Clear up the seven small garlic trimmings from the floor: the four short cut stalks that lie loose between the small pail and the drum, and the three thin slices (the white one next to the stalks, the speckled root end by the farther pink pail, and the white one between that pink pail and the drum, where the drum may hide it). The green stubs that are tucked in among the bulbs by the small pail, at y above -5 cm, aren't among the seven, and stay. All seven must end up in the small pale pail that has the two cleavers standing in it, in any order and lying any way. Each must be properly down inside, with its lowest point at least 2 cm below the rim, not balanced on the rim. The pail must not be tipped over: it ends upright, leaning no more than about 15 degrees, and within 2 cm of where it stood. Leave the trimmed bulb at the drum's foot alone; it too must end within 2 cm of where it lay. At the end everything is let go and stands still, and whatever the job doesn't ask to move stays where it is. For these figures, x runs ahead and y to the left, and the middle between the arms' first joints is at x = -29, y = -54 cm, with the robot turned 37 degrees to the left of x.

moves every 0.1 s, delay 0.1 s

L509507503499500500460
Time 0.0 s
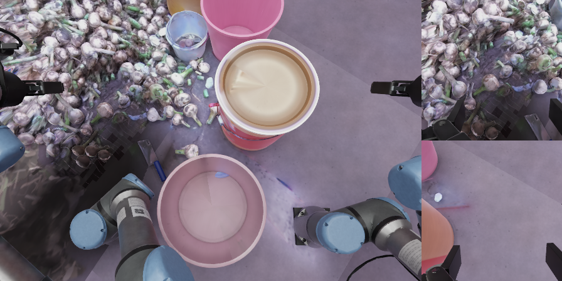C576 R610645320503588547600499495087 L387644322501588547600499501088

L517514507498499500460
L534527513495498500460
L543535517494498500473
L554544521493498500489
L557547523493497500500
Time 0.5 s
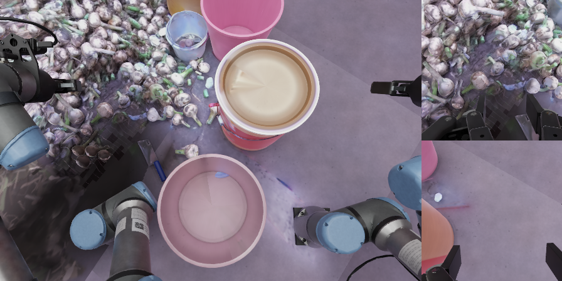C576 R610645320503588547600499495087 L400654327500591541600499503044

L560549524492497500500
L560549523492497500500
L559549523492497500500
L560548523492497500500
L560548524492497499500
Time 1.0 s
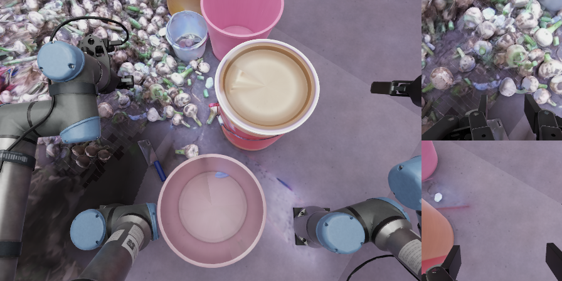C576 R610645320503588547600499495087 L429679339498596528600500509042

L560546524492497499500
L559547524492497499500
L560547524492497500500
L560547524493497500500
L560547525493497499500
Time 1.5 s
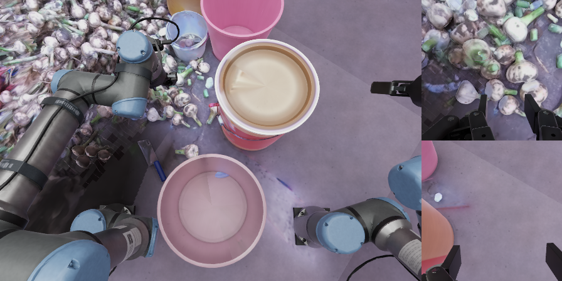C576 R610645320503588547600499495087 L454699348498599517599500513042

L560547525492497499500
L560547524492497499500
L555544521493498499500
L549540519494498499500
L536528514495499499500
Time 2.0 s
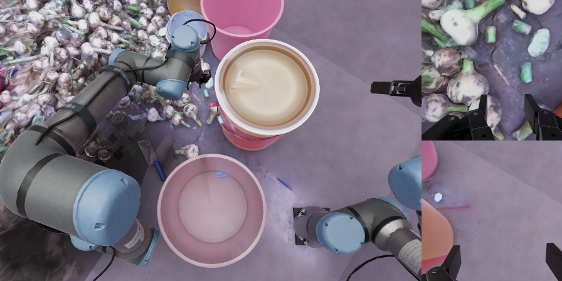C576 R610645320503588547600499495087 L481722360499600504599500517042

L526519510497499500500
L512508505
L506503503
hold
hold
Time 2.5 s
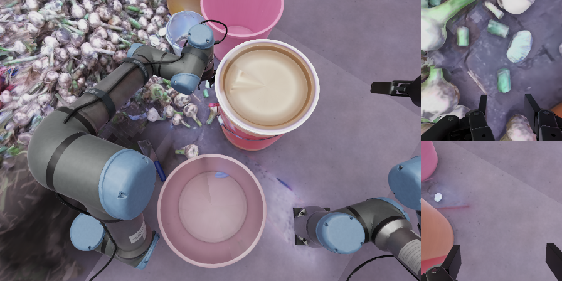C576 R610645320503588547600499495087 L488726363499600501598500518042

hold
L501510501
L501521501
L501535500
L501540500
L501537500
L500531500
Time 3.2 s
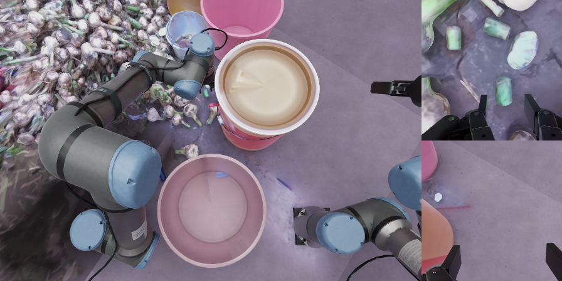C576 R610645320503588547600499495087 L489740363499600502598500518042

L500522499
L500517499
L500509499
L500505499
hold
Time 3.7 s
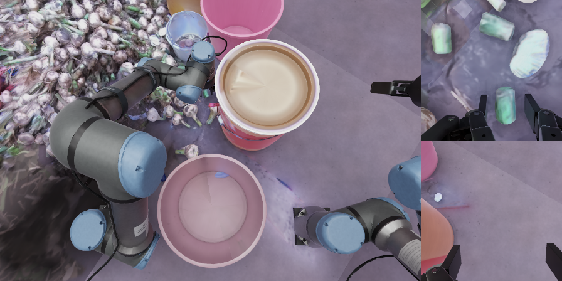C576 R610645320503588547600499495087 L489746363499600502598500518042

hold
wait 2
L500500500499500500460
L500500500499500500460
L500500500500500499460
L500499501500500499476
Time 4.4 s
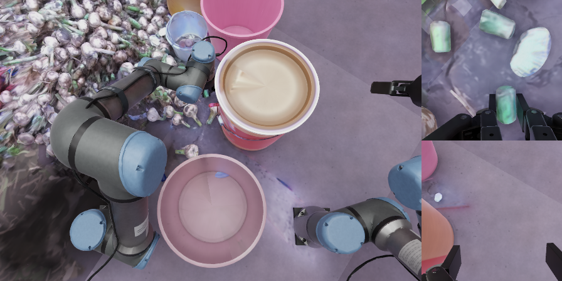C576 R610645320503588547600499495087 L489746363499600501598501518020

L499499500500500500485
L499499500500500500485
L499500501500500500485
hold
hold
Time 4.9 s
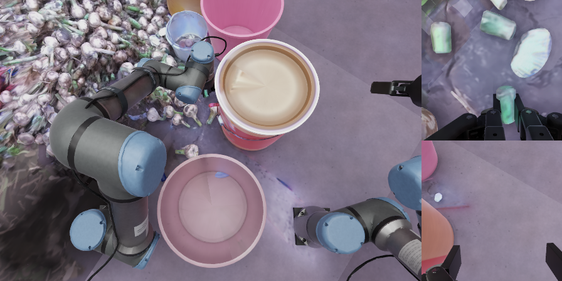C576 R610645320503588547600499495087 L489746363500600501598500518015

hold
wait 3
L501489503501499498490
L501477507502498497490
L502457518504495492490
L503445528506492488490
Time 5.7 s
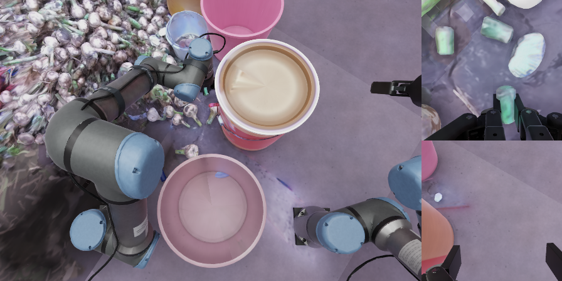C576 R610645320503588547600499495087 L489740366504600503598496520015

L503438537508490485490
L503438540508489485490
L501437546510488485490
L499435551511487484490
L492442556512485486490
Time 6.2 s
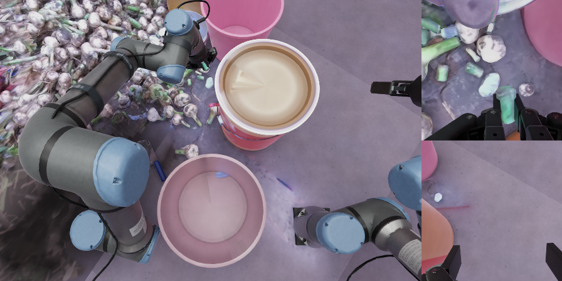C576 R610645320503588547600499495087 L489715382523596517590472533015

L486449558512484488490
L477469557511484494490
L472486555510484497490
L467513553508484505490
L466527552507484509490
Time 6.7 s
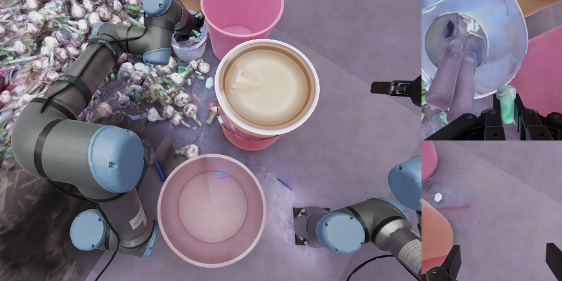C576 R610645320503588547600499495087 L481699408527588540576455547015

L474542547504488516490
L483545541502492519490
L492546533499501522490
L494543528497508523490
L494537518493516521490
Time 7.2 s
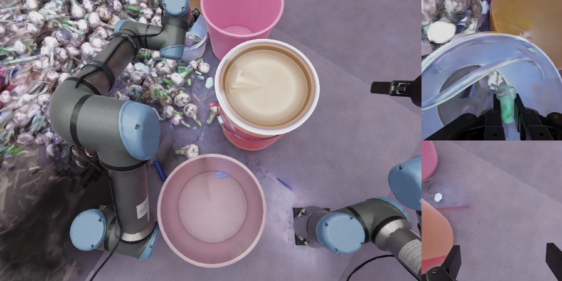C576 R610645320503588547600499495087 L470718427499589545580474554015

L491533512490519519490
L487527504488518516490
L486524503488516515490
L488521501491511511490
L490520502493508508490
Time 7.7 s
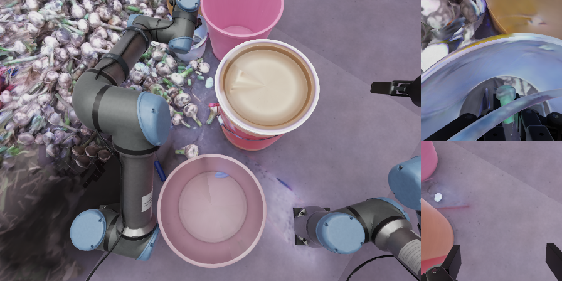C576 R610645320503588547600499495087 L465733431483593532595507530015

L494513501497503504514
L497505501499501502512
L500500500500500500512
hold
hold
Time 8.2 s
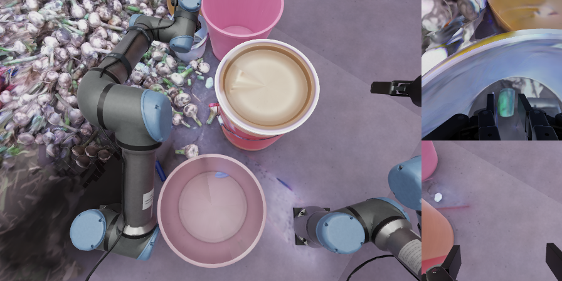C576 R610645320503588547600499495087 L464736431481593530596511527028

hold
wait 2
L503491499503498497500
L507482499506495495500
L511476499510491491500
L512476500512489490500
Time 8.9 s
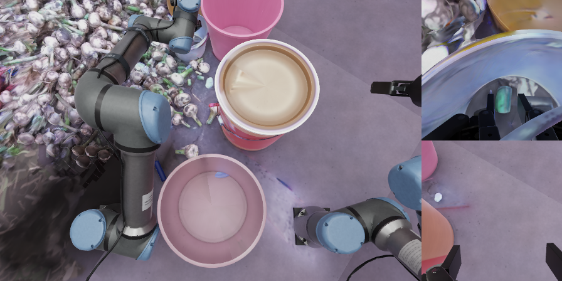C576 R610645320503588547600499495087 L465732431483593533595506531027

L512476498513485488500
L510476497512482488500
L506474492509479488500
L503472488506479489500
L497464479503483490500
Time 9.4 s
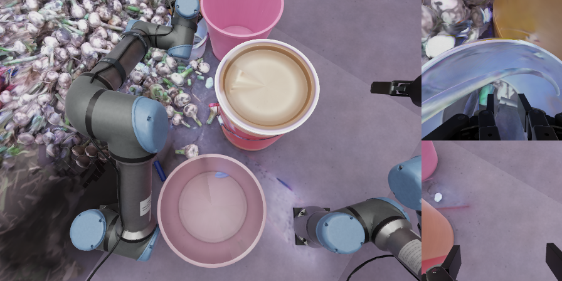C576 R610645320503588547600499495087 L469721429488588546580481557027

L494459471502488491500
L495452461500499494519
L497449456500506496519
L505456450499516500517
L510465447499521503500
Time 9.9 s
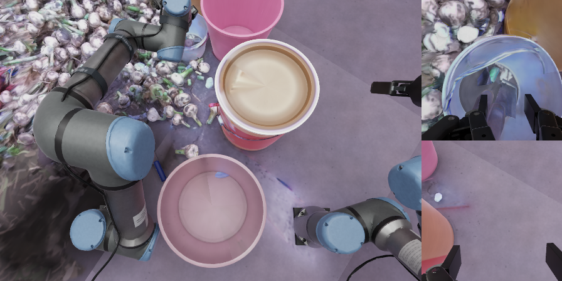C576 R610645320503588547600499495087 L467700412495589546577474558046

L517484447500525506500
L520497448500526506500
L520521454501526506500
L519535459501527507500
L517554467502527507500
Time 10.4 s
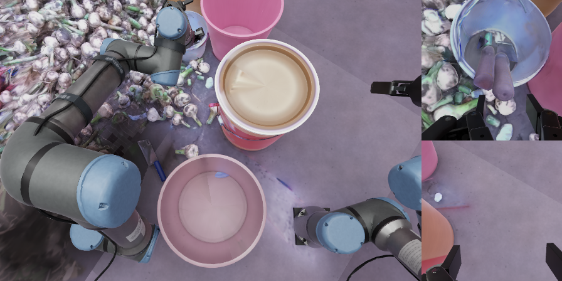C576 R610645320503588547600499495087 L475703390505589546596482522046

L516563472502527508500
L512565480502524506500
L510560484502521506500
L507543489502514504500
L505531492502509503500
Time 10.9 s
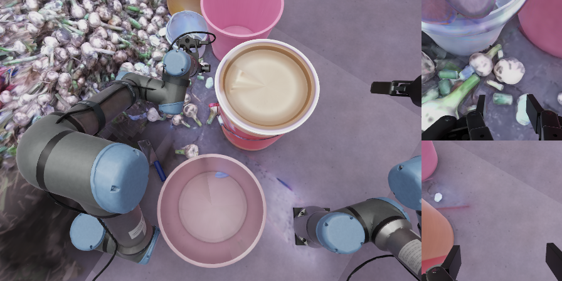C576 R610645320503588547600499495087 L480729381513588545599492487046

L503514496501504501500
L502507498
hold
hold
L502510504
L503521508
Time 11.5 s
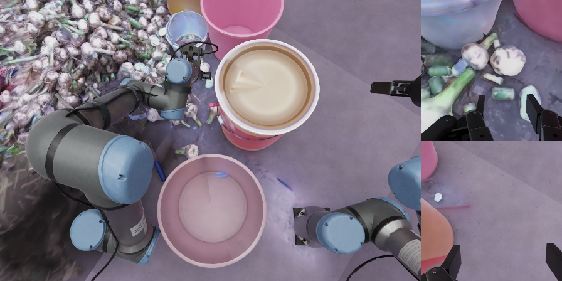C576 R610645320503588547600499495087 L481733380513588546598494483046

L504528511
L503528511
L503522509
L502517507
L501507504
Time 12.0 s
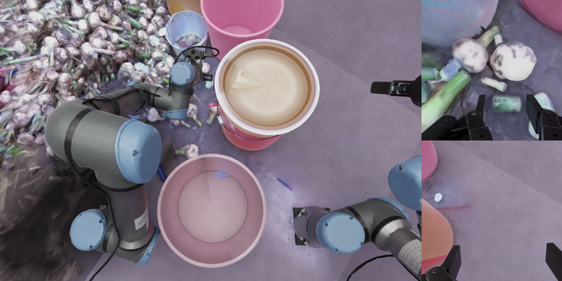C576 R610645320503588547600499495087 L482744384514588546598494483046

L500503502
hold
hold
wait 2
L500499501500499500460
L500499500500499500460
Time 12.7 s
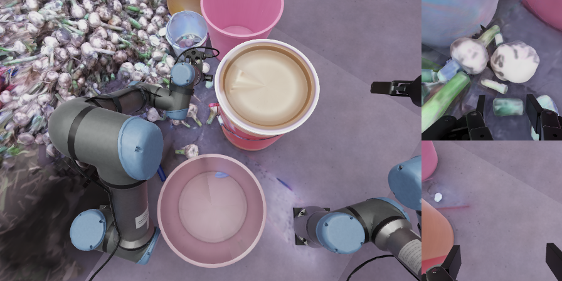C576 R610645320503588547600499495087 L482745384514588546598493483045

L500500500500499500460
L501500499500500500472
L501500499500500500475
L500501499500500500475
L500501499500500500475
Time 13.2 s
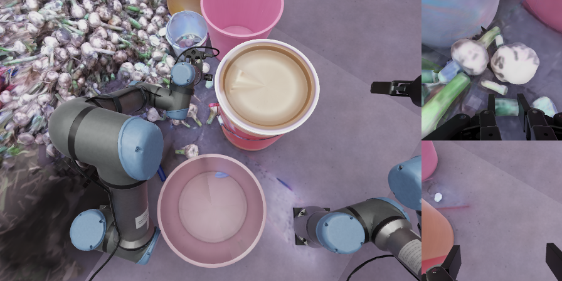C576 R610645320503588547600499495087 L482745384513588546598493484026

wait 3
L497489498500498500490
L494479497499497500490
L484458496499491499490
L477447498498486497490
L469434502498479496490
L467431505497477496490
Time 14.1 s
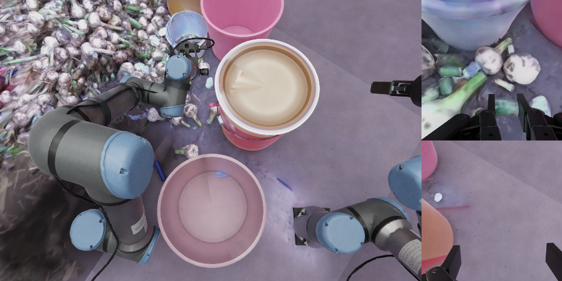C576 R610645320503588547600499495087 L475728383508589545600491500025

L466428514498473496490
L466430519498472495490
L473444530499471496490
L479456536499472496490
L491478545499474497490
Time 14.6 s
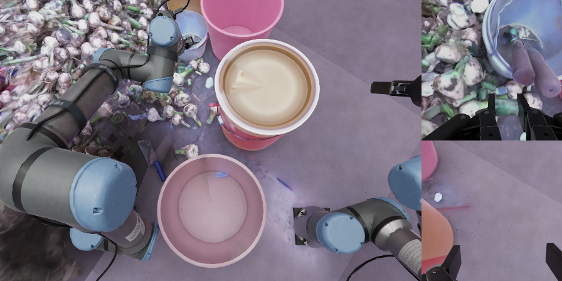C576 R610645320503588547600499495087 L463702390496590543591486538025

L498491550498475497490
L506512553498480499490
L511523553499484499490
L514537549499493501490
L515540547499499501490
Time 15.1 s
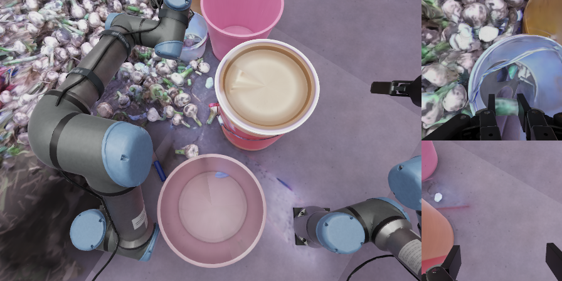C576 R610645320503588547600499495087 L464705415485591538573484567025

L515544540498511502490
L515544536498519501490
L512540527498527501490
L510534521498528501490
L507529514497529501490
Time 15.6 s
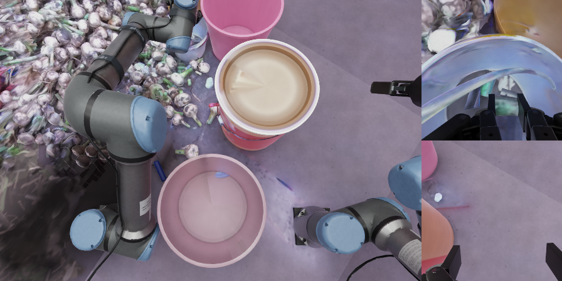C576 R610645320503588547600499495087 L470723429492592538587488547025

L507528511497529501490
L505524509498523501490
L504521507499516501490
L501511505499507500514
L500504503500503500512
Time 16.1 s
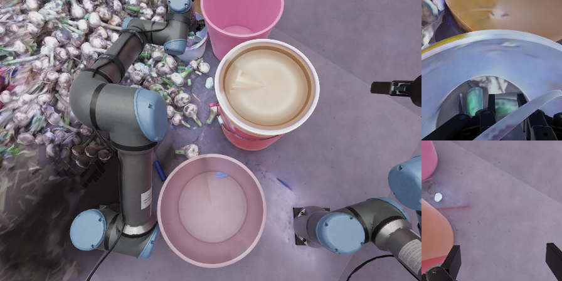C576 R610645320503588547600499495087 L473735433504594535599491513025

L499499501500500500512
L499499501500500500505
hold
hold
hold
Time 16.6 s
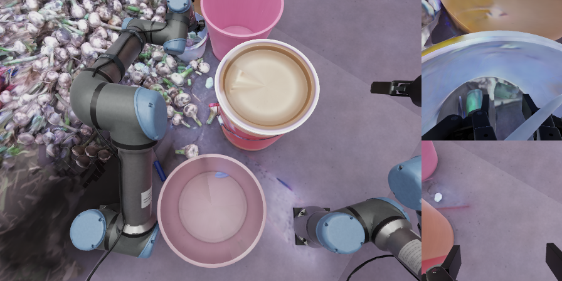C576 R610645320503588547600499495087 L473735433505594534599490513037

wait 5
L499492498501494499500
L498483496503489498500
L495475494505481498500
L496473494506477497500
L494474493505473497500
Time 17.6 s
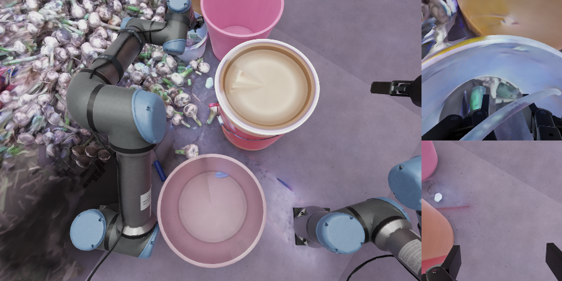C576 R610645320503588547600499495087 L471729432501592539595488528037

L494474492505472497500
L492472488504470498500
L491470485504468497500
L489461475503467496500
L488454467503468495500
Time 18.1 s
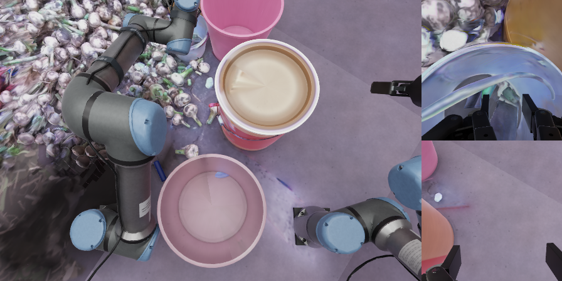C576 R610645320503588547600499495087 L467717428485590542572481567037

L493448454502473495507
L498448448502477495507
L506459441502483496506
L510469440502486497500
L516489438501488498500
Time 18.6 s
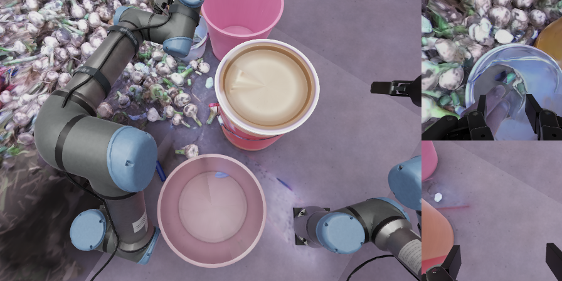C576 R610645320503588547600499495087 L466696406477590537540474588044

L518500438500488498500
L517523444498486498500
L514537451496485499500
L509557464492482498500
L505568472489480498500
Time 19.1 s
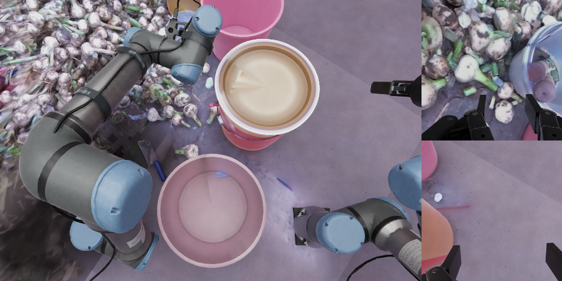C576 R610645320503588547600499495087 L474705380471592527517477596044

L499570485487478495500
L495565493487478494500
L494546501490482494500
L496534501492487496500
L498515501496494498500
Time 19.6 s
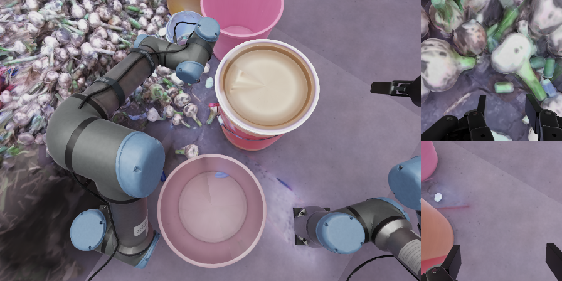C576 R610645320503588547600499495087 L472730376474596503488493599044

L499506500
hold
hold
L500510500
L499521499
L496530500499499500500
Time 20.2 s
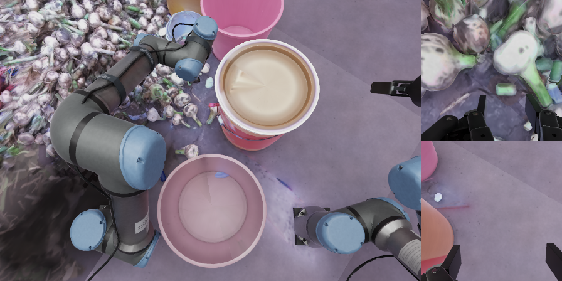C576 R610645320503588547600499495087 L472736377475597500484496599044

L493530501
L493524502
L494518501500499500500
L497509500
L498505499
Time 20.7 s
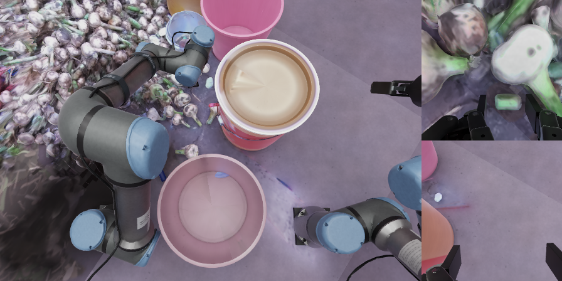C576 R610645320503588547600499495087 L470745377475597499482496598044

hold
hold
hold
hold
L500501500500500500460
L500500500500500500460
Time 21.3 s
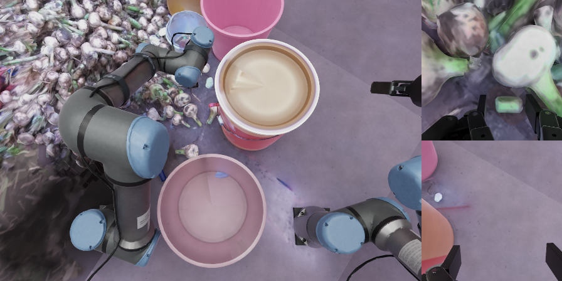C576 R610645320503588547600499495087 L469746377475597499482496598043

L500500500500500500460
L500500499500500500474
L500500499500500500477
L500500499500500500477
L500500499500500500477
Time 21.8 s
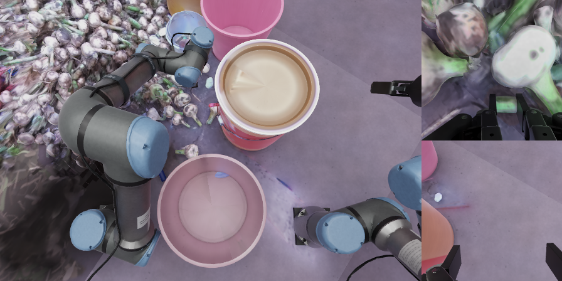C576 R610645320503588547600499495087 L469746377475597499482496598023

hold
L502489500501502501490
L504478500502504502490
L504459500506511504490
L503447501510516505490
L497438505512521506490
L493437509512521506490
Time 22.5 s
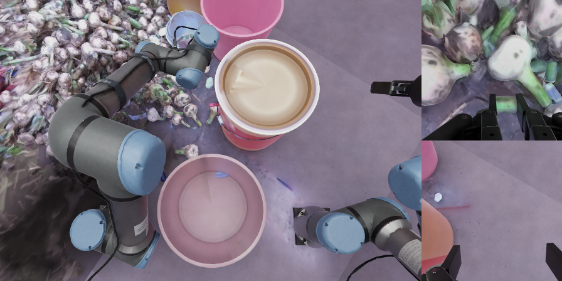C576 R610645320503588547600499495087 L470728377470595513500486599023

L486437518510521505490
L483437524508520503490
L480444536506520502490
L481449544506519502490
L488467552504519502490
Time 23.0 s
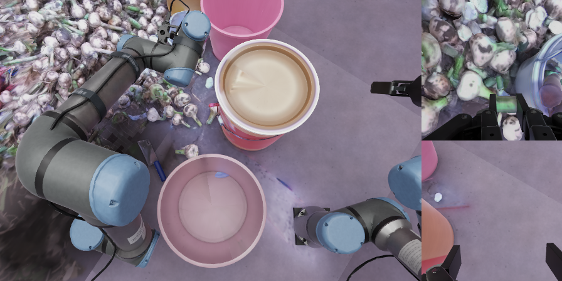C576 R610645320503588547600499495087 L464705387472591532530476592023

L493481554503518502490
L502504557500519503490
L506517557500519503490
L513533555498521504490
L515540551498521505490
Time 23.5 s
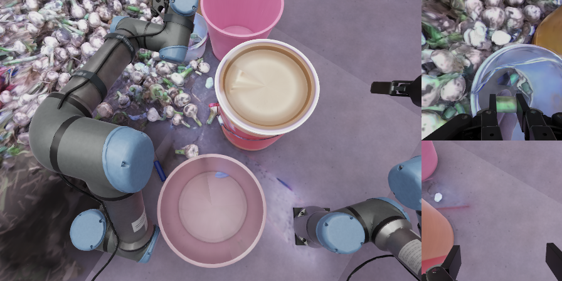C576 R610645320503588547600499495087 L463702411480589541557476579023

L516546544496525507490
L514546539495527507490
L508540529494528508490
L503534522494525508490
L497530515494524509490
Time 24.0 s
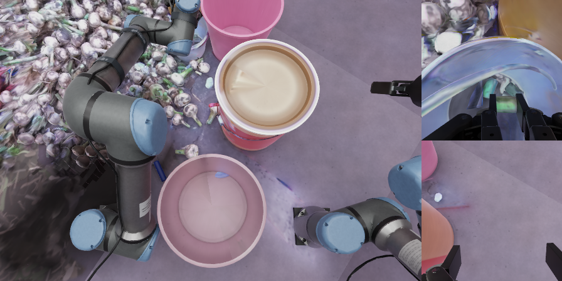C576 R610645320503588547600499495087 L469722428488590541585489551023

L495530512494524509490
L494527509496519507490
L495523508497513505490
L497513506499505503514
L499505503500502501512
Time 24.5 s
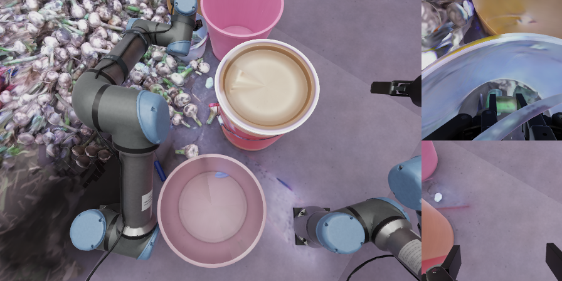C576 R610645320503588547600499495087 L467734433489592537597502523023

L499500501500500500512
L500500501500500500505
L499499501
L499499501
hold
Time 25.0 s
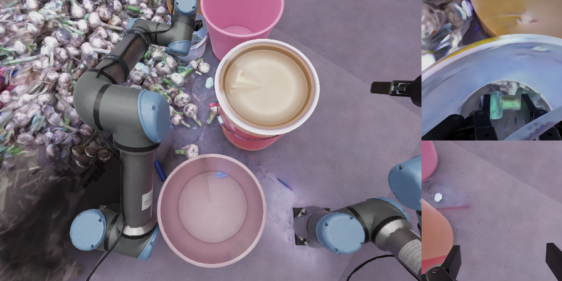C576 R610645320503588547600499495087 L467734433489592537597502524035

hold
hold
L502492498501496498500
L503483496503492496500
L505475494505486493500
L506474494507482491500
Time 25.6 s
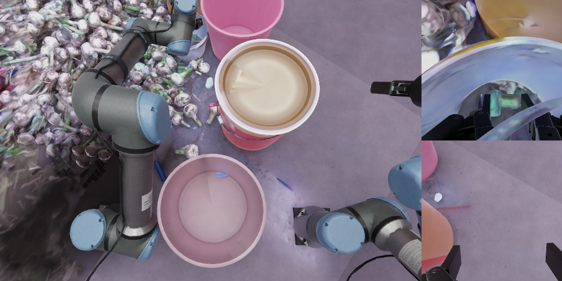C576 R610645320503588547600499495087 L467731432489592538595499530035

L505474494507479490500
L503475493506478491500
L500472489504477491500
L497470485502476491500
L494462476500481492500
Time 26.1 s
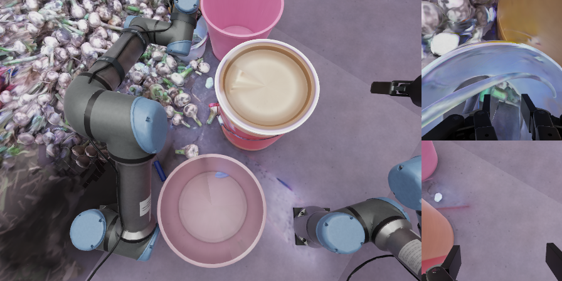C576 R610645320503588547600499495087 L468718428488590542576481562035

L492457470499486493500
L497452458497500497521
L501452452497509501521
L510464447497520506519
L515477447499524507506
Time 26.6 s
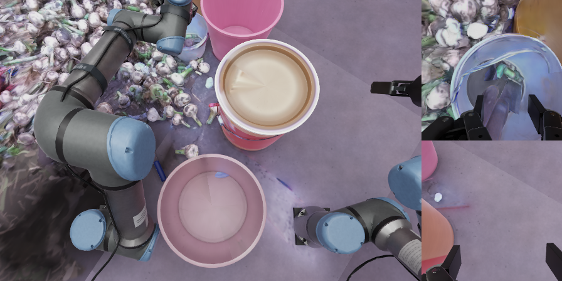C576 R610645320503588547600499495087 L467701412490592539574480565053

L521500448500528508500
L523512449502530508500
L527532454503531508500
L527541457504532507500
L529554463504533507500
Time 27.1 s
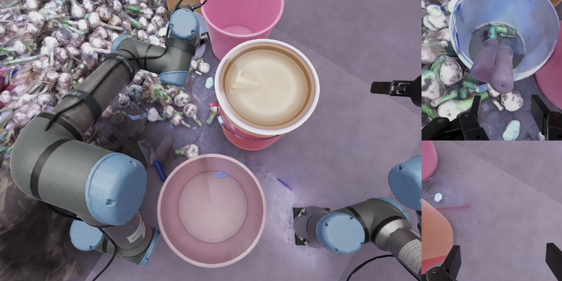C576 R610645320503588547600499495087 L478707388498590544597492521055

L529558466505534506500
L527556473505530505500
L524551476505526503500
L518537484504518502500
L512527488503513502500
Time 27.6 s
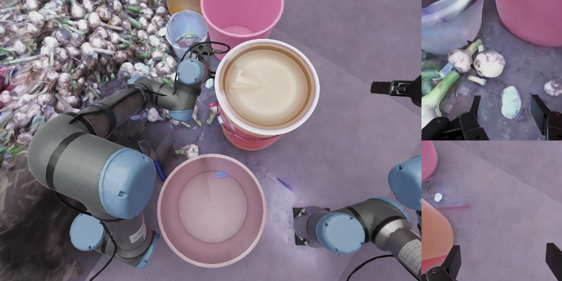C576 R610645320503588547600499495087 L490730376513587548597499476055

L506512495501506501500
L503506497
hold
hold
hold
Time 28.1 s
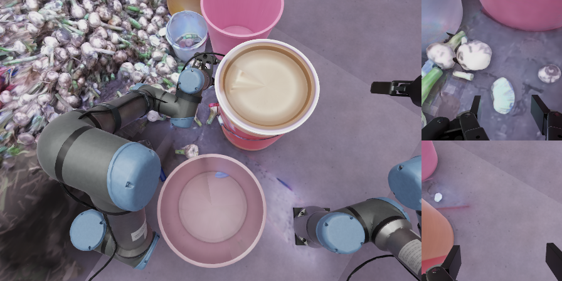C576 R610645320503588547600499495087 L491734375515586548596500471055

hold
L501510504
L502521508
L503528510
L503528511501499500500
L503522508
L502517507
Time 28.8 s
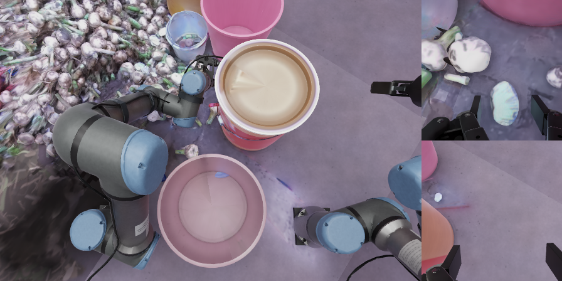C576 R610645320503588547600499495087 L492744379514586549596500472055

L502507503
L501503502
hold
hold
L500500500500500500460
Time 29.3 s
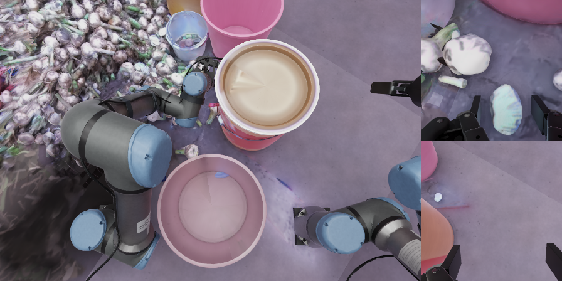C576 R610645320503588547600499495087 L493746379514586549596500472055

L500500500500500500460
L500500500500500500460
L500500500500500500463
L500500499500500500466
L500500499500500500466
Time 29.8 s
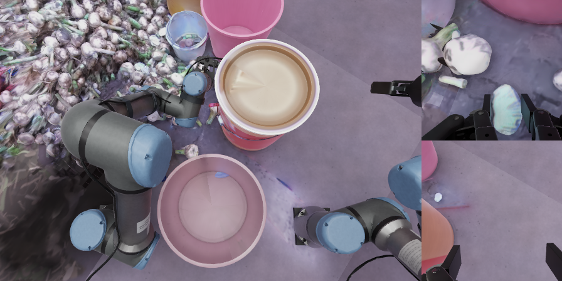C576 R610645320503588547600499495087 L493746379514586549596500472035

L500500500500500500466
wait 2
L498489499499498500490
L496477498498495500490
L493455501497488499490
L492443505496483499490
L490433510495478498490
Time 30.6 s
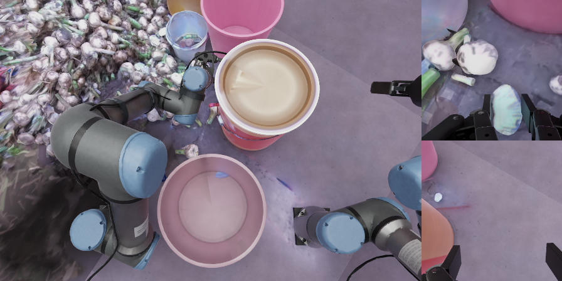C576 R610645320503588547600499495087 L491737379510588547598499481035

L489433512495476498490
L485429518495471497490
L483426522494468496490
L479433529494466495490
L476442534495466494490
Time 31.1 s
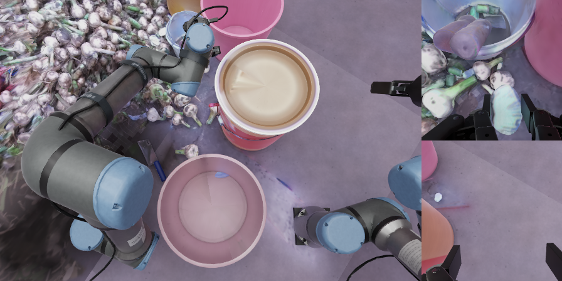C576 R610645320503588547600499495087 L485706386495592540597495524035

L473463542497468493490
L471477546497469493490
L470503551499473493490
L471516554501475493490
L477538553503483496490
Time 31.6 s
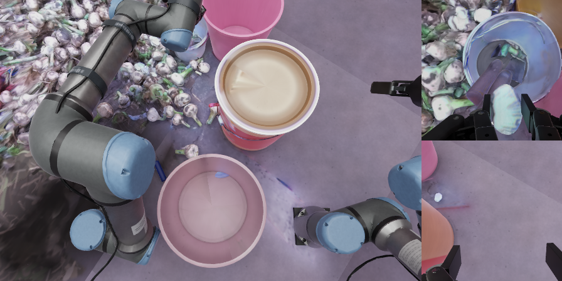C576 R610645320503588547600499495087 L471695408487594531571487569035

L484545551504489498490
L494551543504503502490
L500549537504511503490
L507544527503523504490
L509539521502528504490
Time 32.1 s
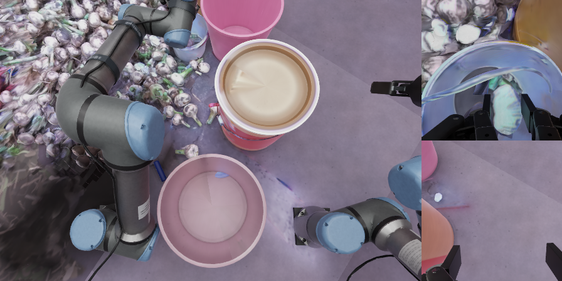C576 R610645320503588547600499495087 L468714426487592536572484568035

L509531513500531503490
L508527510499529503490
L507522507498527502490
L507521507498527502490
L505519506498522501490
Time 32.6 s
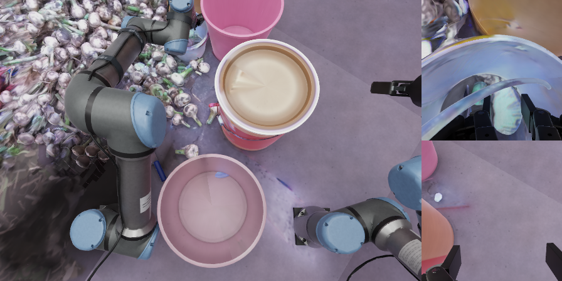C576 R610645320503588547600499495087 L472728431502592539596488525034

L503518507498516501490
L501511504499508500514
L500505502500503500509
L500500500500500500509
L499499501
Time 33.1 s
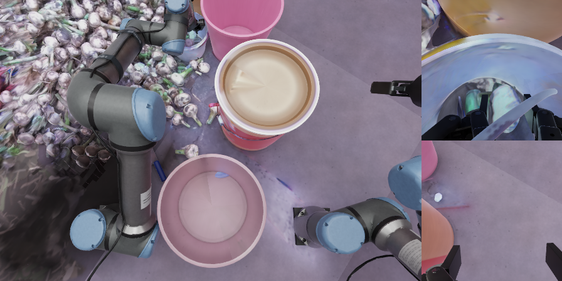C576 R610645320503588547600499495087 L473733433507593537599489511042

hold
hold
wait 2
L499492498501494499500
L497485496502488499500
L495479494502480499500
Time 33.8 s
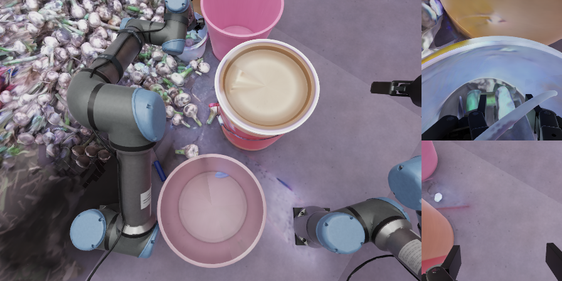C576 R610645320503588547600499495087 L473731433505593537598488516043

L494479494502477499500
L493480492502475498500
L493480492502475498500
L492478489501473498500
L491475488500471498500
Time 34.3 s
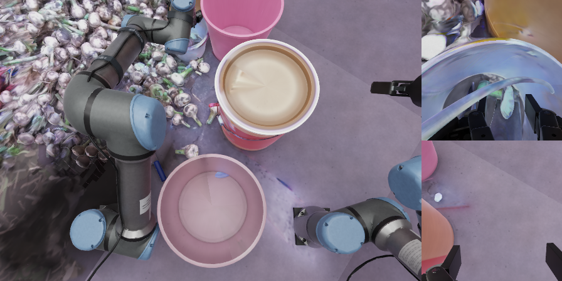C576 R610645320503588547600499495087 L470723430493591540586485549043

L490465480498472498500
L491459473497475497500
L496453462496491499500
L502452456496506500500
L512459451496524504506
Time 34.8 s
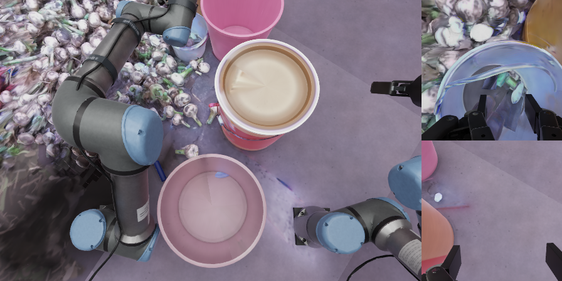C576 R610645320503588547600499495087 L467704416484593532567486573043

L519465452498532506507
L525477457501538508506
L527483461503538508500
L529495467505538507500
L529501469505539506500
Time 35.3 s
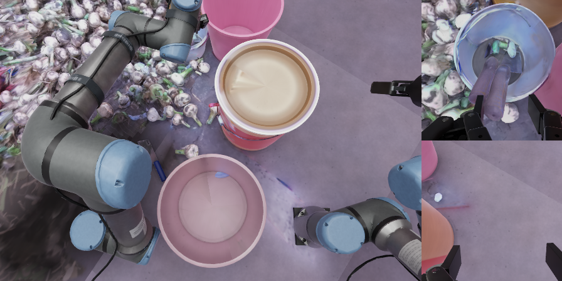C576 R610645320503588547600499495087 L476694399492592538595494532050

L528511474506539504500
L528515477506540502500
L529526480507543500500
L530533481507546499500
L530542483507548498500
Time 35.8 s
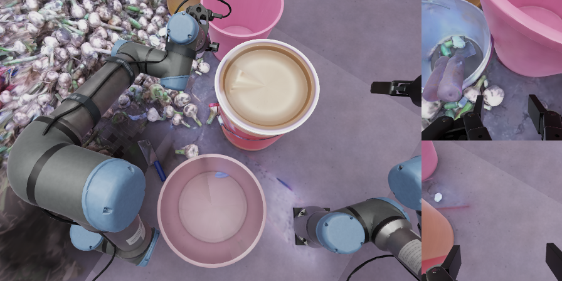C576 R610645320503588547600499495087 L489700388517588545595498468050

L529546485506549497500
L528551487505549495500
L527553487505550494500
L525550489503545494500
L522545490502541495500
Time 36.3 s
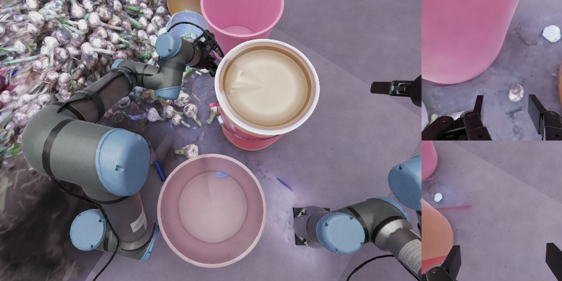C576 R610645320503588547600499495087 L503722382552581525544500410050

L515531494501528496500
L510523495501520497500
L504510498500509498500
L502505500500504499500
hold
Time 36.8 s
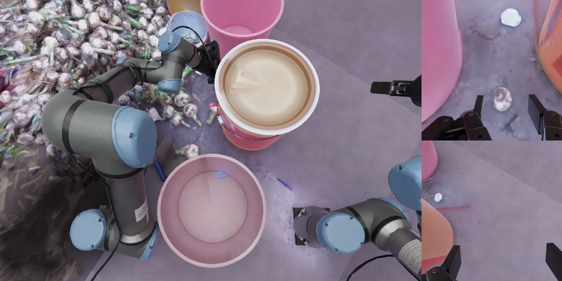C576 R610645320503588547600499495087 L509733380562578505509500400050

hold
hold
hold
L505511500
L510521501
L514528501
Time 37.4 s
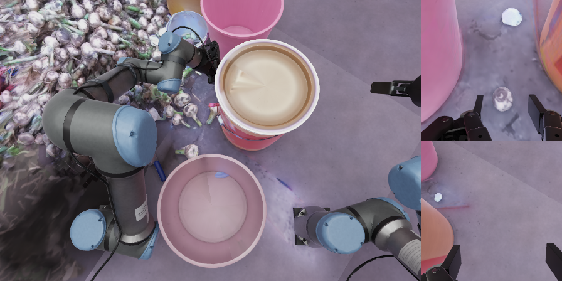C576 R610645320503588547600499495087 L509736380563578506509500400050

L515526501
L512521501
L509515501
L504507500
L503503500
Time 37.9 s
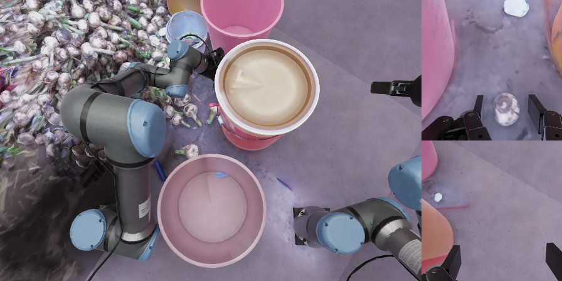C576 R610645320503588547600499495087 L515746380562578505509500400050

hold
hold
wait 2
L500500500500500500460
L500500500500500500460
L500500500500500500460
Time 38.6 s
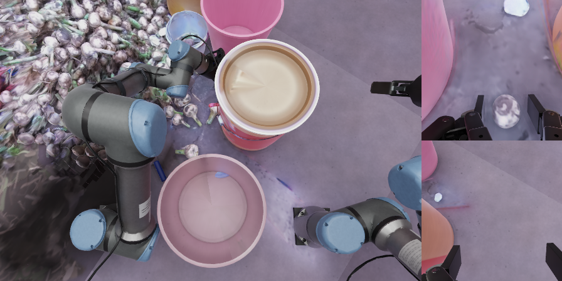C576 R610645320503588547600499495087 L515746380563578506509500400040

L499500500500500500468
L499499499500500500471
L499499499500500500471
L499499499500500500471
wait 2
L495489501500497500490
L491479502499494500490
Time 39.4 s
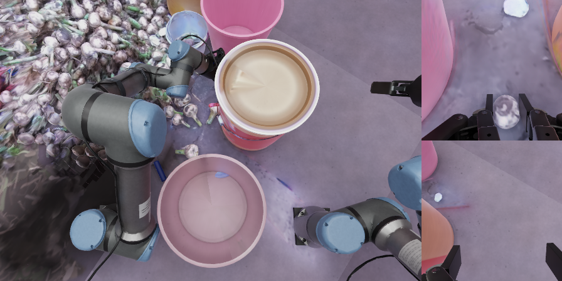C576 R610645320503588547600499495087 L515745380563578506510500400029

L484460506499484500490
L481450509498477500490
L478441514497470501490
L477440517496469501490
L475442521494467501490
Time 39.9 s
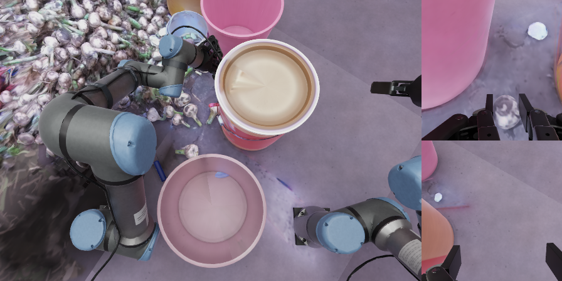C576 R610645320503588547600499495087 L506723385556579524544496410029

L474444522493466500490
L472450526491465499490
L470453528491465497490
L468464530490466496490
L467471529491466495490
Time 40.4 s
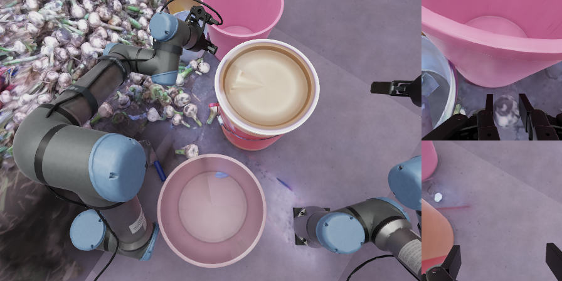C576 R610645320503588547600499495087 L493701396540582540584485447029

L466482529491466494490
L467488528492466494490
L468499528492465493490
L469507527493465494490
L469518529493461494490
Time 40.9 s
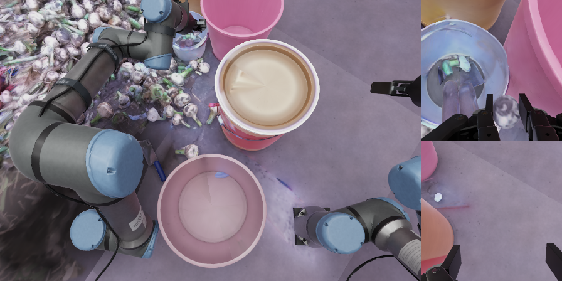C576 R610645320503588547600499495087 L480697408526585546596473495029

L470524532493458494490
L477534534493459496490
L486539533493463499490
L497542531493478504490
L503542529493490506490
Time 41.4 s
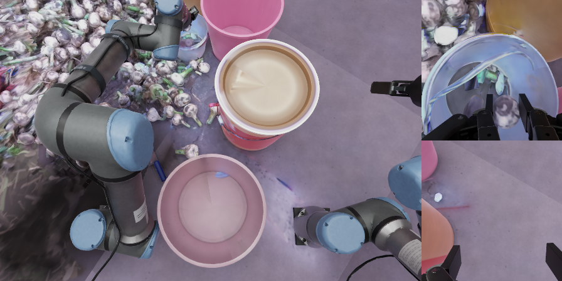C576 R610645320503588547600499495087 L469710422502589546580471553029

L507536522494509506490
L507531515495518505490
L507523507496526504490
L505520506496527503490
L505517504496527503490
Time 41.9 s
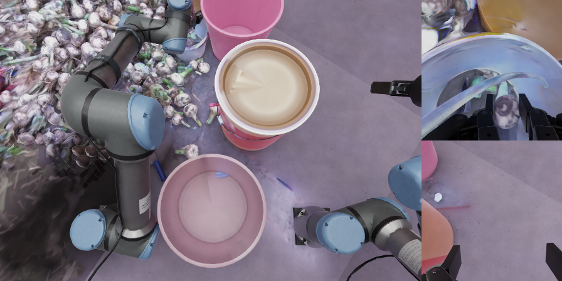C576 R610645320503588547600499495087 L472724430502592538590482540029

L505516503496526503490
L504516502498520502490
L503516503498515501490
L501511502499507500514
L500506501499503501509
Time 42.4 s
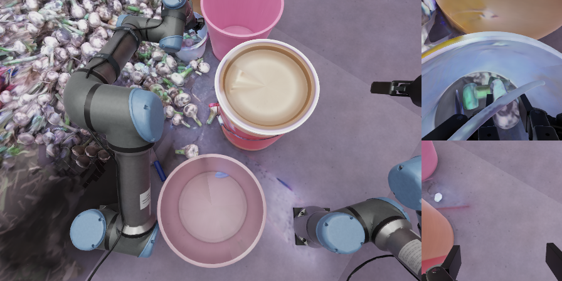C576 R610645320503588547600499495087 L474731431511594532599486508029

L499501500500500500509
hold
hold
hold
hold
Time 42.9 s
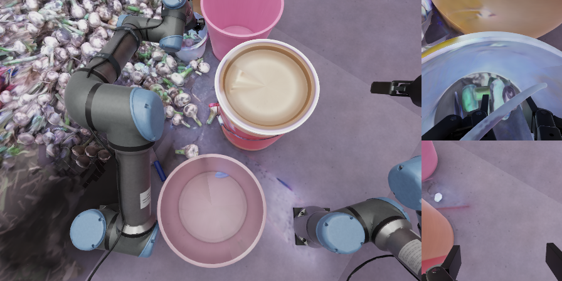C576 R610645320503588547600499495087 L474731431511594532599486508038

hold
L499494499500494499500
L497487497501489498500
L496482497502481498500
L497482497503479498500
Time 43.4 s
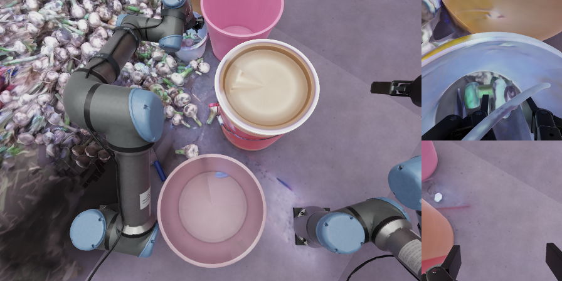C576 R610645320503588547600499495087 L473729431509594533597485516038

L497484497502475497500
L496484496502474497500
L496482495500471496500
L496481493499470496500
L497476491497467494500
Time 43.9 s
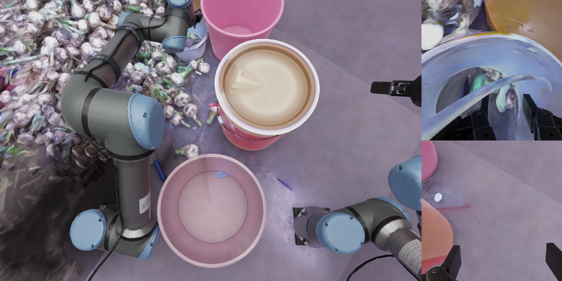C576 R610645320503588547600499495087 L471722429499593537582480553038

L498472489496465493500
L501469485495462489500
L504468483495461486500
L510468480497460484500
L514468479498461483500
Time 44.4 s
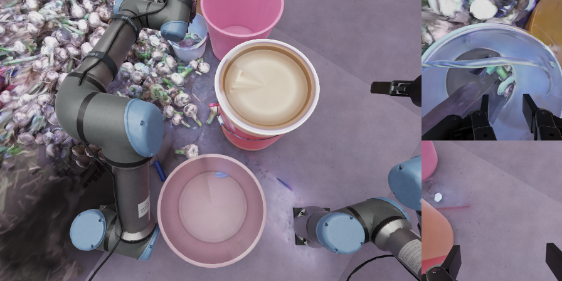C576 R610645320503588547600499495087 L471711423495596527536476590038

L519473475500461483500
L523478471500462483500
L526488466502462486500
L526494462504462488500
L526506456504460490500
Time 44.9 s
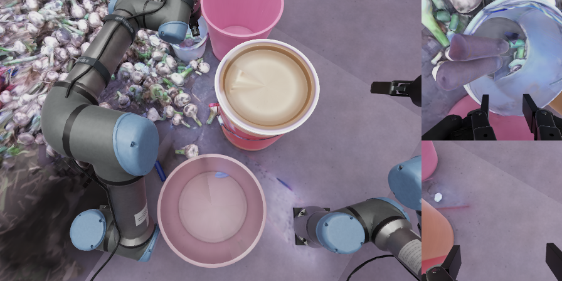C576 R610645320503588547600499495087 L480701411502596527471474592038

L524511454504460492500
L519524455501459493500
L514530457500459494500
L502540466497461493500
L494543473495463492500
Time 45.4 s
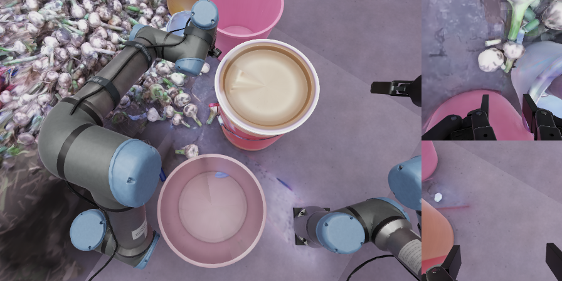C576 R610645320503588547600499495087 L489713389494596529415480549038

L483547485494466489500
L477549491493467486500
L478539497495475488500
L483528499497483491500
L492513500499492496500
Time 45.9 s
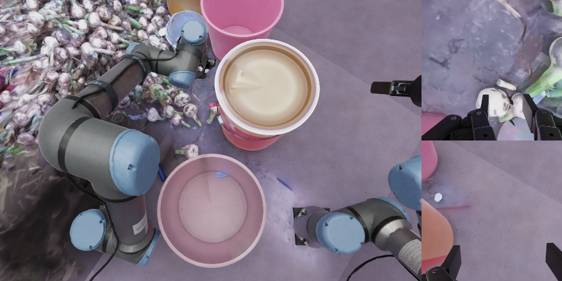C576 R610645320503588547600499495087 L481731385500598519400499508038

L497506500500497499500
hold
hold
hold
hold
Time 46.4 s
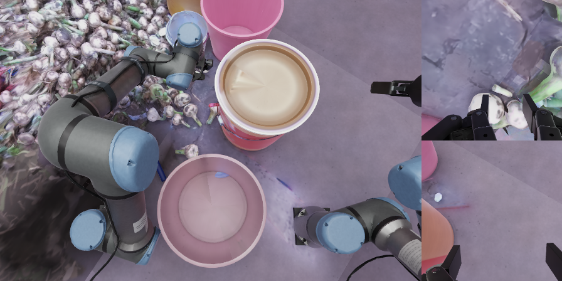C576 R610645320503588547600499495087 L480733385501598519400500505038

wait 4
L500512498
L500524496
L500533499
L500531505
L499524508
L499517508
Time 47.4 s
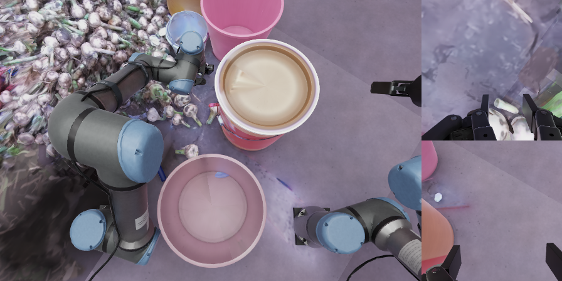C576 R610645320503588547600499495087 L481744386501598519400499505038

L499508504
L499503502
hold
hold
hold
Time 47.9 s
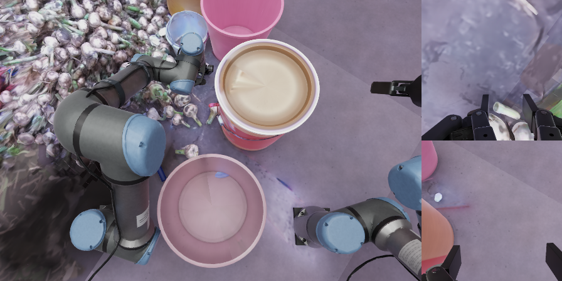C576 R610645320503588547600499495087 L480746387500598519400499505038

hold
hold
L500500500499499499462
L500500500499499499462
L500500500500499500463
L500500500500500500480
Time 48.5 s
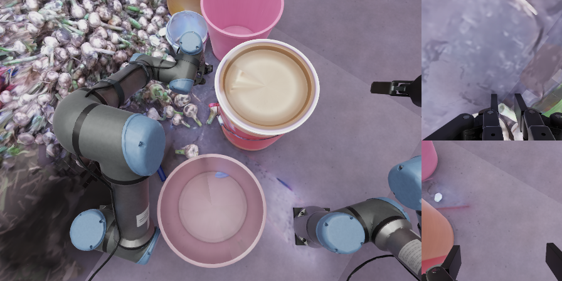C576 R610645320503588547600499495087 L480746387501598518400500505005

L501500500500500500495
hold
hold
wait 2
L500493498
L499485495
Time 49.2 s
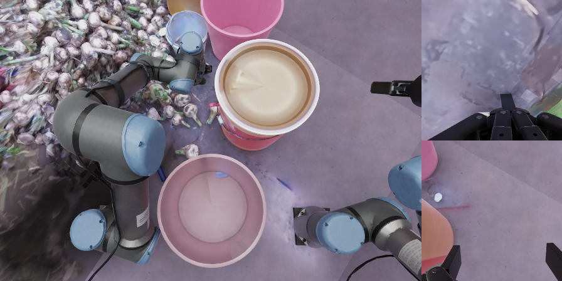C576 R610645320503588547600499495087 L480746387501598518400500505000

L499479495500500500538
L500480496500500500538
L501488498500500500536
L501493500500500500523
L500499500500500500510
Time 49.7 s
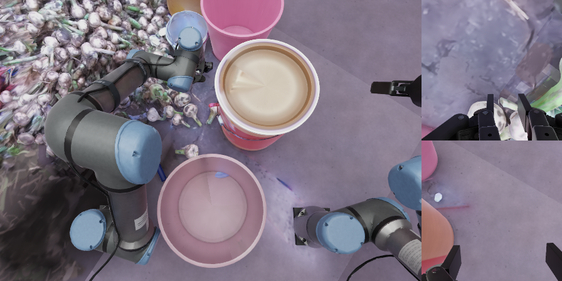C576 R610645320503588547600499495087 L480739386501598518400500504033

hold
hold
hold
hold
L499499498500494499480
L498498498500488499480
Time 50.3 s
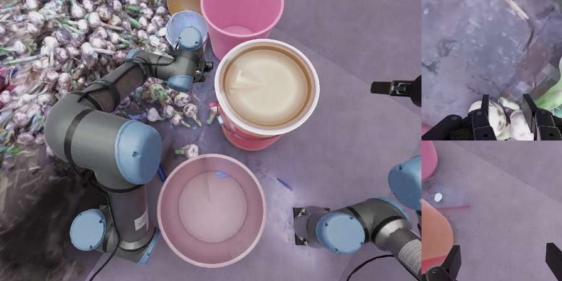C576 R610645320503588547600499495087 L480739386501598518400500504037

L496497497499481498481
L496497497499479497500
L496496499500477496500
L496497500500477496500
L496499501500475496500
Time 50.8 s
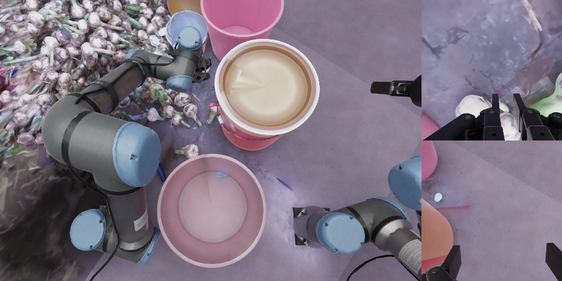C576 R610645320503588547600499495087 L479737384500598518404505474018

L497500502500473496500
L498502505501471496500
L500503507501470496500
L501505507501472496500
L501505507501475497500
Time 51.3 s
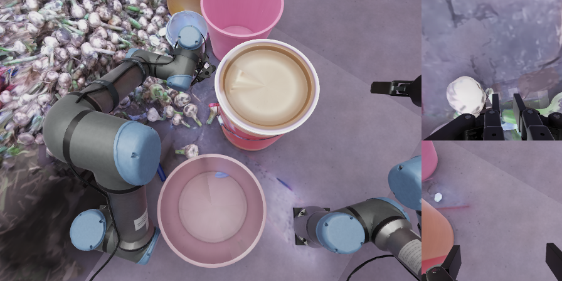C576 R610645320503588547600499495087 L478738386498598519427511432018

L500505505501481498500
L501504505501485498500
L501502502500492499500
L501501501500496500500
hold
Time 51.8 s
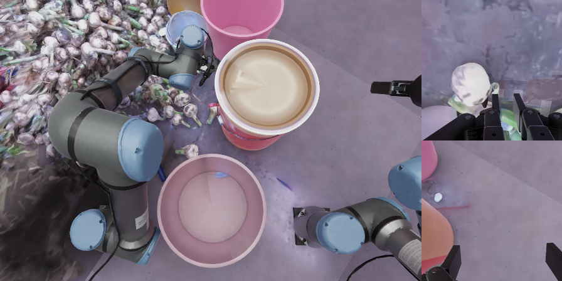C576 R610645320503588547600499495087 L478739388496598519443514419018

hold
hold
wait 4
L501505502
L502509503
L503510504
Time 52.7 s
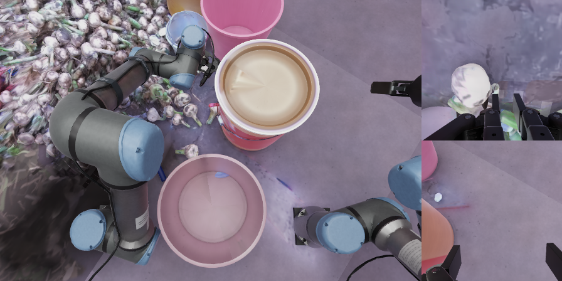C576 R610645320503588547600499495087 L478741388496598519444513419018

L504507504
L504504505
L504503505
L502503503
L501505501
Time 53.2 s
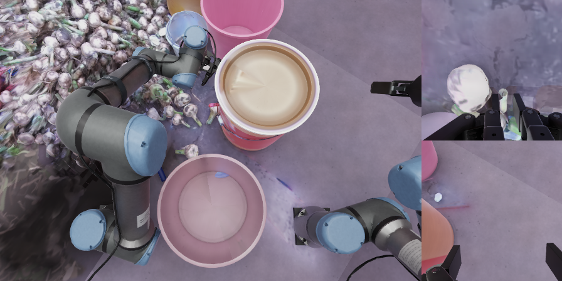C576 R610645320503588547600499495087 L480743390496598519444514419018

L500506500
L500507500
L500506500
L500506499
L500504499
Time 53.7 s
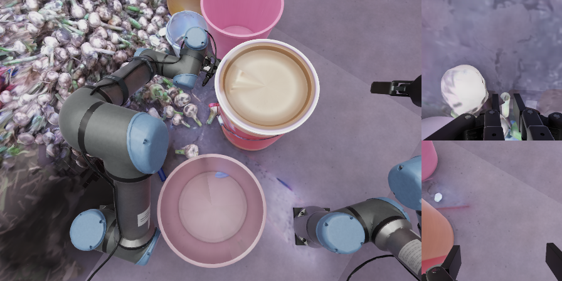C576 R610645320503588547600499495087 L480745391496598519444514419018

L500503499
L500502499
hold
hold
hold
L499500499500500500482
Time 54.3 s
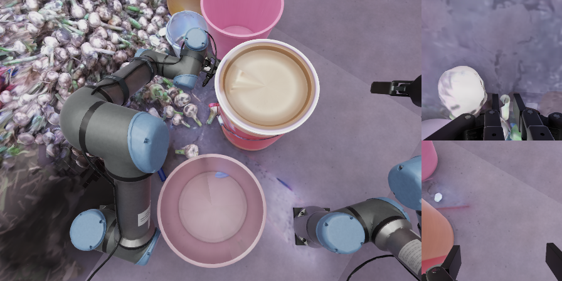C576 R610645320503588547600499495087 L480746391496598519444513419018

L500500499500500500482
L500500499500500500483
hold
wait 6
L503495496499504500496
L507489491499507501496
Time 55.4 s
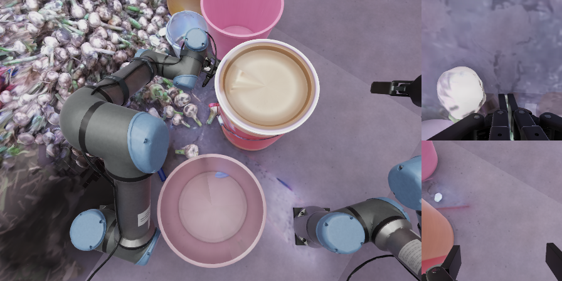C576 R610645320503588547600499495087 L480746390496598519443513419004

L510479490498516503496
L510472492497523506496
L509462497497534509496
L510457500497539510496
L509457503499542511496
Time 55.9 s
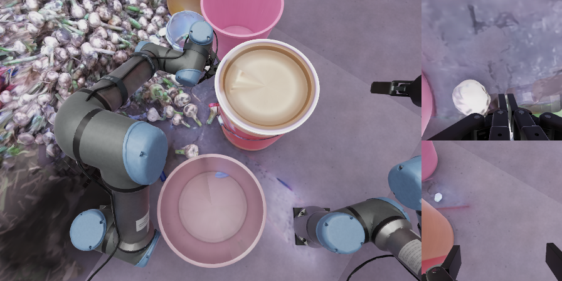C576 R610645320503588547600499495087 L484734387494598517419505442004

L508459506500541510496
L507461509502542510496
L506460512502544510496
L504464514503543509496
L501468515503541508496
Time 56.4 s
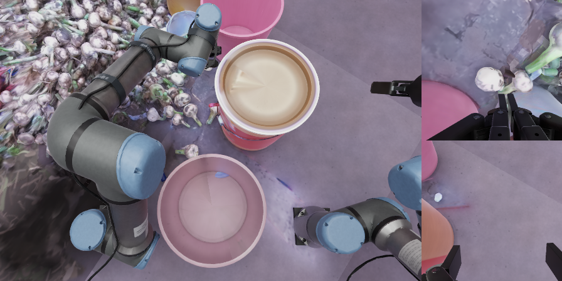C576 R610645320503588547600499495087 L487714391491597524402488513004

L498474518503539506496
L496476521503540506496
L493481523503540506496
L491484524502540506496
L488489526501540506496
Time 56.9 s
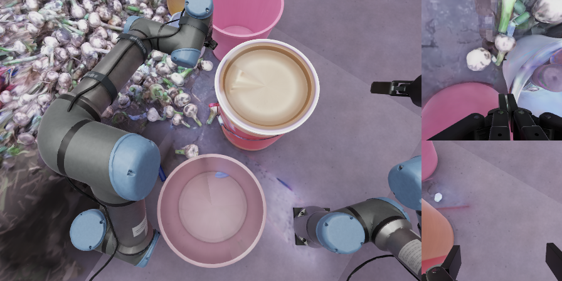C576 R610645320503588547600499495087 L486705399499595530425479563004

L488492528501540507496
L486500528500540509496
L485503528500540510496
L483509528500540511496
L484513527501539512496
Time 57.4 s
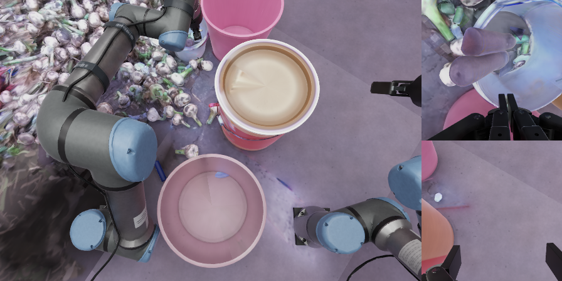C576 R610645320503588547600499495087 L480703411506595529481472594004

L485518526502538514496
L486521525503539516496
L487525524504539517496
L488527524504538518496
L490530522505537519496
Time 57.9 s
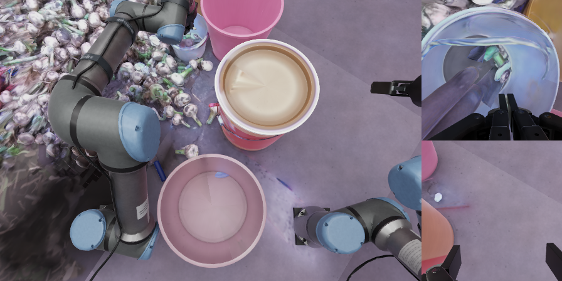C576 R610645320503588547600499495087 L474711422502595531545472585004

L490532520505536520496
L491533515504533520497
L489533511502530520497
L486531509499525519496
L483529508496521519497
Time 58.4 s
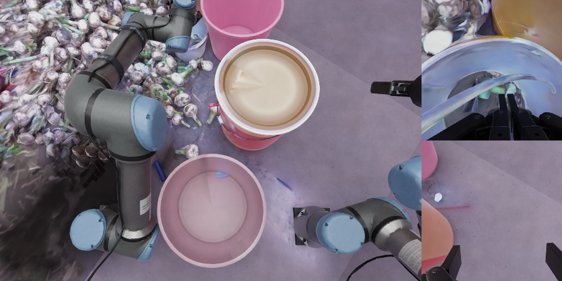C576 R610645320503588547600499495087 L469724430491592538588489547004

L485526507496514515497
L488522506497510511496
L494514503498504505497
L498507502
hold
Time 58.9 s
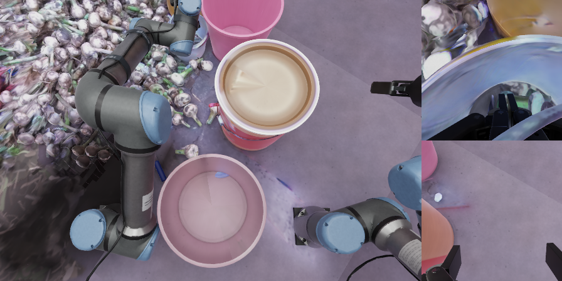C576 R610645320503588547600499495087 L464733432481591536595508530004

L500502500
hold
hold
hold
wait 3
L500500500500500500514
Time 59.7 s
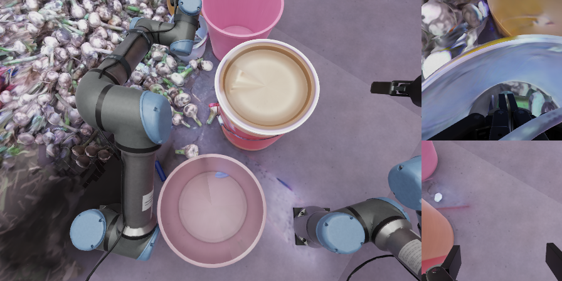C576 R610645320503588547600499495087 L464733432480591536595508530004

L500500500500500500512
L500500500500500500512
hold
hold
hold
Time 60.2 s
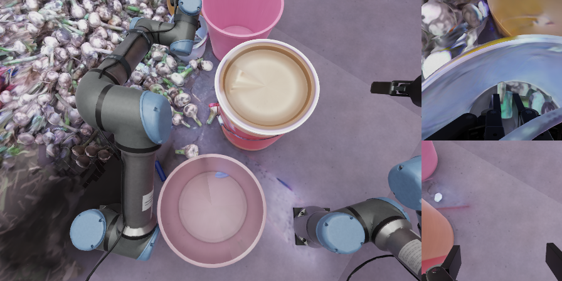C576 R610645320503588547600499495087 L464733432480591536595508530015

hold
hold
R495510506502495500473 L504492499503498497500
R490519513504491500473 L507483497505495494500
R481538524508482500474 L513477496509489488500
R476548531510476501490 L515476497510485485500
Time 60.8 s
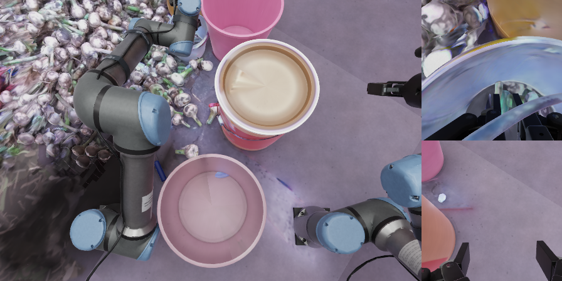C576 R608649323500586551600499502066 L465730432483591539594503535015

R470561538512470502500 L516477497510481481500
R468564540512469503500 L514476497507480479500
R467567541512469505500 L512470491507483474515
R467566540512469506500 L509464487508488472515
R467566540511468508500 L505457478511499470513
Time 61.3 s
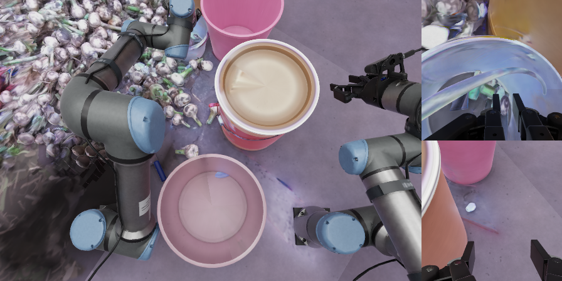C576 R594676340469574559588499547061 L472719430500588548576468557023

R467566540511468508500 L503454474512507470500
R469564539509469509500 L500451466514516468500
R469561538509470510500 L502448461515520467500
R470557537507471511500 L501442452516524462500
R471556536506472511500 L502437446516527458500
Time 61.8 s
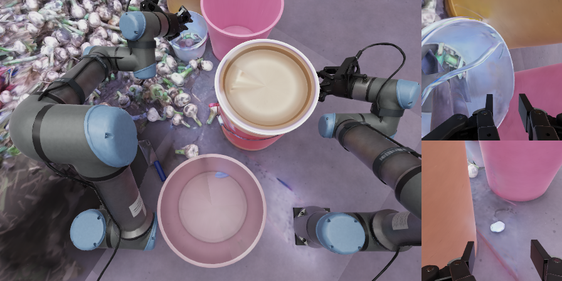C576 R577708359430557542552500586061 L474695414556559559553420530030

R472553535505473511500 L500439446513526458500
R473553533504474511500 L501445450510523462500
R476547530503477510500 L500463464505515473500
R479543527502479509500 L500475474503511481500
R484530519501485507500 L499488489501505491500
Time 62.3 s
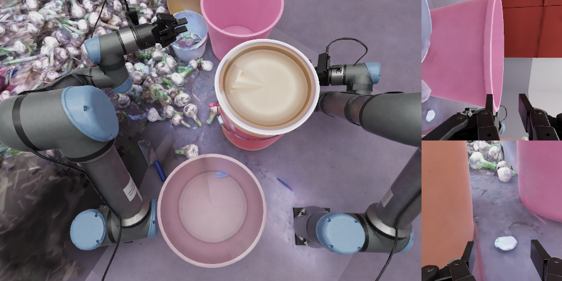C576 R566729372411543516518500598061 L474674395590512541511401506030

R489521514501489505500 L499495495501502496500
R495509506501495502500
R498504503
hold
hold
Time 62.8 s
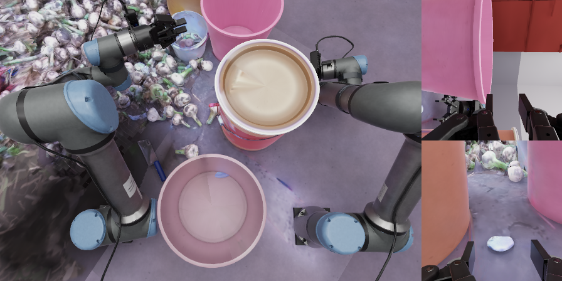C576 R563736377408538505505500600061 L474672393592507539506400504030

R490508501
R481516502499499500500
R474522502
R475521503499498500500
R480517503
R485513503
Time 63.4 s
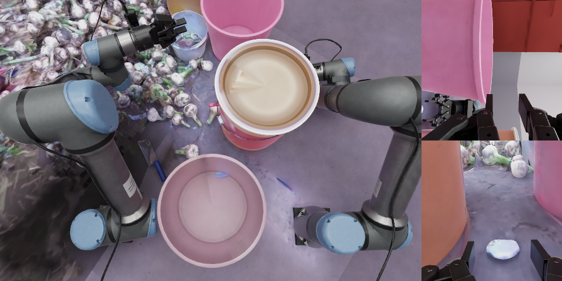C576 R554743377408538503504501600061 L474672393592507539506400504030

R493506501
R497502501
hold
hold
R500500501501500500460
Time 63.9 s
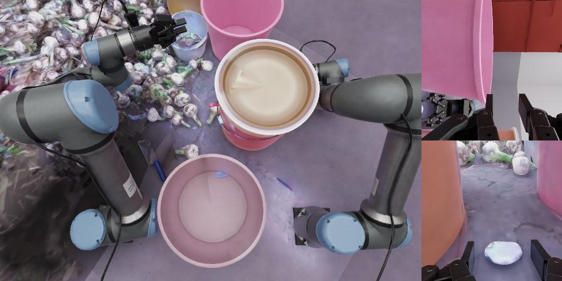C576 R551745377408538503503501600061 L474672393592507539506400504030

R500500501501500500460
R500500501500500500460
R500500500500500500460
R500500500500500500461
R500500500500500500461
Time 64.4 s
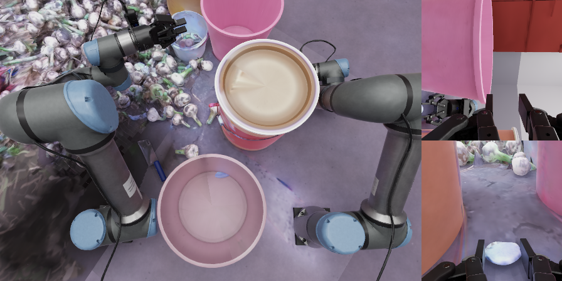C576 R551745378408538503503500600039 L474672393592507539506400504030

R500501500500500500461
hold
hold
hold
hold
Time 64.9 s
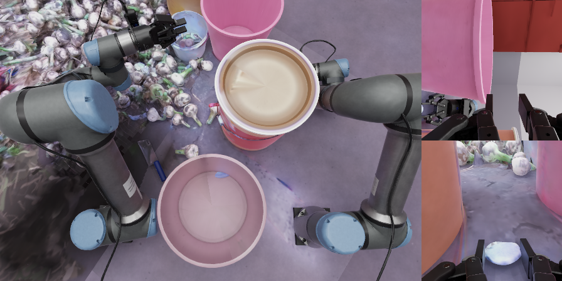C576 R551745378408538503503500600039 L474672393592507539506400504030

R505491500
R510481501
R514459504
R512445506499499500490
R509429508
R506423510500498499490
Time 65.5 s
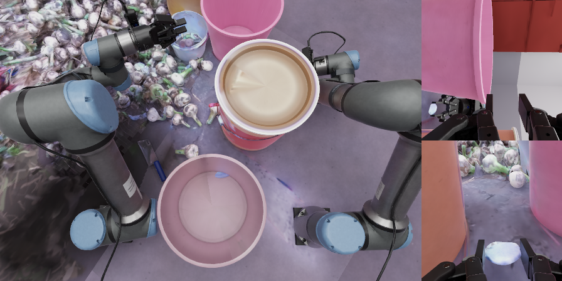C576 R556728380408539501502502600039 L474672393592507539506400504030

R502419510500498499490
R499420510500497499490
R492424508500496499490
R486428506500495499490
R475435504500494499490
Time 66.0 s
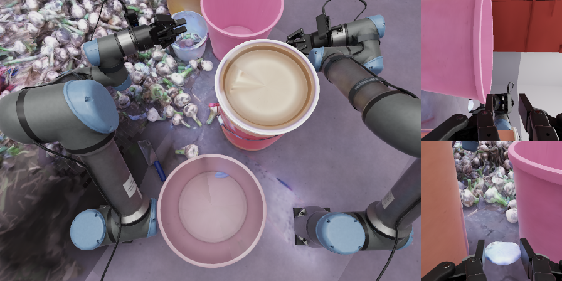C576 R554694384408540496497503600039 L474672393592507539506400504030

R467441502500493499490
R454453503501492499490
R448462505501491499490
R440475508501491500490
R438483510500491500490
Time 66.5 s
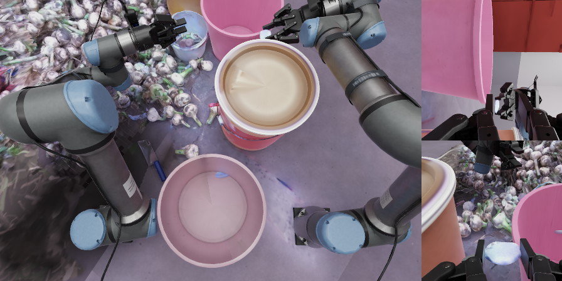C576 R534674385410541485485502599039 L474672393592507539506400504030

R431491513500491500490
R428493515500490500490
R425498516500490500490
R425500517500490500490
R431501515500491500490
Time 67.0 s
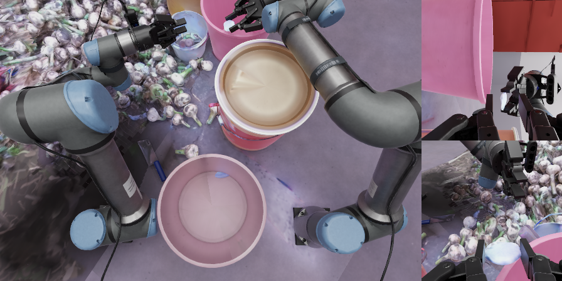C576 R502672392413541472470502595039 L474672393592507539506400504030

R439502514501492500490
R457501509501494500490
R469501507501496500490
R486500503
R493500501
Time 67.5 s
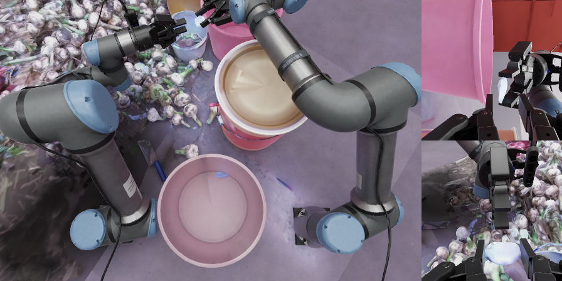C576 R483673396416542465462501592039 L474672393592507539506400504030

hold
hold
L508501503
L516502506
L524503510
L526504511
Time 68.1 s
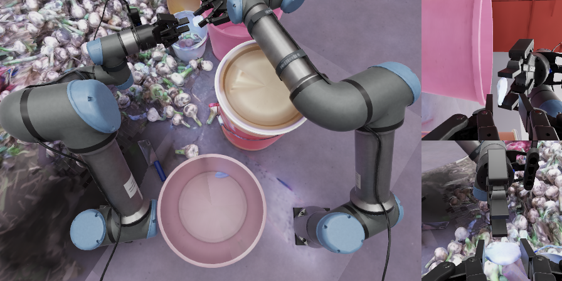C576 R483673396416542465462501592039 L477672394592507539506400504030

L522503509
L517502507
L509501503
L505501502
L501501500500500501470
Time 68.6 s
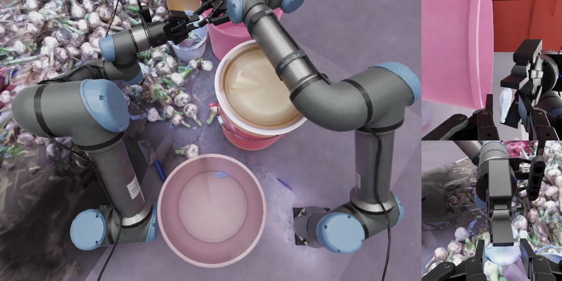C576 R483672396416542465462501592039 L485673397592507539506400504030

L501501500500500501470
L501501500500500500472
L501500500500500500489
L501500500500500500490
L501500500500500500490
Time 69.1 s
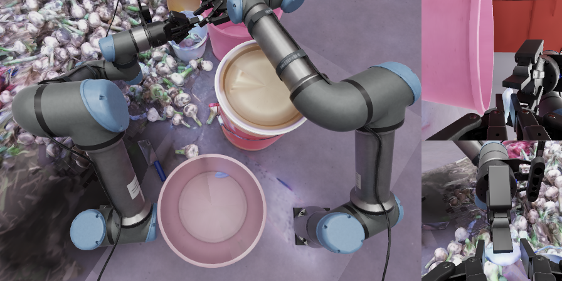C576 R483672396416542465462501592039 L485673397592507539506400504010

L500500500500500500490
hold
hold
hold
hold
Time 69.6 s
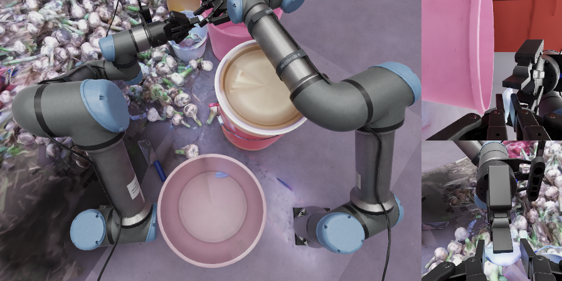C576 R483672396416542465462501592039 L485673397592507539506400504009

R500501500499500500516
R500501500499500500516
R510496503500500499516 L494503501499499503491
R520491508500501499513 L487507502499497506493
R542484514501505498500 L483520512497492515493
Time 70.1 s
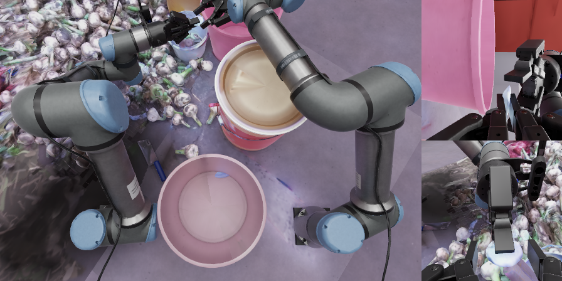C576 R485672397417543464462502592055 L483674397591510540509401505008

R556479518502509498500 L485532522496489521493
R570477519503513496500 L488548534491484532493
R574478520502514495500 L490556541489481536493
R571479518502514495500 L491558542486479539493
R565481517501513496500 L492556542486480537493
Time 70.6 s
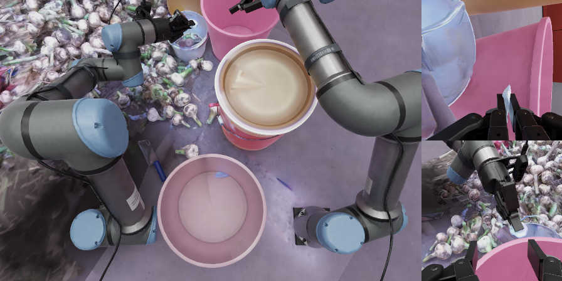C576 R511663404414547479477501597055 L478692410568549554544413523007

R547487511501509497500 L493552536485483535493
R534491508500507498500 L494550532485485533493
R515496504501503499500 L492545526487491532493
R507498502 L491543524488496532493
L487535518491505531493
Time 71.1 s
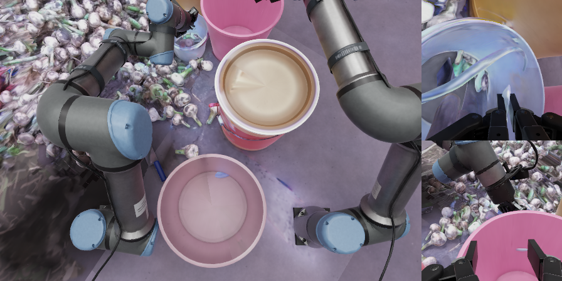C576 R528657409414551490489500599055 L474717427514587548574459553007

L486530513494511530493
L485522507496515525493
L487518506498516522493
L490515505498512514493
L494516505499509510493
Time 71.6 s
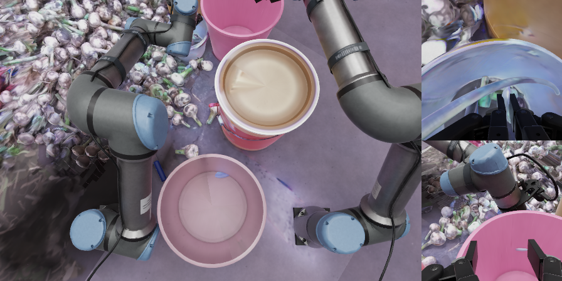C576 R528657409414551490489500599055 L469726431490590542591492540007

L497510503499504504493
L498505501
hold
hold
L499501499500500500514
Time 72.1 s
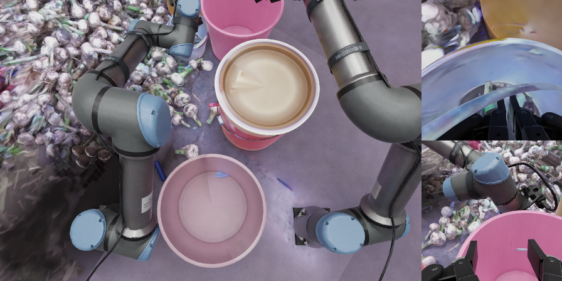C576 R528658409414551490489500599055 L468729432487590542593497535007

L499501499500500500514
L499500499500500500514
L500499500
hold
hold
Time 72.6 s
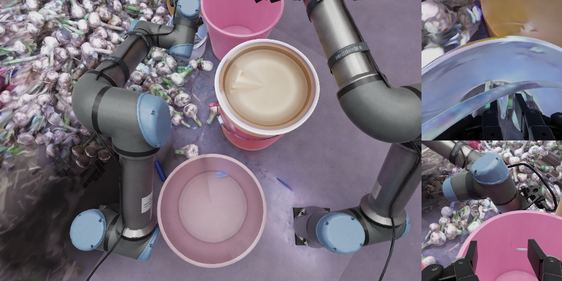C576 R528658409414551490489500599055 L468730432487590542594497535021

hold
hold
L501494498501498497500
L502488496501495495500
L505485495502488489500
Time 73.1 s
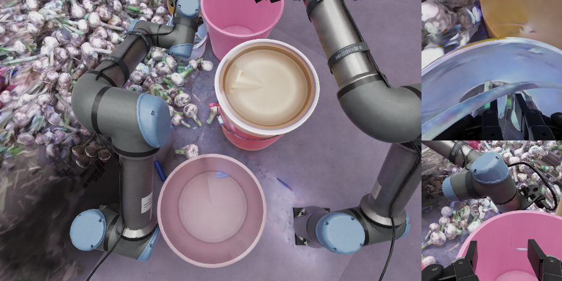C576 R528658409414551490489500599055 L468728432488590543593495536021

L507487496501483486500
L507483493499477483500
L505477490497474482500
L501464483496476483529
L497458478495481485529
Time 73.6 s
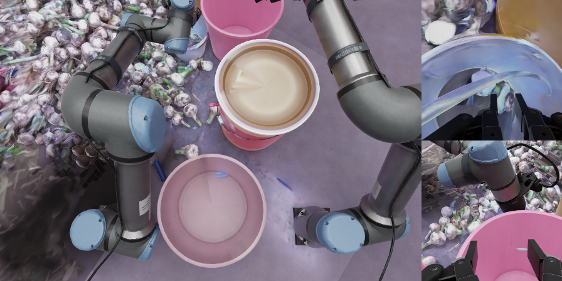C576 R528658409414551490489500599055 L471718428497592539570474566023

L494448469495494494527
L493443465495504501514
L493442463497514508500
L494446466499517511500
L496461475500515510500
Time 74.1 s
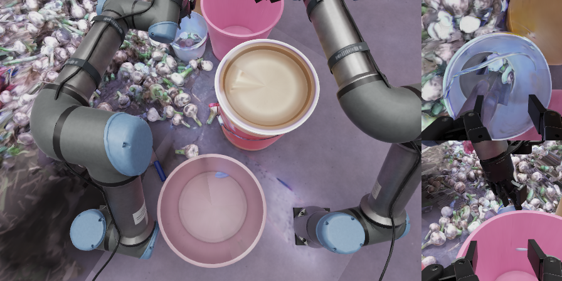C576 R528658409414551490489500599055 L468692414498594534574479563050

L497473482500511507500
L499489491500506503500
L500495496500503502500
hold
hold
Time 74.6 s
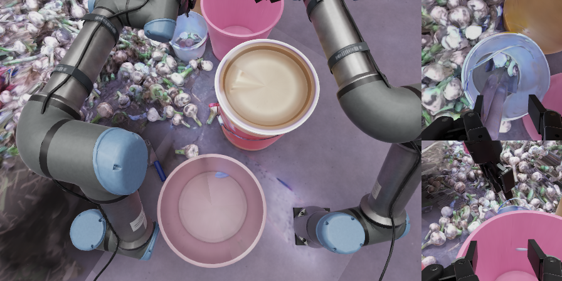C576 R528658409414551490489500599055 L467685409496594535582483555050

L500503499
L500503499
L500502499
hold
hold
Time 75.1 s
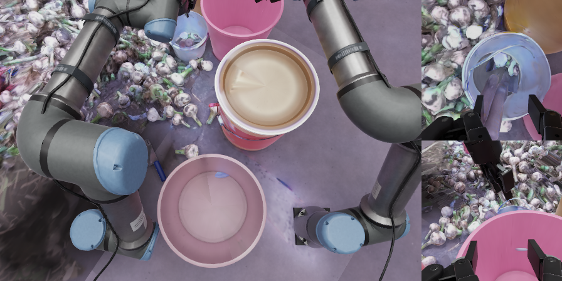C576 R528658409414551490489500599055 L467685409495594534582484555050

hold
hold
hold
hold
hold
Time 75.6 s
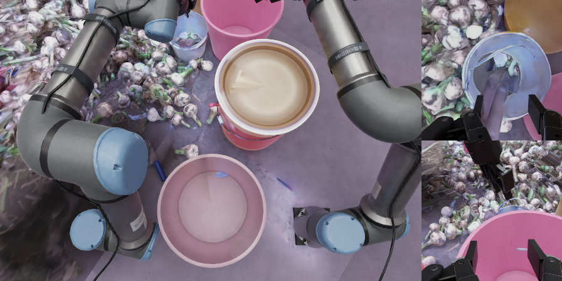C576 R528658409414551490489500599055 L467685409495594534582484555050

hold
hold
hold
hold
hold
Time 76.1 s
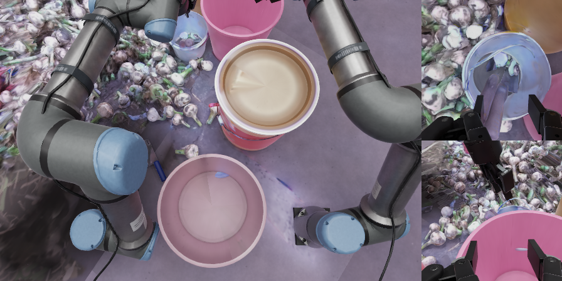C576 R528658409414551490489500599055 L467686409495594534582484555050

done
